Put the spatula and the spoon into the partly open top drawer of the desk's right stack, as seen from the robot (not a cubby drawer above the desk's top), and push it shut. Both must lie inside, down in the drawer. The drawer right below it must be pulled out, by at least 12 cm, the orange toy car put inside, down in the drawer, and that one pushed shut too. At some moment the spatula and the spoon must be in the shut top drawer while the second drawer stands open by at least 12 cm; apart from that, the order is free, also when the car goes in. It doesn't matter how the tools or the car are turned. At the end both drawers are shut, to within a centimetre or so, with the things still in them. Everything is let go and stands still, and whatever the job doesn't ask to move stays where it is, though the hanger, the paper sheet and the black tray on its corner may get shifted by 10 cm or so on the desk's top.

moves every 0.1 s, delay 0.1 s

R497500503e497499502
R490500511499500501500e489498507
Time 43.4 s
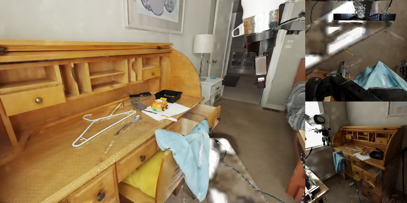C520 R593536372522597495446508416088e675427320

R479500524499500503500e477497516
R467500543498501504500e463496527
R457503563497501505500e448497540
R451509583496501506500e435501554
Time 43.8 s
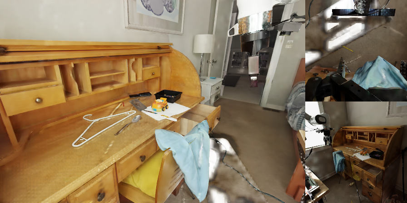C520 R588536378519598496445507417088e671427324

R448518600496501506500e427507567
R450528615496502506500e424517579
R455539627497502506500e424528588
R468533594497501504500e443525568
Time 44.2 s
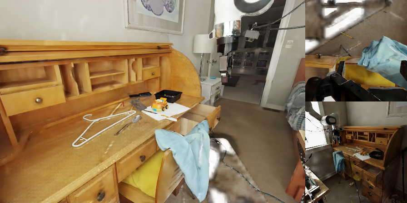C520 R575540405511599494443501418088e655428339

R474540598498501504500e450534572
R480547605499502505500e456543575
R488556620501502507500e460555582
R493545593500501505500e470545564
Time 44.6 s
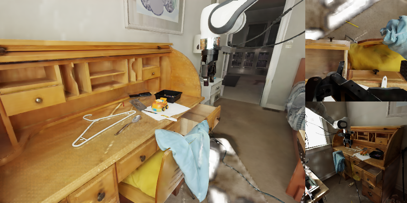C520 R570552435506600494440499420088e641437358

R502553594500501504500e475553565
R507557593501501504500e480559563
R514562597502501505500e485565563
R522565593503501504500e490568560
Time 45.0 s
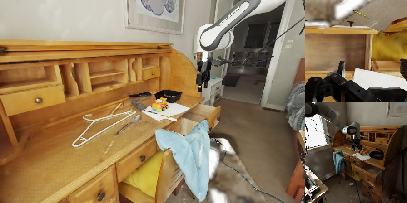C520 R574568462504600496438499421088e635450376

R524562581503501504500e495564552
R519551564502500503500e498555540
R509533545501500503500e498541527
R499516528501499503500e497526516
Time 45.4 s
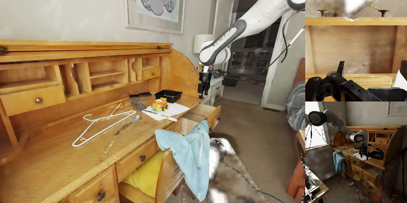C520 R584587484502600499437500423088e634465390

R493504517501499503500
R492499510
R493498507
R494499505
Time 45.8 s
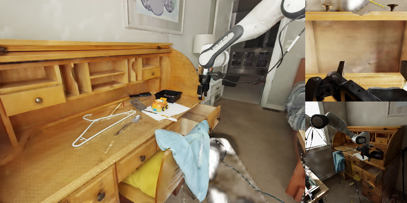C520 R585589488501600500437501423088e633470393

R495500504
R496501504
R498502503
R500502502
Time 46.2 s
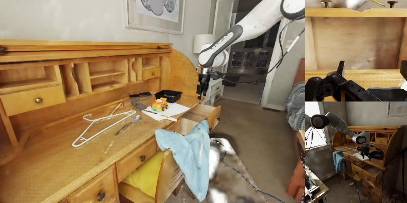C520 R583589489499600500437499422088e633470393

hold
hold
hold
hold
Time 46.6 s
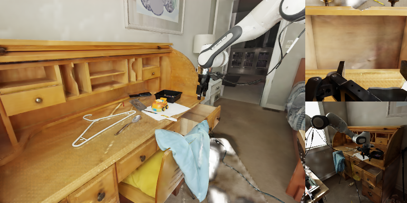C520 R583590490499600500437499422088e633472394

hold
R501499498
R501499498
R501499498
R501499498
R500514498
R500529497
R499543497
R498538500
R496540503
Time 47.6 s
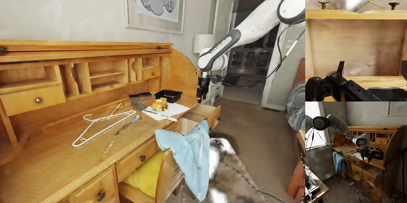C520 R584596488500600498437499422088e632474395

R495541505502501501500
R494545506502502501500
R494536506502502501500
R497538505503502501500
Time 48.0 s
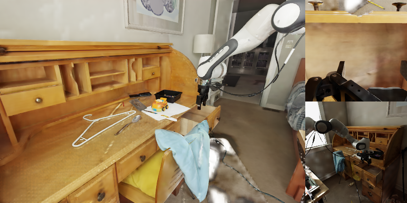C520 R584608486500600497437498422088e631481397

R499540503503502501500
R499532502503502501500
R506524496503502501500
R513515491503502501500
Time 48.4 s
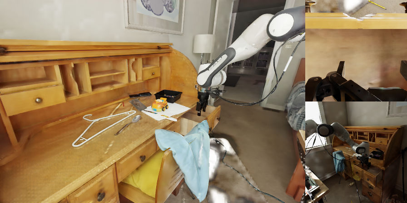C520 R585619485501600498437498422088e630487399

R520507485502502501500
R526502478
R529497473
R530492470
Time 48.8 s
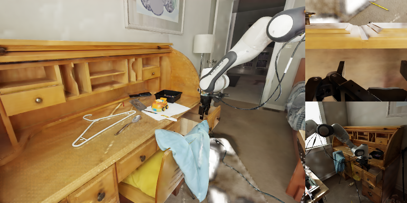C520 R590624483501600499436500423088e630486399

R531490468
R531490467
R531490466
R533491462
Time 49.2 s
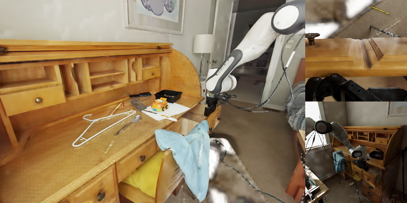C520 R597623478501600500436501423088e633480398

R536493460
R537493459
R537493459
R537493459
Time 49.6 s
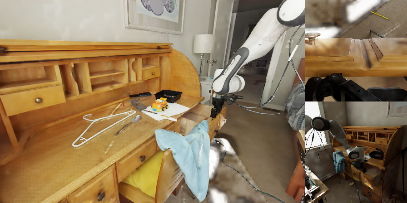C520 R605623471501600500436501423088e636474396

R536493459
R536493459
R532493462
R529493465
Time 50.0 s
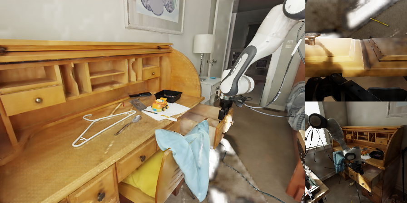C520 R614623464501600500436501423088e639469395

R513478478
R499463490
R492449495500500502462
R490441495500499502462
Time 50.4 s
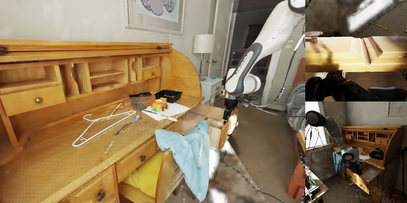C520 R619619461501600500436501423087e642464393

R492431491499499501464
R494425487499500501475
R496420485499500500485
R497418484
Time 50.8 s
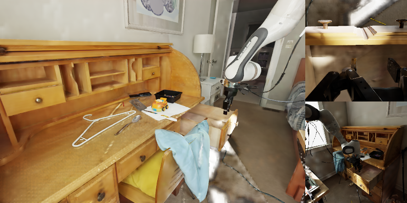C520 R616601464500600501436501423052e644454386

R499440483
R501464483
R502486483
R502498484
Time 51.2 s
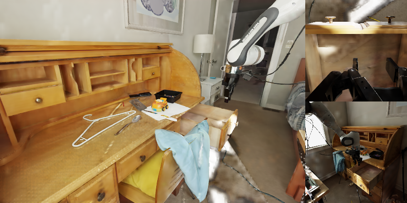C520 R615584464499600501436500423049e647445377

R502501486
R500498490
R499495495
R499494499
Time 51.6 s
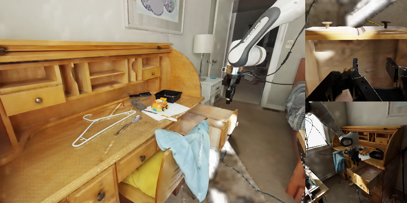C520 R616585460500600499436499423049e648444376

R500496501
R501498502
R502501502
R501502502
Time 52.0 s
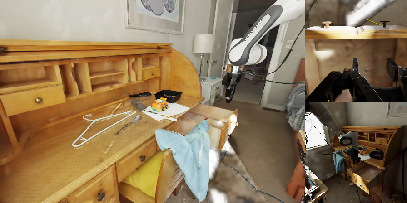C520 R615583460500600500436500424049e648443375

R501502502
R500502502
R500502502
R500502502
R500502502
R500502502
R500502502
R494501503e498503503
R476500507e491507506
R449499512e481513510
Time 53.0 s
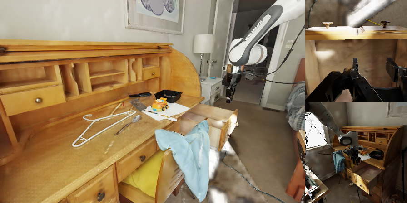C520 R615583460500600500436500423049e648443375

R419497515e467521513
R391496512e454530515
R369497504498499499500e443537513
R357497494498499498500e436544510
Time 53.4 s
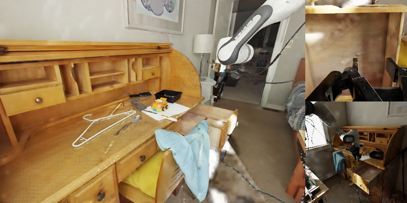C520 R592581462498600502436500423049e641447376

R397501495498499498500e451536508
R398501487498500498500e450539504
R398501479498500497500e449542500
R390498468498500497500e446545494
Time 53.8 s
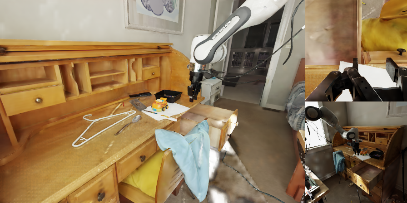C520 R556579456497600501436499423049e626456377

R390498459e446545489
R407500460e453541488
R436502472e466533491
R466503489e479524496
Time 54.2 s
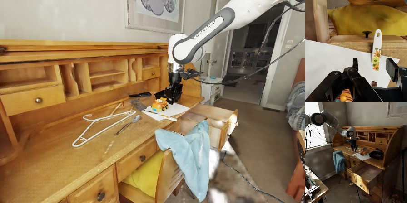C520 R526578443498600500437498423049e614464374

R487503502
R497502506
R499500504
hold
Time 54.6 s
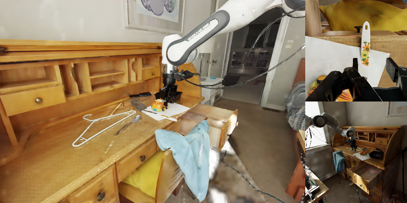C520 R521579442498600500436499423049e610468373

R498500499
R497500499
R497501499
R498501498
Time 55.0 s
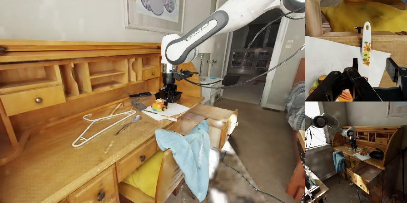C520 R521578442500600500436499423049e610469373

R498501498
hold
hold
hold
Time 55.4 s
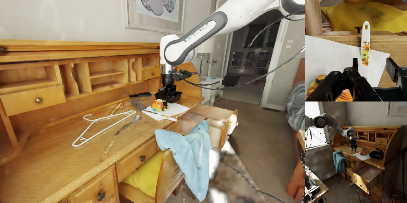C520 R520579442500600500437500423049e609470373

hold
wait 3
R503514498
R505529497
R506540496500501501500
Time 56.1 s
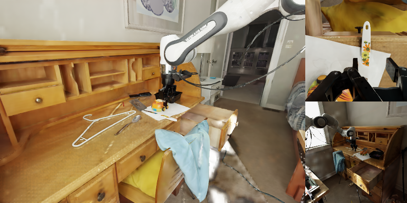C520 R520580442501600500437500423049e608471373

R506548497
R505551498
R503537499
R501528500501501503500
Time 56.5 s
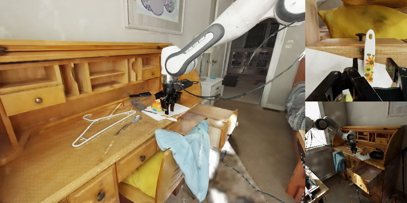C520 R523593440502600499436501423049e607475374

R499522501501501503500
R498515501501501503500
R497512501501501503500
R497508502501501503500
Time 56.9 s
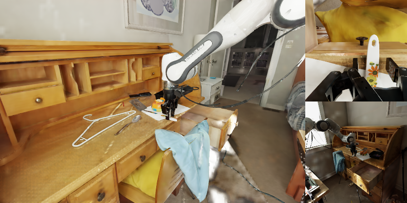C520 R523600440502600499436501423049e606478375

R496505502501501503500
R496503503501501503460
R496503503501501503460
R496503503501501503460
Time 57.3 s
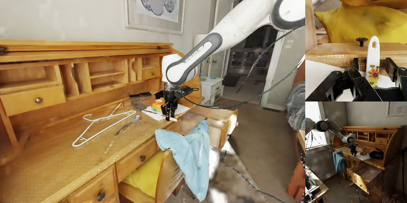C520 R524600440502600499436500423042e606479375

R496503503501501503463
R498503502501500502474
R499503501501500502478
R500503501501500501478
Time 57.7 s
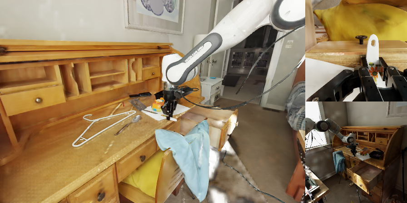C520 R523600440501600499436500423022e606479375

R500503500500500501478
R501503500
R501503500
R501503500
R501503499
R499489497
R497474494
R497462494
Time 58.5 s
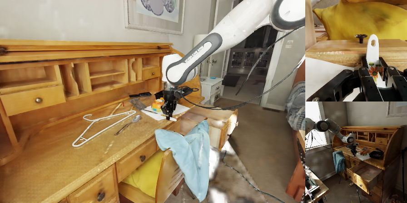C520 R522600440500600500436500424022e606479375

R497450493
R501438492
R507431489
R520438486498500497490
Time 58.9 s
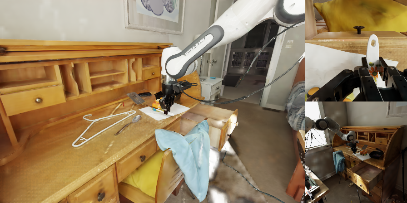C520 R519590442497600502436499423022e607474374

R531447483498500497490
R545463480498500496490
R554474480497500496490
R554481482498500497490
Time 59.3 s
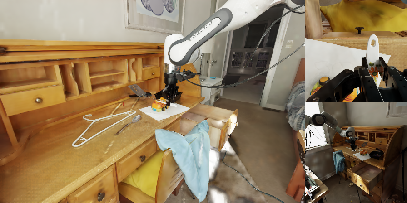C520 R524578440497600501435499424022e612465371

R548483484
R541484485
R534485485
R528485486
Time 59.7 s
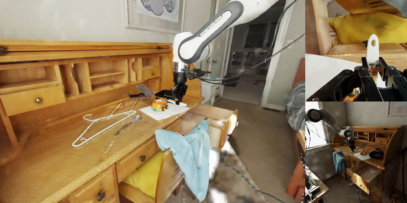C520 R536576438499600500434500425022e618457369

R524485488
R520485490
R518486491
R517486492
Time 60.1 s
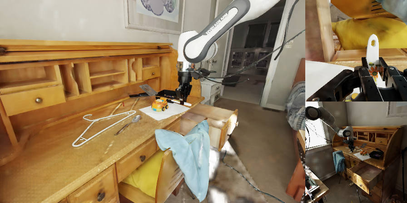C520 R541576437499600500434500425022e620453368

R517487492
R515487492
R512487493
R509487493
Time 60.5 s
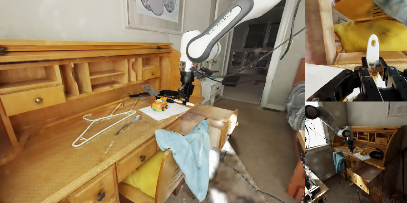C520 R544576436499600500434500425022e622451367

R507487494
R506487495
R505489495
R505492496
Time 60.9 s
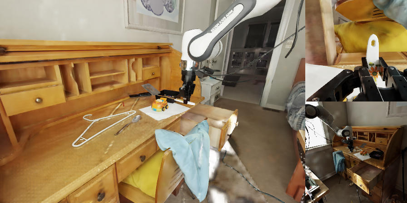C520 R545574435499600501435500424022e623450366

R504496497
R502499498
hold
hold
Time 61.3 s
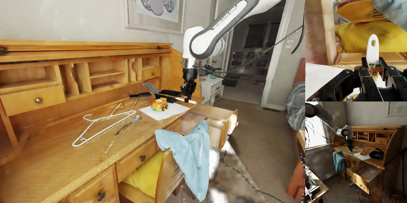C520 R546572435499600501435500424022e625448365

hold
hold
hold
hold
R498501502
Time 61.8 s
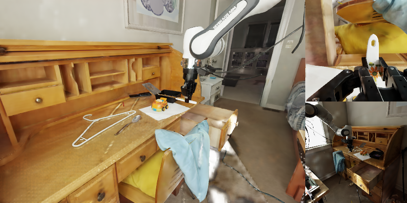C520 R546572434499600500435500424022e625448365

R498500502
R498500502
R513500499499502499490
R528501496498505498490
R541501493497508497490
R537499492497507498490
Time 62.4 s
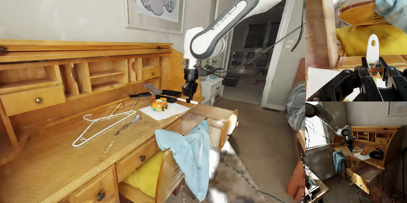C520 R549573435501600499434499425022e625448365

R541496488497508498490
R544495485497508498490
R550495483497509498490
R541495484498508498490
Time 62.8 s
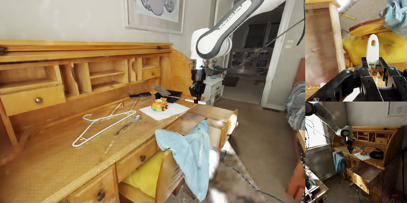C520 R560574434503600495429498430022e629445365

R543494484498509498490
R545495483497510498490
R550495482497511497490
R541495484498509498490
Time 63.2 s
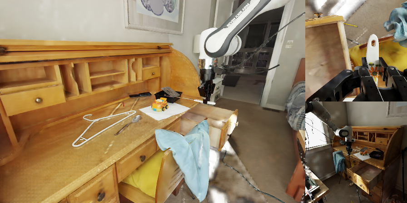C520 R572573432505599491424498435022e634441363

R541495484498510498490
R543495483498510498490
R548495482498511497490
R539495485498510498490
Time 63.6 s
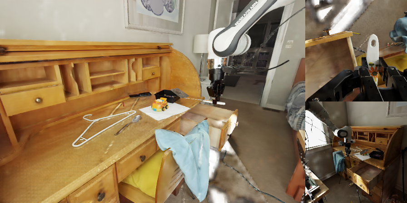C520 R584573429507599487420498440022e638438361

R541495484498510498490
R543495484498511498490
R548496483498511497490
R538496485499509498490
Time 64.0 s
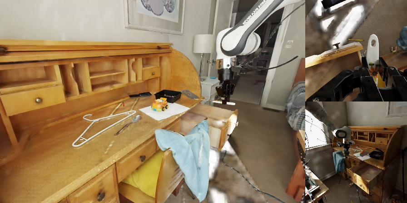C520 R596573427508598483415498447022e643436359

R539500484497510497490
R540504484496510496490
R543507484494510495490
R537519486491509494490
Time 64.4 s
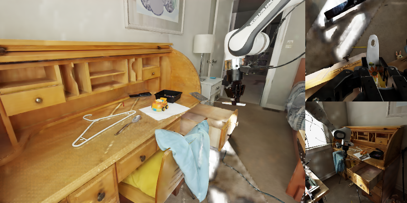C520 R607574425509597478412498453022e646435358

R529530488489508493490
R519536491488506493490
R508544501488503493490
R500548511488501493490
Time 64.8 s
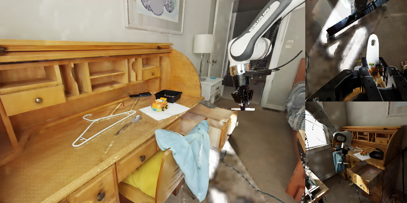C520 R616581420513593467408499460022e644437363

R496541515490501495490
R491537525494500496490
R487533532496500498490
R487526532
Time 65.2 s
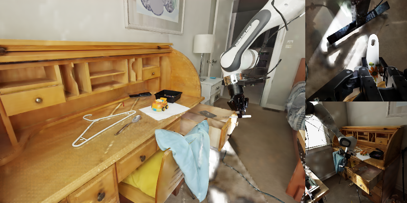C520 R616592424517590459408500460022e637447373

R485523536499501500490
R484521539501501500490
R483521542
R486518533
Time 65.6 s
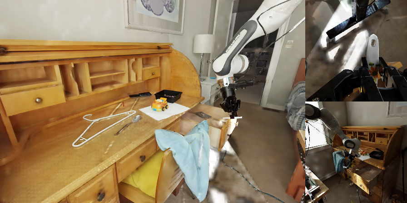C520 R611598434517590459408500460022e632455381

R486519534501501500490
R485521536
R483522541502501501490
R486519533
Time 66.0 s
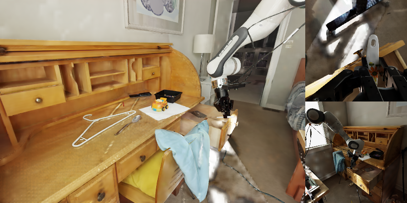C520 R607602444517591461408500460022e630463386

R486520534
R485521537501500501490
R483523541502500501490
R485530538505501502490
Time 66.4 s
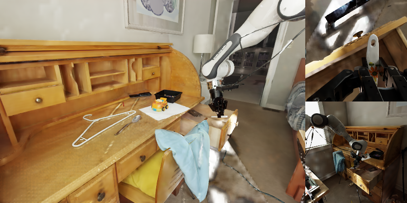C520 R603606454516592463408500460022e628471390

R487537532507501503490
R492547522512501505490
R495553515516501507490
R498548508516501506490
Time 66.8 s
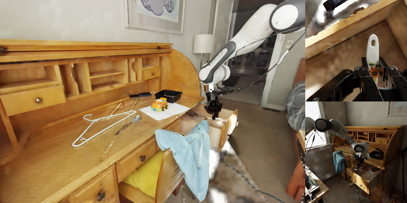C520 R599615462513595470408499460022e626479394

R502547501516501507490
R502546499517500507490
R503537497515500506490
R503532496512500505490
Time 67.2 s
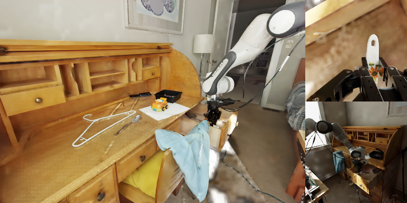C520 R599630464506599485408500460022e625482395

R502528497511500505490
R500518498508500504520
R500511498505501503520
R500504499503501502520
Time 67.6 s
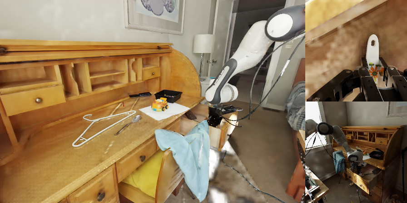C520 R599637464503600494408500460026e625485395

R500502499502500502512
R500502498
R500502498
R501502497
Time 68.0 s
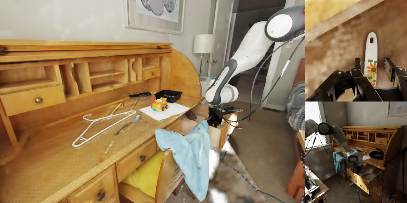C520 R599638464502600495408500460042e625485395

R501501497
R501500497
hold
R500498499
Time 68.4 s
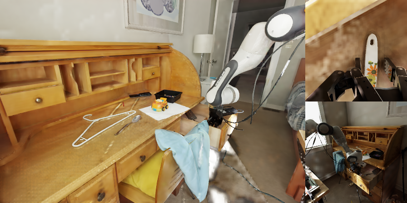C520 R599639463501600496408499460042e625485396

R500498500
R500477500
R500456500
R501438499
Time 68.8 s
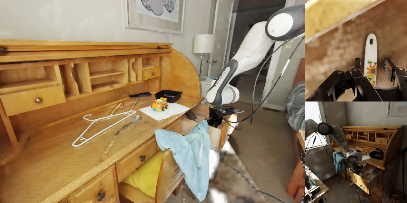C520 R599637464501600496408499460042e626483395

R503427496
R506424492
R507424490498500497500
R508426489498499496500
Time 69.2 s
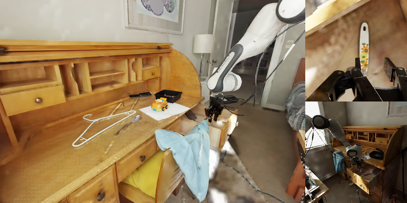C520 R597617466498600498408497461042e629470390

R508428488498499496500
R508429489498500496500
R508429490498500496500
R508450491498501495500
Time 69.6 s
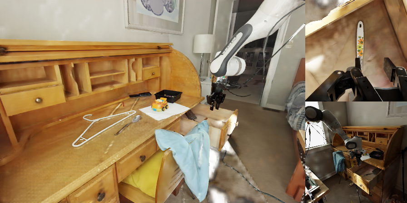C520 R597596466497600498409496460042e633457383

R508471492498501495500
R507490492498502495500
R507500494498502495500
R506503496499502495500
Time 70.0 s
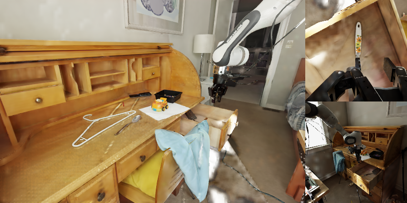C520 R598586464497600497409496459042e636450378

R505501498499502495500
R503500500499502496500
R501499501500502497500
R500499503
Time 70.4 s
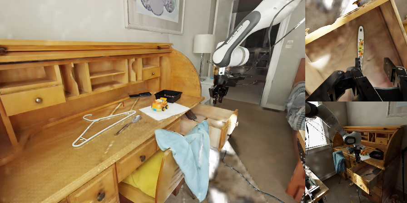C520 R599586463500600496408499460042e635450377

R499499503
R499500503
R499500503
R499501502
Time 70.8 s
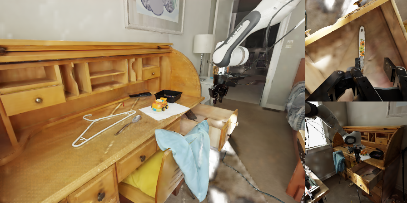C520 R599586463501600496408500461042e635450377

R499501502
R500502501
R500502501
R496502501500501501500e499503502
R484502502500505502500e495505503
R465503502499511505500e490509504
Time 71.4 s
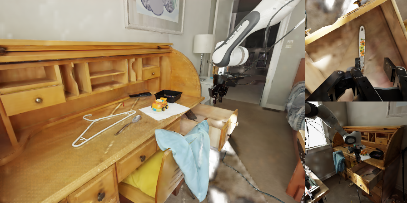C520 R599586464502600496408500462042e634451377

R442504500499517508500e484514505
R419505497497523512500e478519506
R401506493495529515500e473524506
R387507490493534517500e469529506
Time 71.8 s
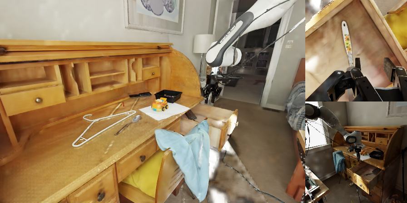C520 R583586463494600496403493478042e630454378

R378507485490538518500e466533505
R371506479486540519500e464537504
R368504473482542520500e463540502
R369502468479542520500e464542501
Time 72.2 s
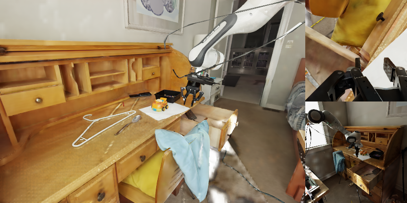C520 R547587456475596492404477517042e621462378

R373500463476541519500e465543499
R380498460473540518500e467544497
R390496460472538516500e470543496
R402495462471535514500e473541495
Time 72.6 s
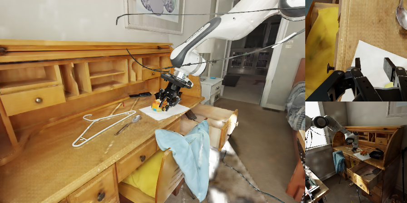C520 R509586440454587483424471559042e610472376

R416494467473531512500e477538495
R430494473475526510500e481534496
R446495481480521508500e486528497
R464497491485516506500e491521499
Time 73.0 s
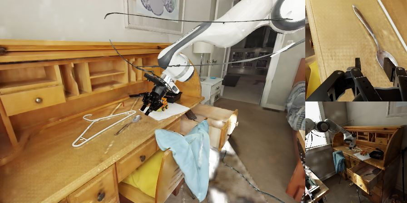C520 R484584426440576475446484583042e604481374

R479498501491511505500e495514501
R489499507495508504500
R494499509497506503500
R497499508498505502500
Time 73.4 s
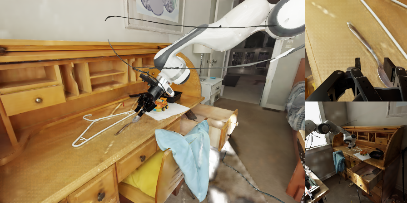C520 R478584423436572474453490588042e601485373

R498499507498504502500
R498500507498504502500
R499500507499503502500
R500501506
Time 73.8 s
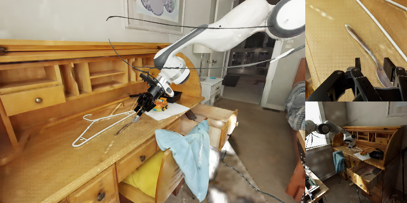C520 R477583423435571474455491589042e601485373

R500501505
R500500503
hold
hold
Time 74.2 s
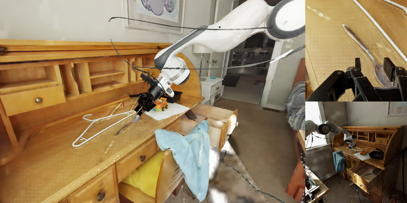C520 R477583425434570475457492590042e602486374

hold
hold
hold
hold
R500501498
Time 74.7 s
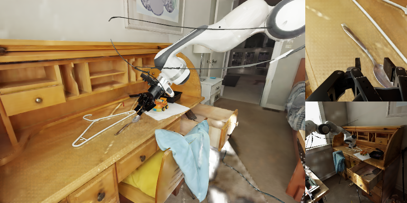C520 R477583425434571475457491590042e601486374

R489510493
R478519488500499499500
R473523487
R467529486501499498500
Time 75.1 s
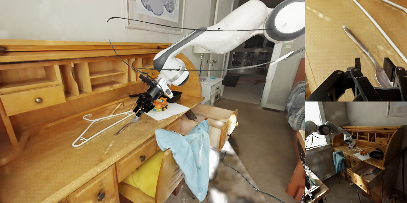C520 R475585423433570474456490589042e600489373

R464531488501499497500
R471526493502500496500
R478525497501500496500
R485523499501500497500
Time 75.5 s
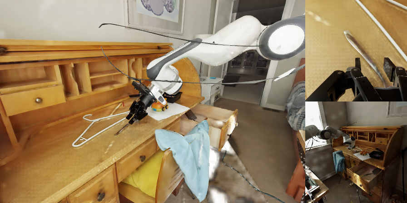C520 R466593418434570474455490589042e596501371

R491518502
R496513503500500497500
R499509503500500497500
R500505501499499496500
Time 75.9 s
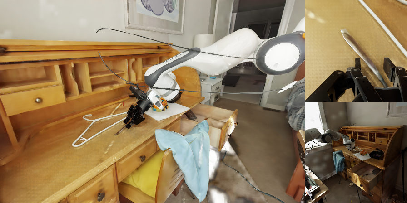C520 R463598418433570475455489589042e595510370

R501503500499499496500
R502504500499499496500
R503504499499499496460
R503504499499499495460
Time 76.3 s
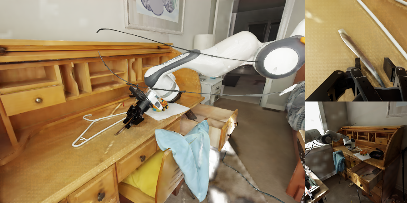C520 R462598418433570476455488589041e595513370

R504504498499499495460
R503504499499500496471
R503504499499500497481
R502503499499500498490
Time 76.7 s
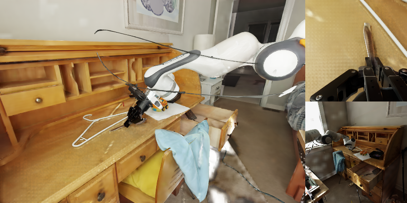C520 R462599418435572475454490588011e596514370

R502503499499500499490
R502503499500500499490
R502503499
R502503499
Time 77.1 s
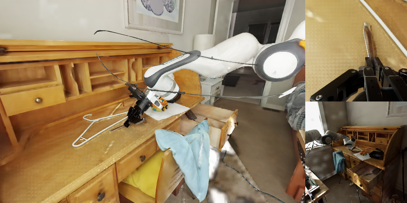C520 R462599418435572474454491589011e596514370

R502503499
R502503499
R502487499
R502471499
R502457499
R501443499
R507431502
R515424504
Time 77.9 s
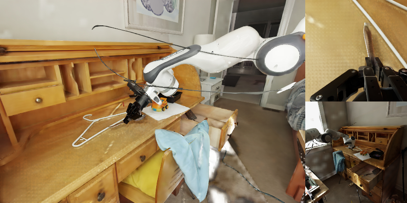C520 R462592419436573476454489588011e595508369

R532430511
R546438516
R549453514497499500490
R544465509497498501490
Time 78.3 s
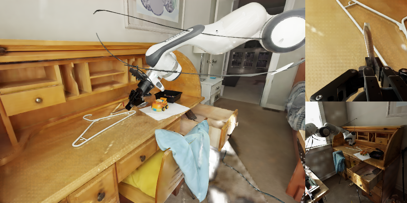C520 R467575425436574477456489589010e598493370

R535474502498498502490
R525478496498498503490
R518479493498497504490
R513478492499497504490
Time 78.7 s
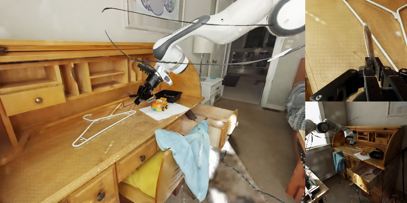C520 R477572430438575477456491589010e602483372

R511477494499498505490
R510477495499498505490
R510477496499498505490
R510477497499498506490
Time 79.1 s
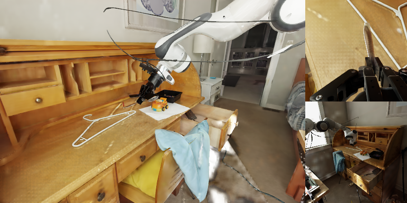C520 R480571430439576476455492589010e603480372

R507478495498498506490
R505478494498498506490
R502479492498498506490
R500479491499498506490
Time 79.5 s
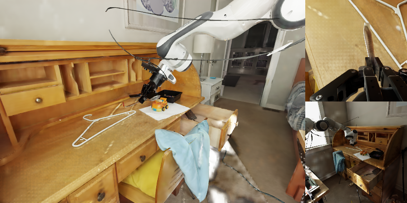C520 R482571432439576476456492589010e604478373

R499479491499498506490
R499479491499498506490
R500482492499498505490
R502488495499498503490
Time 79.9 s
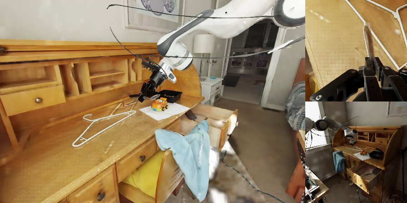C520 R482568430437574476455491589010e605477372

R503495497
R502500499
R500503500
R499503501
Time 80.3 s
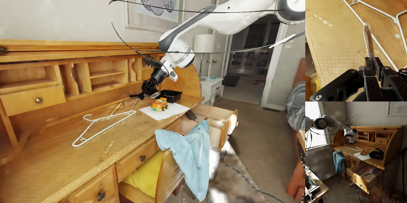C520 R482565429436572474454491588010e606474372

R498502501
R498501502
R498501502
R498501502
R498501502
R498501502
R498501502
R512503506501498500490
R526505511501495499490
R540507514502493499490
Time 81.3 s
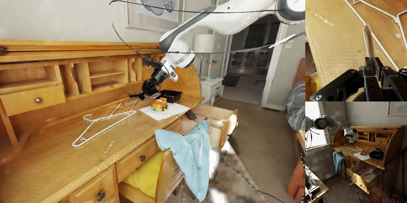C520 R483565429436572473453491588010e607474373

R537506512501494498490
R541504510502493498490
R544502507502492497490
R549502506503491497490
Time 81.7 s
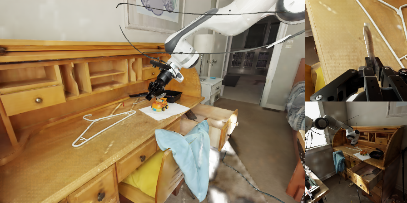C520 R493568435437572470448490585010e610473376

R542501503502493497490
R545501504502493496490
R548502504503492496490
R553504506503491495490
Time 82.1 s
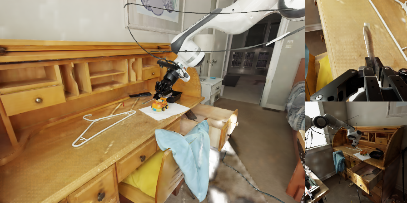C520 R503569439439572467442489581010e613471379

R544503503503492496490
R545503504503492496490
R548503504503491496490
R553504506503491495490
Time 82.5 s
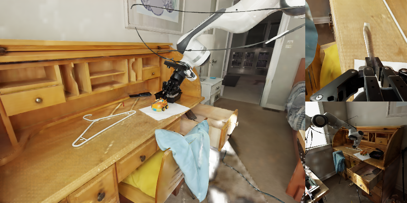C520 R514571442443574464437488576010e617469381

R544502504502493496490
R545502505502492496490
R547503505503491496490
R551504506503490495490
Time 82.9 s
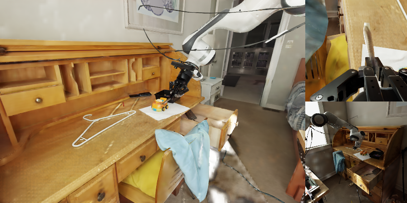C520 R526572446446575461431488572010e621467383

R542503504503493496490
R544502505503493496490
R546503505503492496490
R552503506503490495490
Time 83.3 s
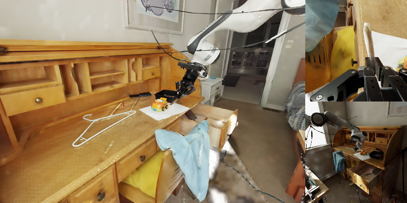C520 R537574449450576459426487566010e624467385

R543502504502492496490
R544502505502492496490
R546503506502492496490
R550504508503490495490
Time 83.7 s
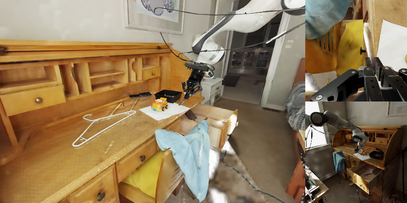C520 R549575453454578457422487561010e627466387

R541502505503492496490
R542502507502492496490
R544503507502492496490
R549504510503490496490
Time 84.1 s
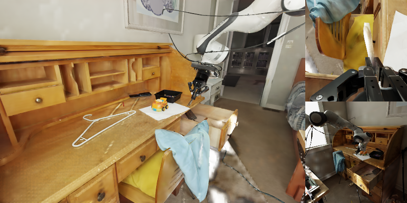C520 R560576456458579455417488555010e630466389

R540503508503492496490
R541506509503492496490
R542508510502491496490
R547511512502490495490
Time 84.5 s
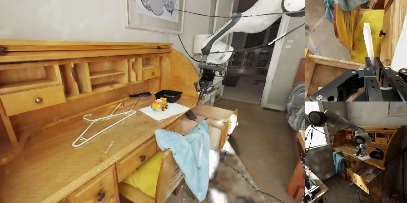C520 R572578459462580454414487549010e632467390

R538511511502492496490
R536517512502493496490
R536522513503492496490
R540527514503491495490
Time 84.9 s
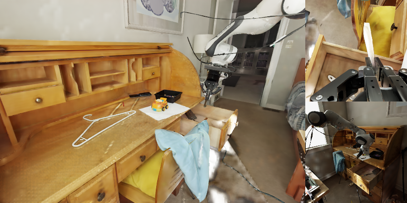C520 R582580461466581452411488543010e635468393

R532522512502492496490
R528528512502493496490
R525534512502494496490
R526541512502494496490
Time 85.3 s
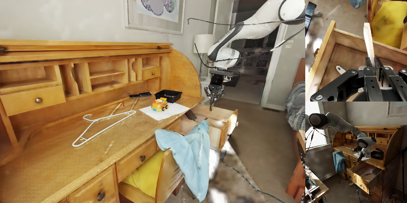C520 R591588463469582451408488538010e636472395

R521534511502495496490
R516538511502496496490
R511542511503496496490
R509548511504496496490
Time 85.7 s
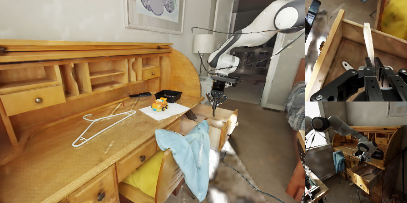C520 R596597464471581449407489535010e636478399

R507540511504497496490
R505543511504498497490
R503545512504498497490
R502549512504499498490
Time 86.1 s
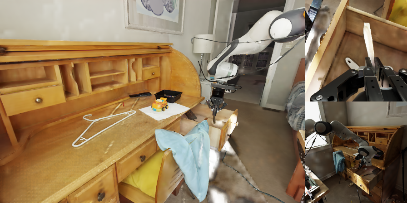C520 R597609463473582449406490533010e636486401

R502540512504499498490
R501543512503499499490
R500544513503499499490
R500540513504500499490
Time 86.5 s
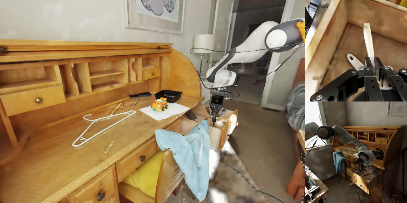C520 R598621463474582449406491533010e635494403

R500538513504500499490
R500536512504500499490
R499525512504500499519
R499516513504500500519
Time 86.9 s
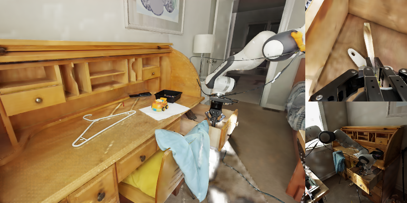C520 R598631463475582449406491533010e636502404

R499509512504500500519
R499505512504500500510
R499504511503500499500
R500505509503500499500
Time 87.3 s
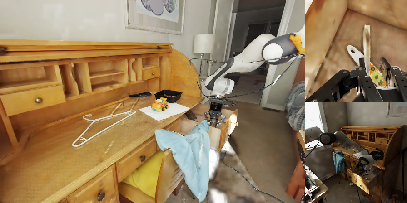C520 R598632464474582449406491532030e636505405

R500506507
R501505504
R502504502
R502501501
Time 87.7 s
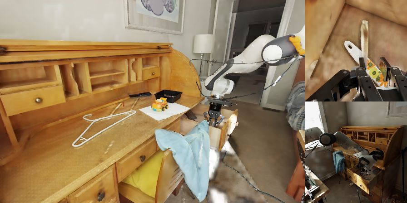C520 R597634466474583451406490533030e636506405

R502500501
R501480500
R501462500
R501444498499501499473
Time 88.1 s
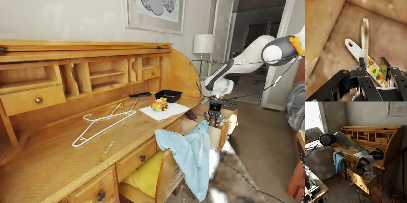C520 R597633467475584452406490532030e636506405

R502432494498501499473
R504425488497501499475
R505424483496500498486
R507444480496500498500
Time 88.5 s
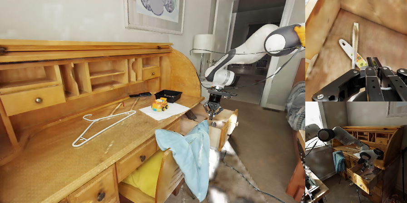C520 R596617472473585454406488532004e637496404

R507465478496500498500
R507483478496501497500
R507492478496500497500
R506495481496500497498
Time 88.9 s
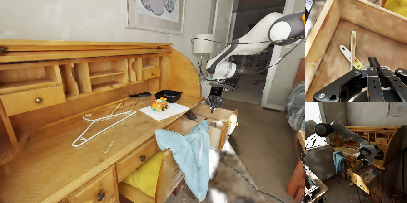C520 R596608471473584454406487532002e637487402

R505493484497500497498
R504492486497500498498
R503493489
R502495492
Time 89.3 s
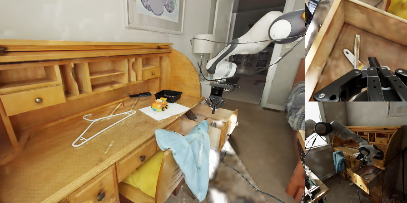C520 R597607468475584452406490531002e636486401

R501499496
hold
R499502500
R498502501
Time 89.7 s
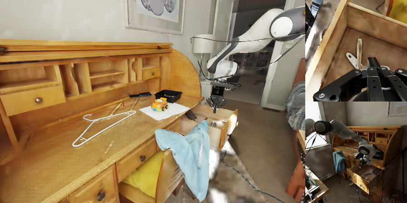C520 R598606466476584451406491532002e636484401

R498501502
R498501502
R498501503
R498501503
R498501503
R498501503
R498501502500502502498e502500501
R499501499499507504498e506496501
R501500496497515508498e513490501
R505500492495523512498e521481501
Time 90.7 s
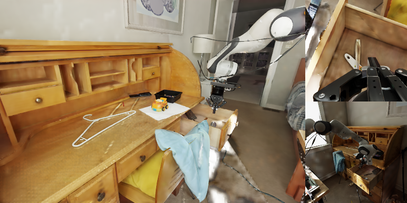C520 R597606466472583451407490535002e637483401

R511497489494532515498e529472499
R516493487493539516498e536462496
R522489484493544516498e540454492
R529486479492548514498e542448486
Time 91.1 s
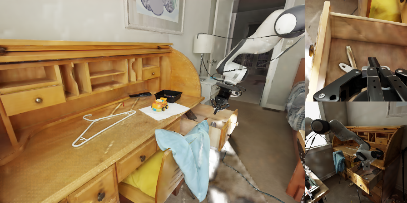C520 R599606465446573458426481564002e644480402

R536486473491550511498e542445481
R543489465490550507498e541444476
R548492457489549504498e538445473
R550494450489546501498e535448470
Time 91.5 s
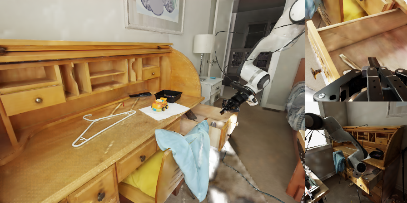C520 R609605463421560487472484594002e655470400

R549497445488541498498e530452469
R545498444489534496498e525457470
R537498448490526495498e519464473
R526497458493517494498e512471477
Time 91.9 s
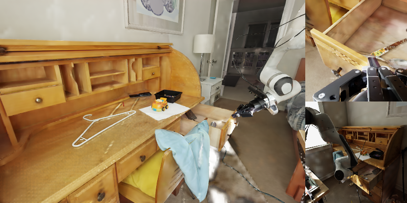C520 R623606452419557514515497599002e664461395

R515496470496509495498e507478482
R508496479499504495498
R505497485500501495498
R505499487500500495498
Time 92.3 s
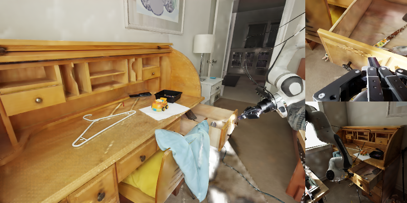C520 R626605447422559520526501597002e666456392

R506500487500500495498
R506500487500500495498
R505499489501500496498
R503498493
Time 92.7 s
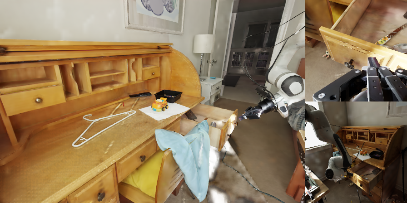C520 R627605445423561520526501596002e666455391

R502498496
hold
hold
R500502502
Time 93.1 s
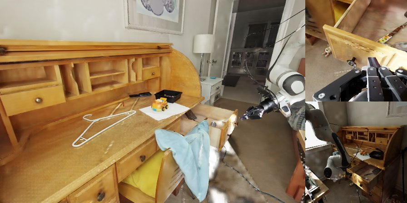C520 R628604443424562521526500597002e667453389

R500502502
R499502502
R499502502
R499502502
R500502502
R500502502
R500502502
R498517503499500500490
R496532505
R494545506
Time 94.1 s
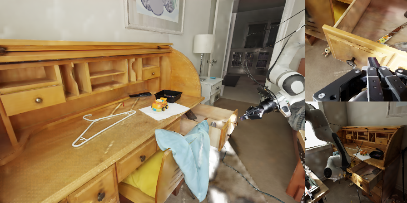C520 R628605443424562521526500596001e667454390

R494541505
R494546506
R494547507
R493551509
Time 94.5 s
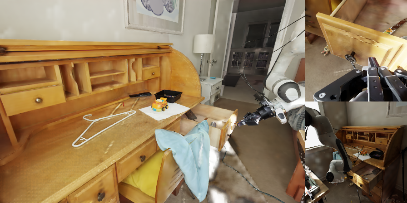C520 R626616444424562521527500596000e666463397

R494540507
R489536511500500500500
R484532516499501501500
R477523522499503501500
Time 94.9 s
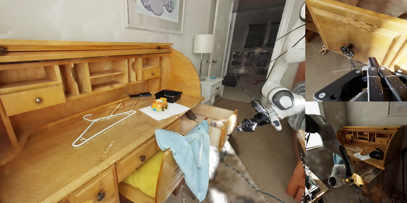C520 R624626446424561521527501596000e666472402

R473517525498504501500
R470512525497505501500
R467507527496506501500
R463505530495506502500
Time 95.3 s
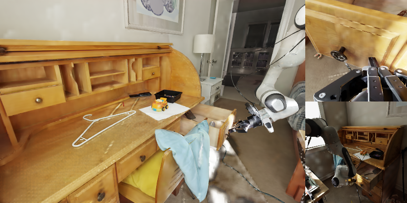C520 R618630452424560524531501595000e665478405

R462504531495506502500
R462504532495507502500
R462504532495507503500
R463504532495507503500
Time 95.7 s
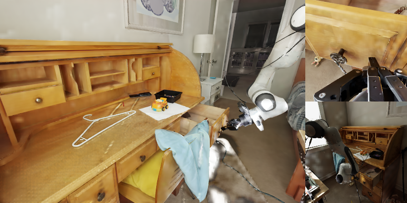C520 R609630459424560527537504593000e661481405

R463504532495507503500
R463504532496507503500
R463504533496507502500
R463505533496507502500
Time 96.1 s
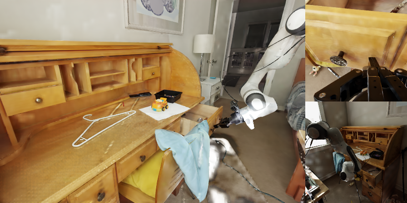C520 R600630466425558530542508590000e657484406

R463505533496507502500
R463505533496507503500
R464505533496508503500
R464505533496508503500
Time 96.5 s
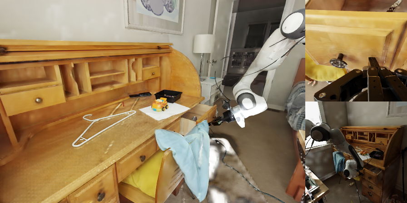C520 R591630474425558533547512587000e653488407

R464505533496507503500
R463505534496507502500
R462505534496507502500
R462505534496508502500
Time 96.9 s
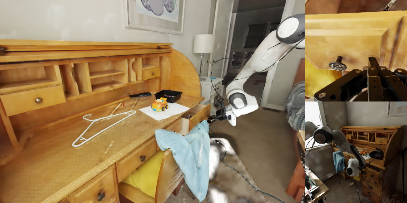C520 R582630481426557536553515584000e649493407

R461505534496508503500
R465505531497506502500
R469505528498504502500
R475505523
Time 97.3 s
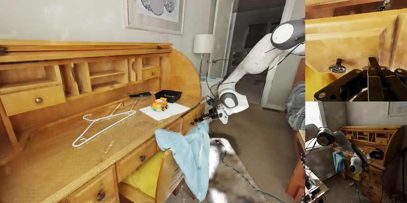C520 R573630489427557539557519580000e644498407

R479506518
R483506514
R485506512
R487505509
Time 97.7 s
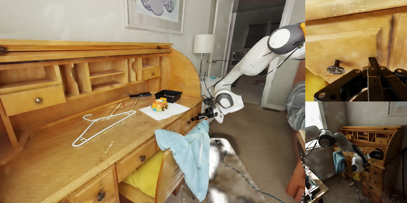C520 R569630493427556541559520578000e641502406

R487505507
R489504505
R489503504
R498505493
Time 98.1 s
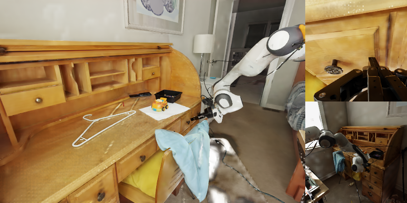C520 R569631494428556541560520578000e641503406

R507507481
R514509473
R522511464
R526509460
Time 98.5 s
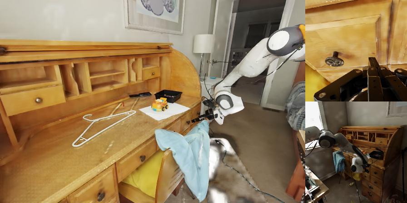C520 R571634491429557540560520577000e642503407

R521502466
R515509469501498501540
R508517470501497501540
R502513476501497501540
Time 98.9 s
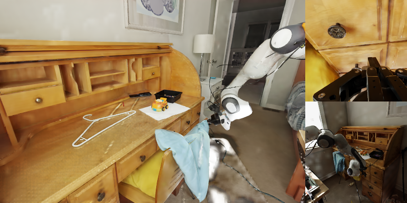C520 R578639483429558540560520577007e646502407

R494523481501498502540
R490529488502498502538
R488533491502498501528
R486534495502498501518
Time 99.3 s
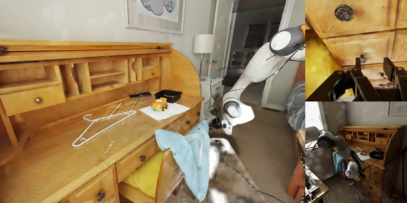C520 R578645477428558539559521578046e646505408

R485532498502499501509
R486527500
R487523501
R489519501
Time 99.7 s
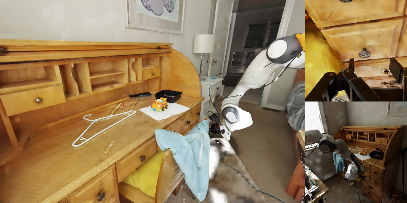C520 R576653475428557539560521577060e644512407

R490517501
R491515501
R491515501
R492515500
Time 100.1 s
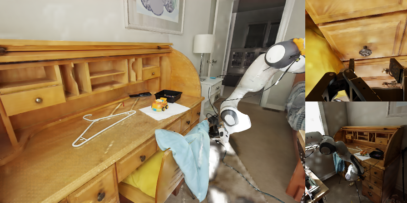C520 R575657475428557540560521577060e643516407

R492513500
R493511500
R494508500
R495506500
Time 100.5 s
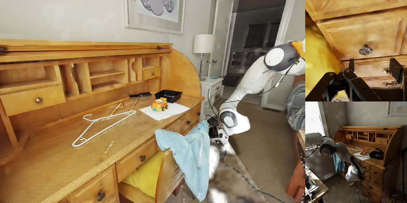C520 R574659475428557540560521577060e643519406

R495505500
R495505499
R495505499
R496504499
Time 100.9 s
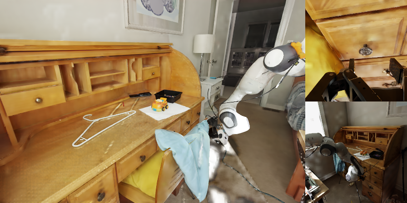C520 R573660475428557540559520578060e642520406

R498502500
hold
R502499501
R502499501
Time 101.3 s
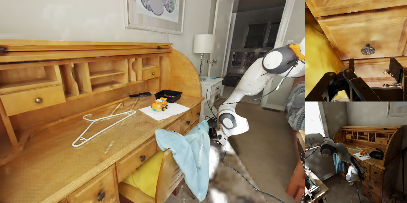C520 R572661475428556540558519579060e640521405

hold
hold
hold
R492505504
R484510508
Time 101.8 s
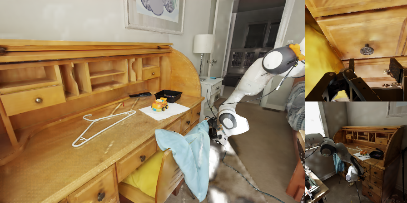C520 R573661475428556540558519579060e640521405

R478516511
R475520510
R479521507
R484520507499498497500
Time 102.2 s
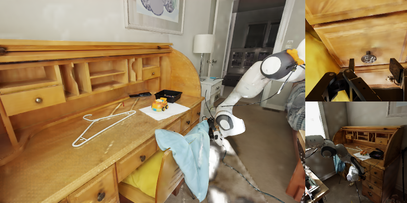C520 R567662478426554541559521578060e638527403

R488518508499498496500
R492515508500498496500
R494513507500499496500
R495513506500499496500e487520486
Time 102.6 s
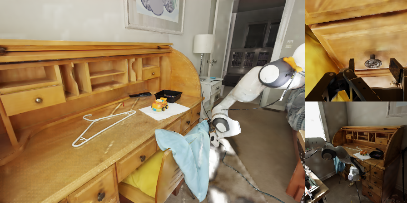C520 R562666480426554540558522578060e635533400

R495513505499499496500e487520486
R494512505499499496500
R493510504
R497509504
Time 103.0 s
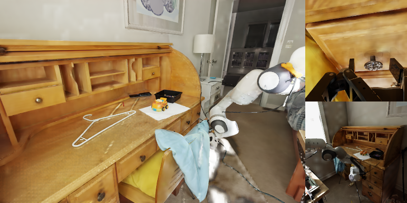C520 R560668481426555539558521579060e632537397

R501508503500500497500
R504507503500500497500
R505506503500500496500
R504505502500500496500
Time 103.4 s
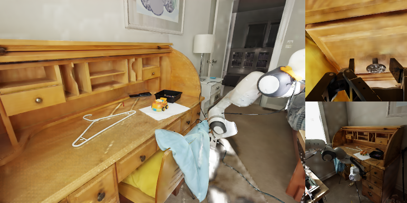C520 R559668481426554540558521579060e631540395

R504505502500500496500
R503504500
R501504499
R501503499
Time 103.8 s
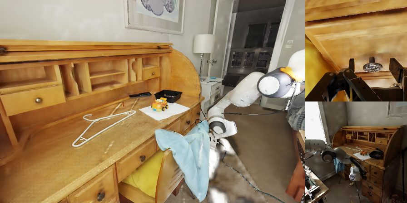C520 R560669482427556540559520579060e631541395

hold
hold
hold
hold
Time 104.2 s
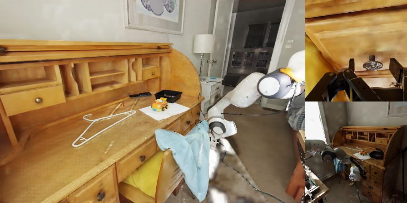C520 R560670482428557540558519579060e631541395

hold
R500499500500500501460
R500499500500500501460
R500499500500500501460
R500499500500500501460
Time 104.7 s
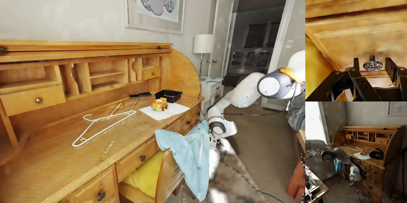C520 R560670482428557540558519579042e631541395

R500499500500500501464
R499499499500500501468
R499499499500500501468
R499499499500500501468
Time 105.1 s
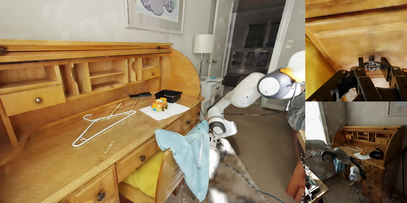C520 R560670482428557540558519579032e631541395

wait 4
R505499495
R510499491
R516499485
R521499481
R529499475
R535499469
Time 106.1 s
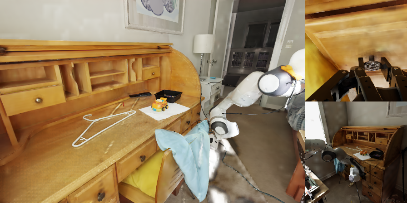C520 R562670480426555540558520579032e633539397

R540499465
R543499463499500497490e512458518
R545499461499500496490e512460516
R545499460499500496490
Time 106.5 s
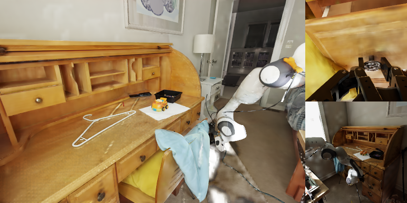C520 R570670474425553540558521579032e637532401

R546499460499500496490
R546499459499500496490
R546499459499500496490
R546499459499500495490
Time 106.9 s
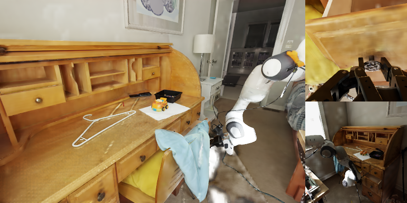C520 R580670466425553540557521579032e641525405

R545499459499500495490
R545499460499500495490
R544499460499500495490
R544499460499500496490
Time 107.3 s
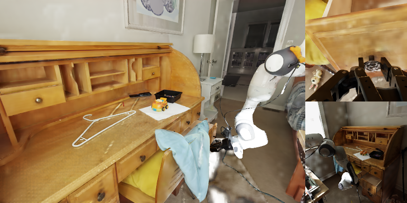C520 R590670458425553540557521579032e646521407

R540499464499500496490
R535499467499500496490
R527499473499500496490
R521499478499499496490
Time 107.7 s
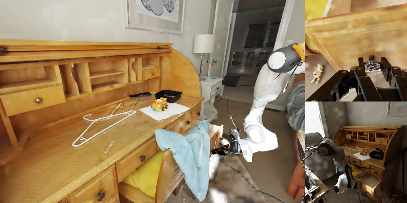C520 R599670451426553540558521579032e650518408

R515499483499499496490
R512499486499499496490
R510499488499499496518
R509499488499499496518
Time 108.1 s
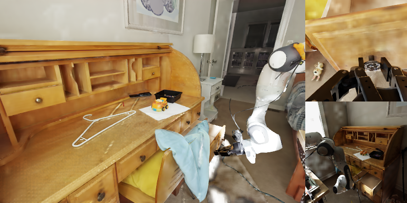C520 R601670449426554540558521578032e651517408

R509499488499499496518
R508498491500499496511
R507496498501499497500
R505495503501500497500
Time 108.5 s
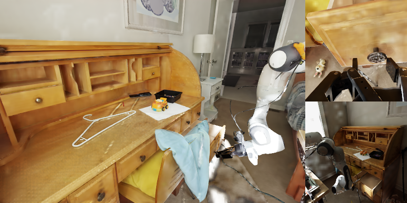C520 R602670445426555539558522578050e651517408

R503496504
R501499503
R500501502
R500503500
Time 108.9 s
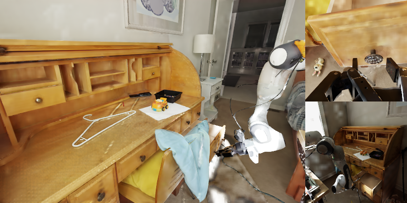C520 R603669446427556539558520579050e651514409

R499504499
R498503499
R503491495500494495538
R508479491501489490538
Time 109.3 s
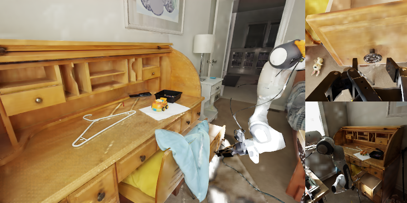C520 R604669446428557539559519579051e651513409

R509465491500487489535
R507453492500486489526
R503438494499485489515
R500427495499485489506
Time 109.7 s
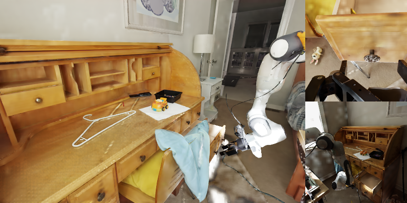C520 R606662445431564534553512584085e648503408

R498418495499485488500
R497413495498486489500
R497411495498487489500
R498411495498487489500
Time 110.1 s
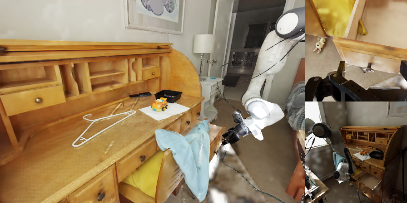C520 R605641446436573525541505591088e644482402

R499412495498488489500
R499413495498488489500
R499414495498488489500
R499414495498488489500
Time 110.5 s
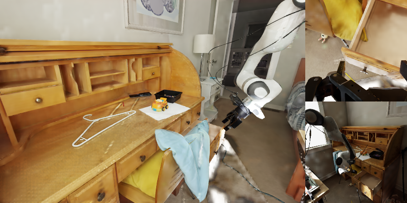C520 R604617446443580517529500596088e643461391

R499438495498492492500
R500462494498497496500
R503485492497499499500
R505499493497500499500
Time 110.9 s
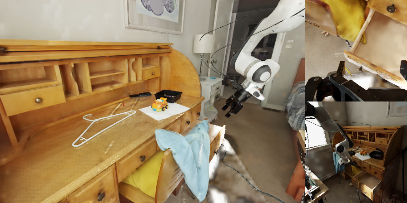C520 R603598447448584513521497598088e644448379

R505503496497500499500
R502501499
hold
R498499501
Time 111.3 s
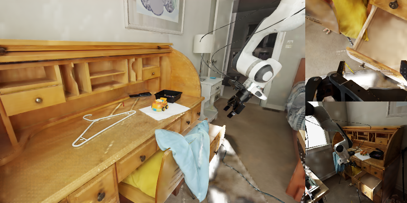C520 R605599445450585512521499598088e644447378

R497499501
R497499502
R497499502
R497499502
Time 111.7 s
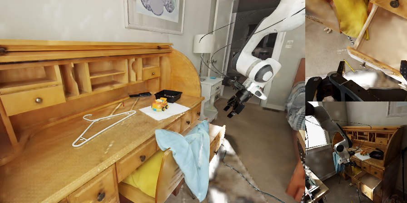C520 R605599445450586511521499598088e644447378

R498499502
R498499502
R499500502
hold
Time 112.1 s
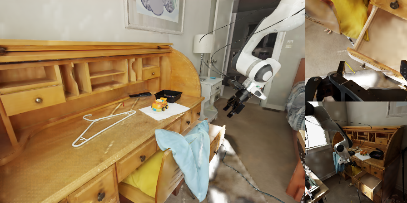C520 R604598445449585511521500598088e644447378

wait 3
R498500501e500501501
R493499504500497501500e498502502
R485498509501494500500e496504503
R475496514502491500500e492507505
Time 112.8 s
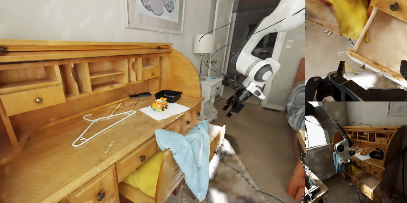C520 R603598446448585510519500598088e644447378

R465496519502488499500e488510507
R454496522502485499500e484513508
R446495524503483498500e481517510
R441495526504481497500e478519511
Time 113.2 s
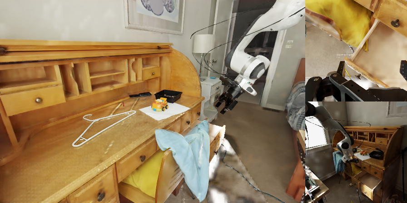C520 R593594451447585505505497600088e642448379

R436495526505479496500e476522511
R432494526506478495500e474524511
R430494525506477493500e472526511
R428494523507477492500e471528510
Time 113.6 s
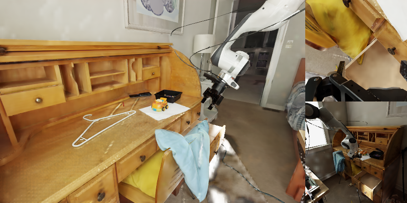C520 R574590457451587498482492598088e635453380

R428493522509477491500e470530509
R429493521510478490500e469531508
R430492520511479489500e469532506
R432491520513480488500e469533505
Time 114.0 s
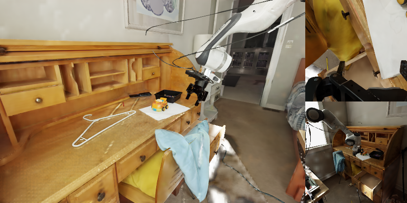C520 R554586461462592496457486589088e628459381

R434490520514481488500e469534504
R437488519515483488500e470534502
R440487519516485488500e471534501
R443486519517487489500e473533500
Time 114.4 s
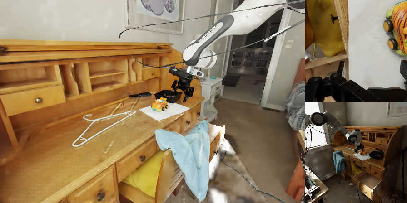C520 R536581465475597504438481576088e620466381

R447485518517489490500e474533499
R451485516516491492500e476531498
R455485515515492493500e479529498
R461485513514493494500e481527498
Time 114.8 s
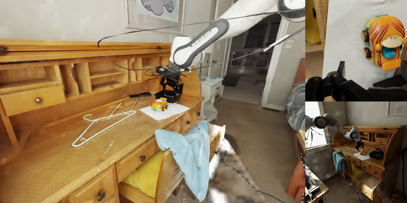C520 R522576469484597520427475564088e613472379

R466487511512495495500e484524498
R472490509510496497500e487521498
R479494507506497498500e490517499
R485498504503498499500e493514500
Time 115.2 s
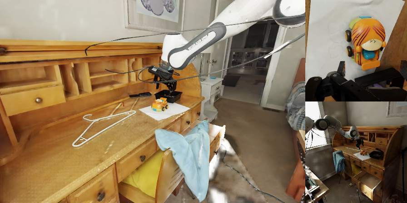C520 R514571472488594531423472557088e610476378

R490500503
R492501502
R492501500
R492501499
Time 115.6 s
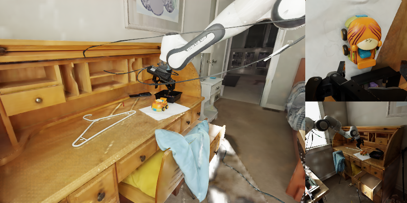C520 R513571473489594533422471556088e609478378

R493501499
R494501499
R497501499
hold
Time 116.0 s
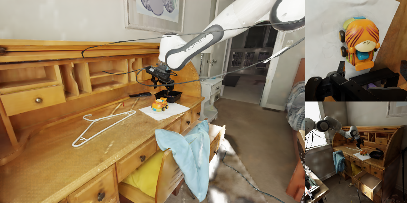C520 R511571473489594533422471555088e608479378

hold
hold
hold
R499513501499500500500
R497526504498501500500
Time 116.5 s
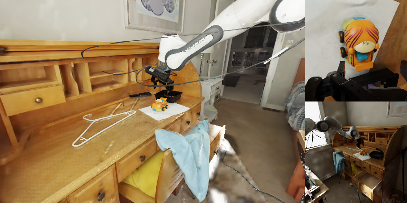C520 R511571473489594533422471555088e607480378

R495533507
R494534510
R494530511
R494526512
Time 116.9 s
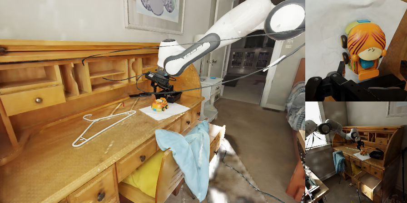C520 R511580474490594532421473556088e606487380

R494521511
R494518510
R494516509
R494516508
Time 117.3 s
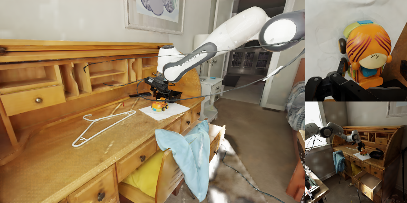C520 R510587476491594532422473556088e605495381

R495514507
R495513506
R496510505
R496508505
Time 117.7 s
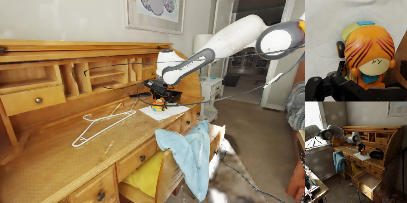C520 R510591477491594533422473556088e605501382

R496505503
R497502502
R497501501498499502460
R498500501498499502460
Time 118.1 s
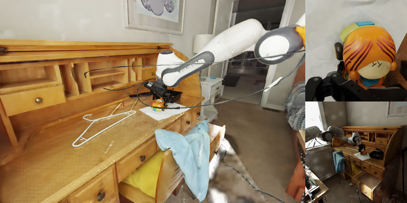C520 R509592478491594533422473557087e604504382

R498500501498499502460
R498501500498499502460
R499502500499499501460
R499502499499499501460
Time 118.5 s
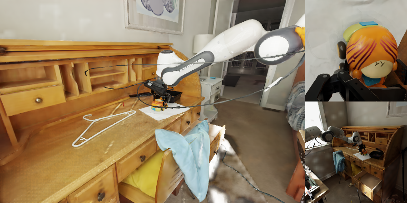C520 R509592479490594532422472557073e605504383

R498502499499499500460
R499502499
R499502499
R500502499
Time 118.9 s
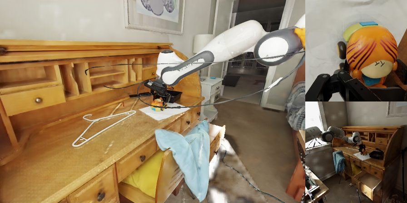C520 R508592479489594531422472556073e605505383

R501502499
R501487499
R501472500
R508459499
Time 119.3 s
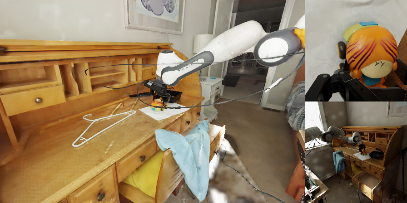C520 R508592479489594531422472556073e605505383

R515447498
R532443495
R548444491
R543458489
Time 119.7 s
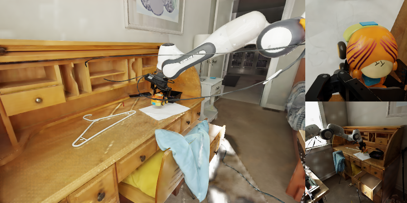C520 R510581480488594532422471556073e606497383

R534472487
R522484485
R513490486
R509492489
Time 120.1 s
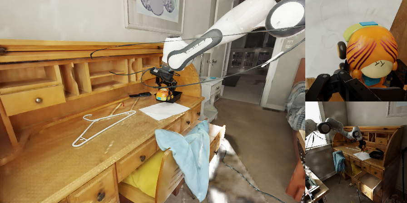C520 R517574480489595530422473557073e610483382

R510493491
R512498491
R512505492
R511511493
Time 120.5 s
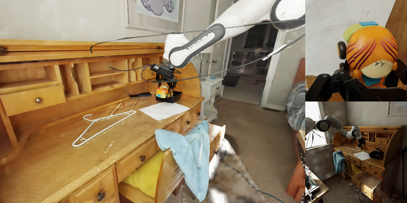C520 R517569479487594531422471556073e611478381

R508513496
R504510499
R501505502
R499501503
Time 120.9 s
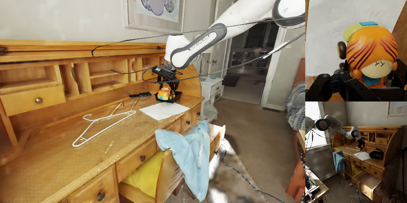C520 R520572477489595530421473556073e612476381

R498499504
R498499504
R498499503
R498499503
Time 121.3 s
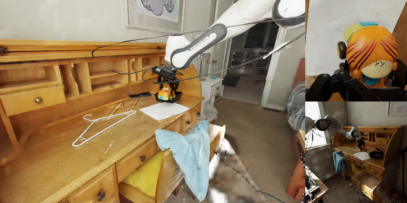C520 R520572477489595530422473556073e612476381

R497500502
R497500502
R498501501
R498502501
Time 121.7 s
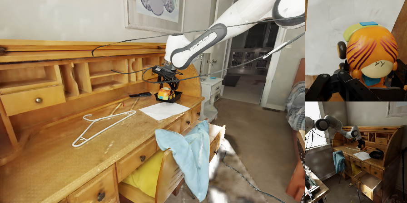C520 R520572477489595531422473556073e612476381

R499502501
R499502501
R499502500
hold
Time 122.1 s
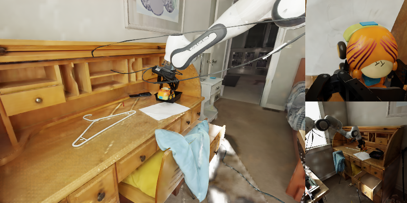C520 R520572478489595531422473556073e611477381

hold
hold
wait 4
R516503500500493500490
R530505502500486500490
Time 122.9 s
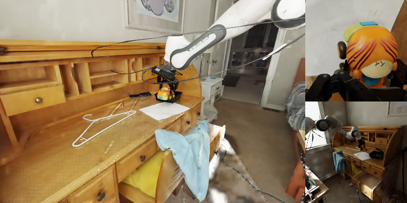C520 R520572478489594531422473556073e612477381

R534506501500484500490
R543505500499481501490
R547502495499478501490
R541499491499479502490
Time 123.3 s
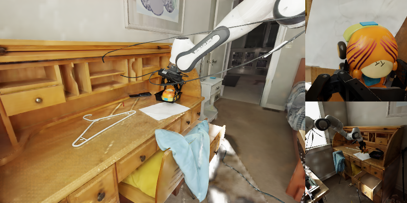C520 R528576482487594530415473546073e616475384

R543498489499478502490
R545499487499476502490
R539498486499479502490
R541499487499478502490
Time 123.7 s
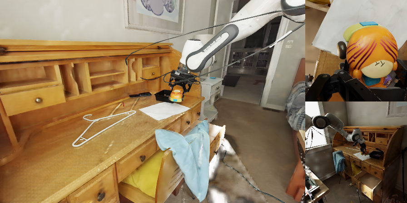C520 R541578484481595526408474529073e625469388

R542499487500476502490
R536497486500479502490
R539497487500479503490
R540497488500477503490
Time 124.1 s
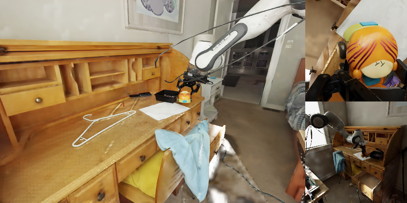C520 R553581484477595521404475511073e635466392

R534496488500479503490
R537497489500479503490
R539498489500477503490
R532497487500480503490
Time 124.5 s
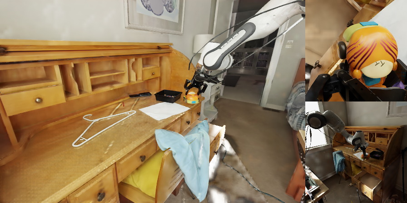C520 R565583485474595516404475492073e645465395

R535497488500479503490
R537498487500477503490
R531498487499480502490
R533503488499479502490
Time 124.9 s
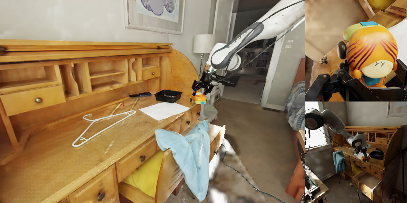C520 R577584486471595511407474474073e655465397

R532508489499478502490
R527509489499479503490
R525517491499480503490
R523524493499481503490
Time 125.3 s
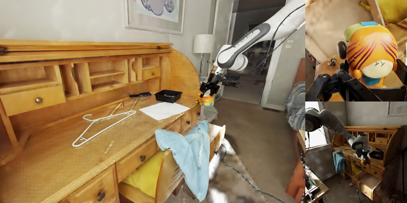C520 R589588486470595505413475458073e663466399

R521529495500481503490
R512521497500485503490
R506524499501488503490
R502528501501489503490
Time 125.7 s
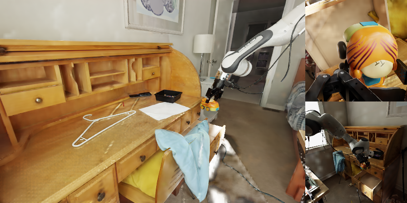C520 R597598485469595499419473447073e669472402

R501534501501489502490
R500528502501491502490
R498531504501493502490
R496534505502494502490
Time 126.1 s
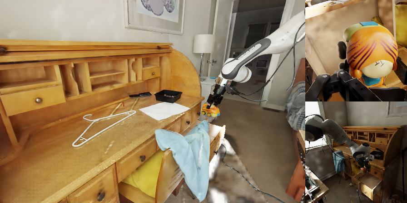C520 R599608485468595496423472442073e670479405

R494539506502495502490
R493531506503495501490
R490533508503496501490
R488535510504496502490
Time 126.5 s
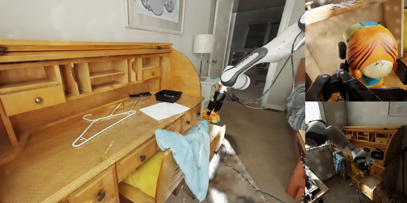C520 R600620484468595494424471441073e670488408

R488539511505497502490
R488531510505497502490
R489534510505497502490
R489536511504497502490
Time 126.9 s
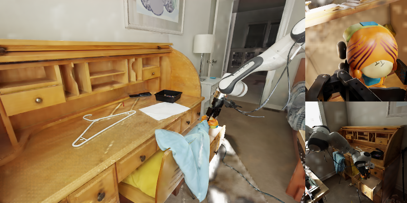C520 R599632484468595493425471441073e667498410

R488540512505497502490
R489532512505497502490
R488534512505497502490
R488536513505498502490
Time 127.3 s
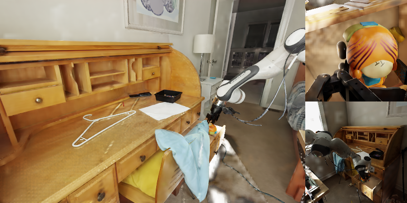C520 R599644485468595493425470441073e665508410

R488540513505498502490
R489532512505498501490
R489535512504497501490
R489537513504497501490
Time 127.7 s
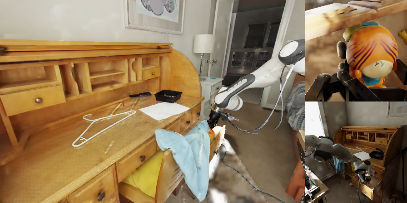C520 R598655485468595494425471441073e662520409

R490527512504497502490
R491526510503498502490
R493525509503498502490e479535487
R492517509502498502490e480527489
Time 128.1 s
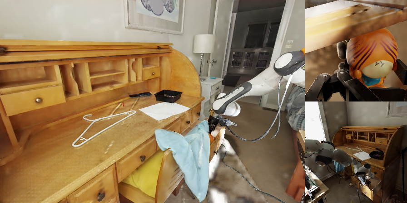C520 R597666486468595495425472440073e658530407

R491511508502498502490
R489502508502498502515
R490497507502498502515
R492495506501498502515
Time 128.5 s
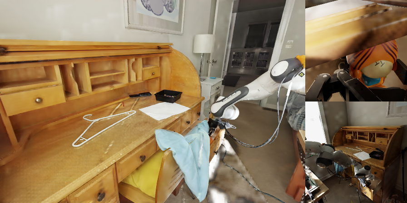C520 R597670487469595496425473440075e654536404

R493496504501498502510
R494497503500498503500
R493497501500498503500
R494498501
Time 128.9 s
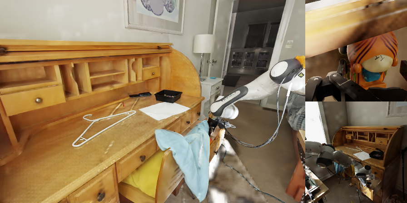C520 R596670488468595496426473439088e654537404

R496499500
R498499500
hold
hold
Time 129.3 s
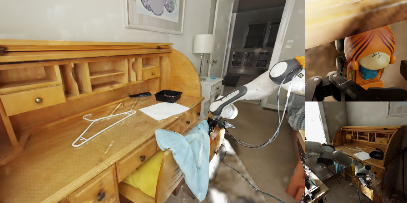C520 R595669488467594496427472438088e653537404

R505487500
R509474501
R511460501
R512449498
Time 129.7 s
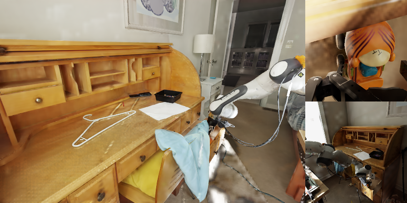C520 R595667489467594496427472438088e654535405

R510434495500500500460
R508423490499501499460
R507414486499501499460
R506409483498502499460
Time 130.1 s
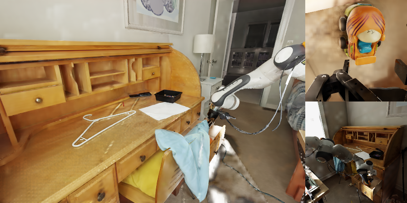C520 R596651493466594497428472436069e658520409

R507432480498502499460
R508458477498502499460
R508481476498502499460
R507493478498502500470
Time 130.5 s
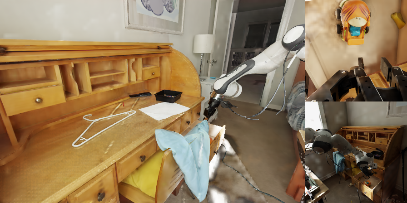C520 R597633494467594497428473436028e661503410

R505496483499503500480
R504494488500503500490
R502494488
R500497485
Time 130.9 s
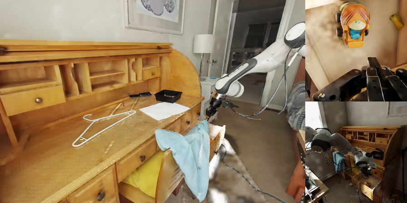C520 R598632493467594498427473438002e663500410

R498502484
R497506486
R498507491
R499505496
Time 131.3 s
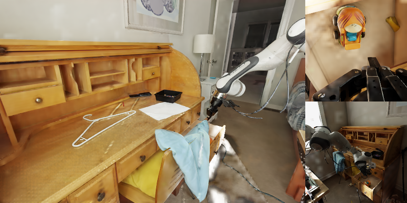C520 R598630489467594497426472439002e664497410

R500503501
R501501503
R500501504
R500501503
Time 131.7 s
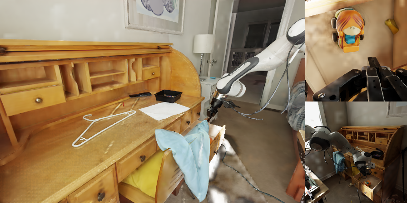C520 R598631488467594496427472438002e664497410

R499501503
R499501503
R499501503
R499501503
R499501502
R499502501
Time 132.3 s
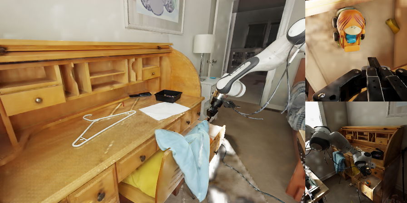C520 R598631489467594497427472438002e664497410

R499502501
R499502500
R499502500
R499502500
hold
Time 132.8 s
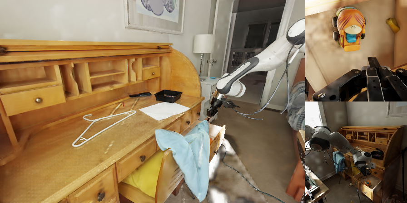C520 R598631489467594497427472438002e664498410

hold
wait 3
R500500498499500500498e499500500
R501502495497502500497e499499500
R501504490495504501498e499499500
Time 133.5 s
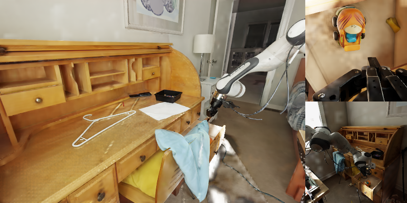C520 R598631489467594497426472438002e664498410

R502507483491508501498e498498500
R502510476488511502500e497497500
R504512470485514502500e496496499
R504513465483517502500e495494499
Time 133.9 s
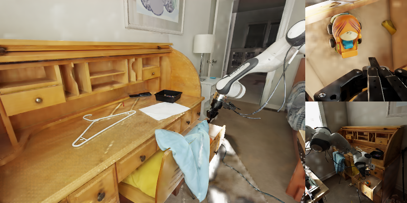C520 R598634485465593492423467446000e664499410

R505514460481520502500e494492499
R505513456479522502500e494490499
R505512453478525502500e493489498
R506510451476527502500e493487498
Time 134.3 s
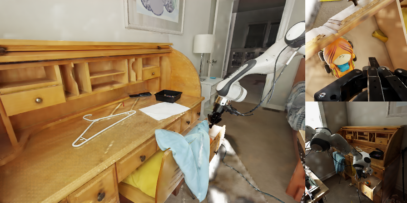C520 R598639475459590483416456470000e663500410

R507507450475529502500e493485498
R508504451474530501500e493483497
R508500453473532501500e493482497
R509497455473533500500e493480497
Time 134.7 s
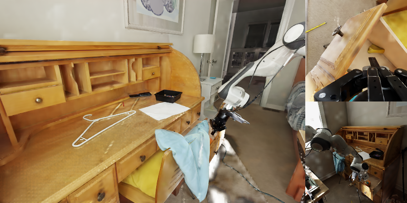C520 R598645462449582474414449507000e662500410

R509495458473534500500e493479497
R510493461473535500500e493478496
R510492465474536501500e493478496
R511491470475537501500e493478496
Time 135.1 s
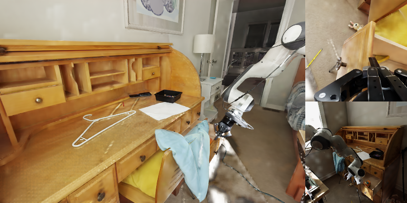C520 R599647451438573473425454548000e660499410

R513490476476538500500e493478496
R514490481477538500500e494478496
R516489485478537500500e494478496
R517489489479536500500e494478496
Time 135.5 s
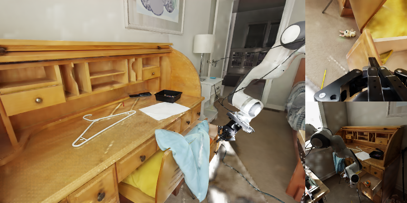C520 R600647446427566482451468581000e659497409

R520490493481536501500e494479496
R521490496483535501500e494480496
R523491498484533500500e494480496
R524491499486531500500e494480496
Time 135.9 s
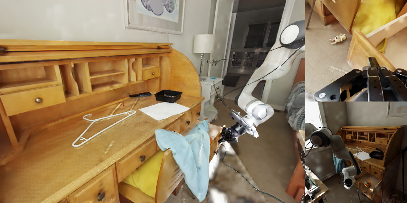C520 R603647446421562497483483597000e658495409

R524491500488529500500e494481496
R524491500489526500500e495481496
R524492500490523500500e495482496
R522492499492520499500e496483496
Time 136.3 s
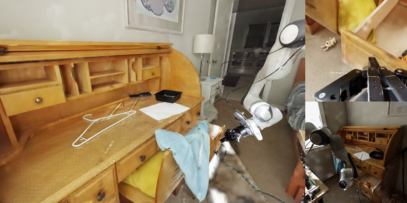C520 R607647448421560511509494599000e657494409

R520492498494516499500e496484496
R517492496495512499500e497485496
R514493494496508498500e497486497
R512493494497506498500
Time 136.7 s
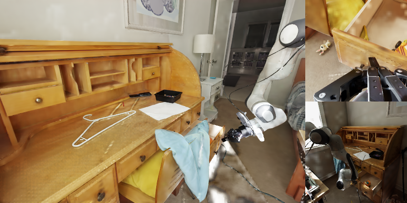C520 R610646449422560518521498598000e657493408

R511493493497505498500
R511494493497505498500
R511494492498505498500
R510495492498504498500
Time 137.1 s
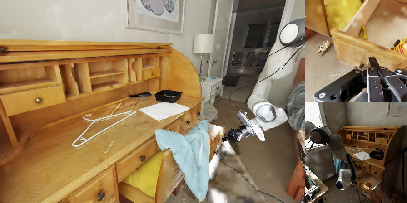C520 R610646449423560519523499597000e657492408

R507496494499502498500
R503498496
hold
hold
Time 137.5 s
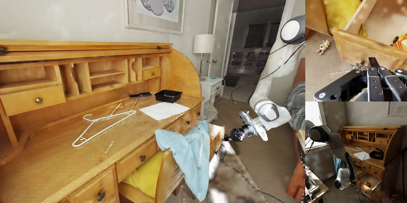C520 R612644448424562520526500597000e656489408

R500503500
R501503501
R501503501
R501503501
R501503501
R501503501
R501503501
R500503501
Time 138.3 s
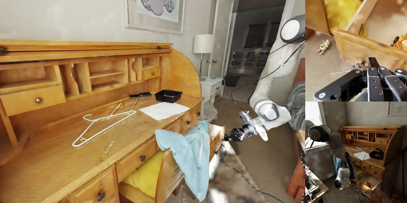C520 R612644447424562520526500597000e656489407

R500502501
R500502501
R499502501
R496516504
R492530507
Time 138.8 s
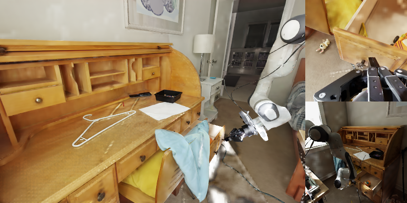C520 R613644448424562520526500597000e656490408

R488543509
R489539508
R484536512499502501500
R479532518498504502500
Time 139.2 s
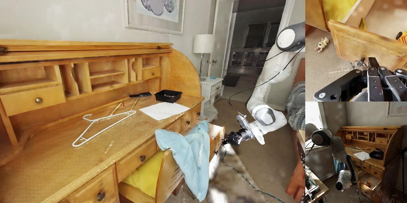C520 R610653449424562520525500597000e655498409

R473522526497506502500
R469515529496508503500
R467508531495509503500
R466505531495510503500
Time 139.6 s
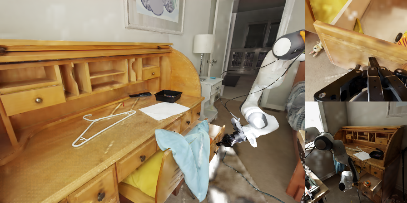C520 R604659454424561523529501596000e652505409

R462502534495511505500
R460501536495511505500
R460501536495511506500
R461501537495511505500
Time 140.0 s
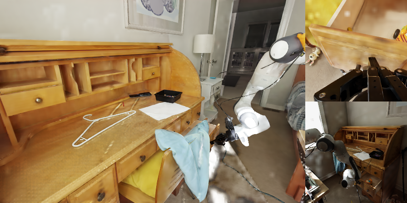C520 R595659461425561527537505593000e649509408

R461501537495511505500
R462501537495511505500
R462501537496511506500
R462501538496511506500
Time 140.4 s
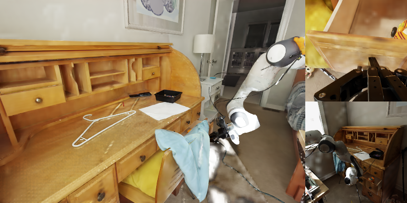C520 R585659469426560531545510589000e645513407

R463501538496511506500
R463501538496511505500
R463501539496511505500
R463501539496511505500
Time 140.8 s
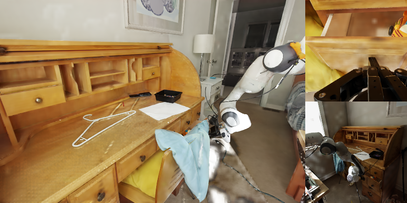C520 R576659477427559535552515584000e641519405

R467501536497509505500
R471501532498507504500
R478501527499505503500
R483501523500503502500
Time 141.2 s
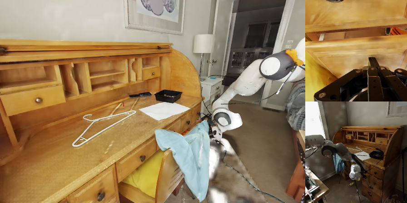C520 R567659484428558538557519580000e636526402

R488501519
R491501516
R493501514
R493500512
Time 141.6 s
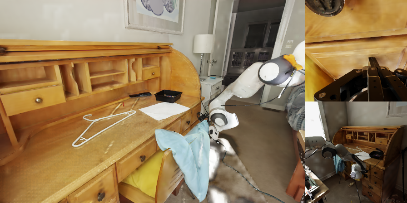C520 R564660487428557540559519579000e634530401

R494500510
R494499509
R505493500
R517488491
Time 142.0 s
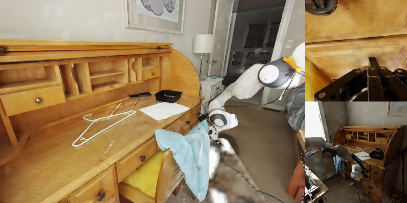C520 R564660488429558540559518579000e634532400

R522486487e508463513
R530479482499500503540e513451517
R533474479499499503540
R527475482499499503540
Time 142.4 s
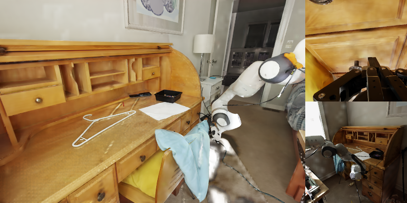C520 R569660486429558540559518578007e635527402

R525474482500499503540
R522474482500499503540
R519476482500499503540
R517477484500499503540
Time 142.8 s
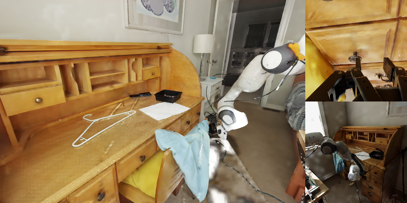C520 R576656482429558540559519578046e639518405

R515479487500500503536
R513480489501500503527
R511482490501500503517
R510483491501500503507
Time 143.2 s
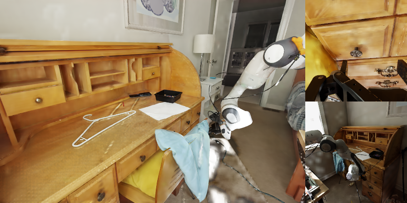C520 R579654479429559539559519578084e641513406

R510483492501500503500
R510483493501500503500
R508484495501500503500
R506486497501500503500
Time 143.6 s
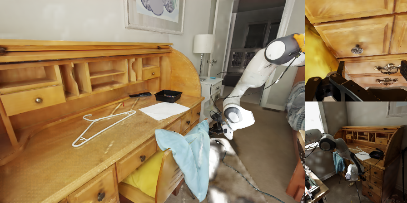C520 R581652477429559539559519579088e642510407

R504487498501500503500
R503488499501500503500
R502488499501500503500
R502488499501500503500
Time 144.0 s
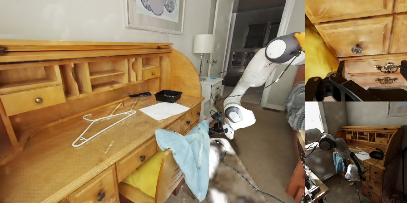C520 R582652477429559539559519579088e642509407

R503490499501500503500
R503493499
R502496499
hold
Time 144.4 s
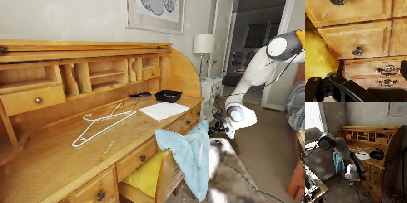C520 R583649476428557540558520579088e643507407

hold
R498501500
R498502501
R498502501
R498502501
R498502501
R498502501
R498502501
R498502501
R499502501
R499502501
R500502501
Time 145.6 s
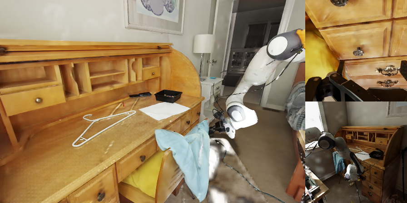C520 R583648476427556540558520579088e644506407

R500502501
R500502501
R500502501
R500502501
R501503500
R501502500
R501502500
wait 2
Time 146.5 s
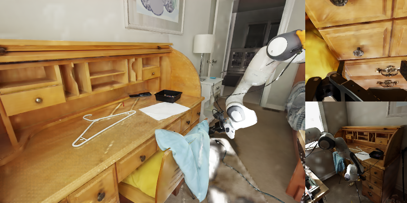C520 R583649476427556540558520579088e643507407

hold
hold
hold
hold
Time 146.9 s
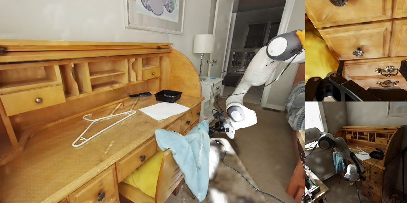C520 R583649476427556540558520579088e643507407

done
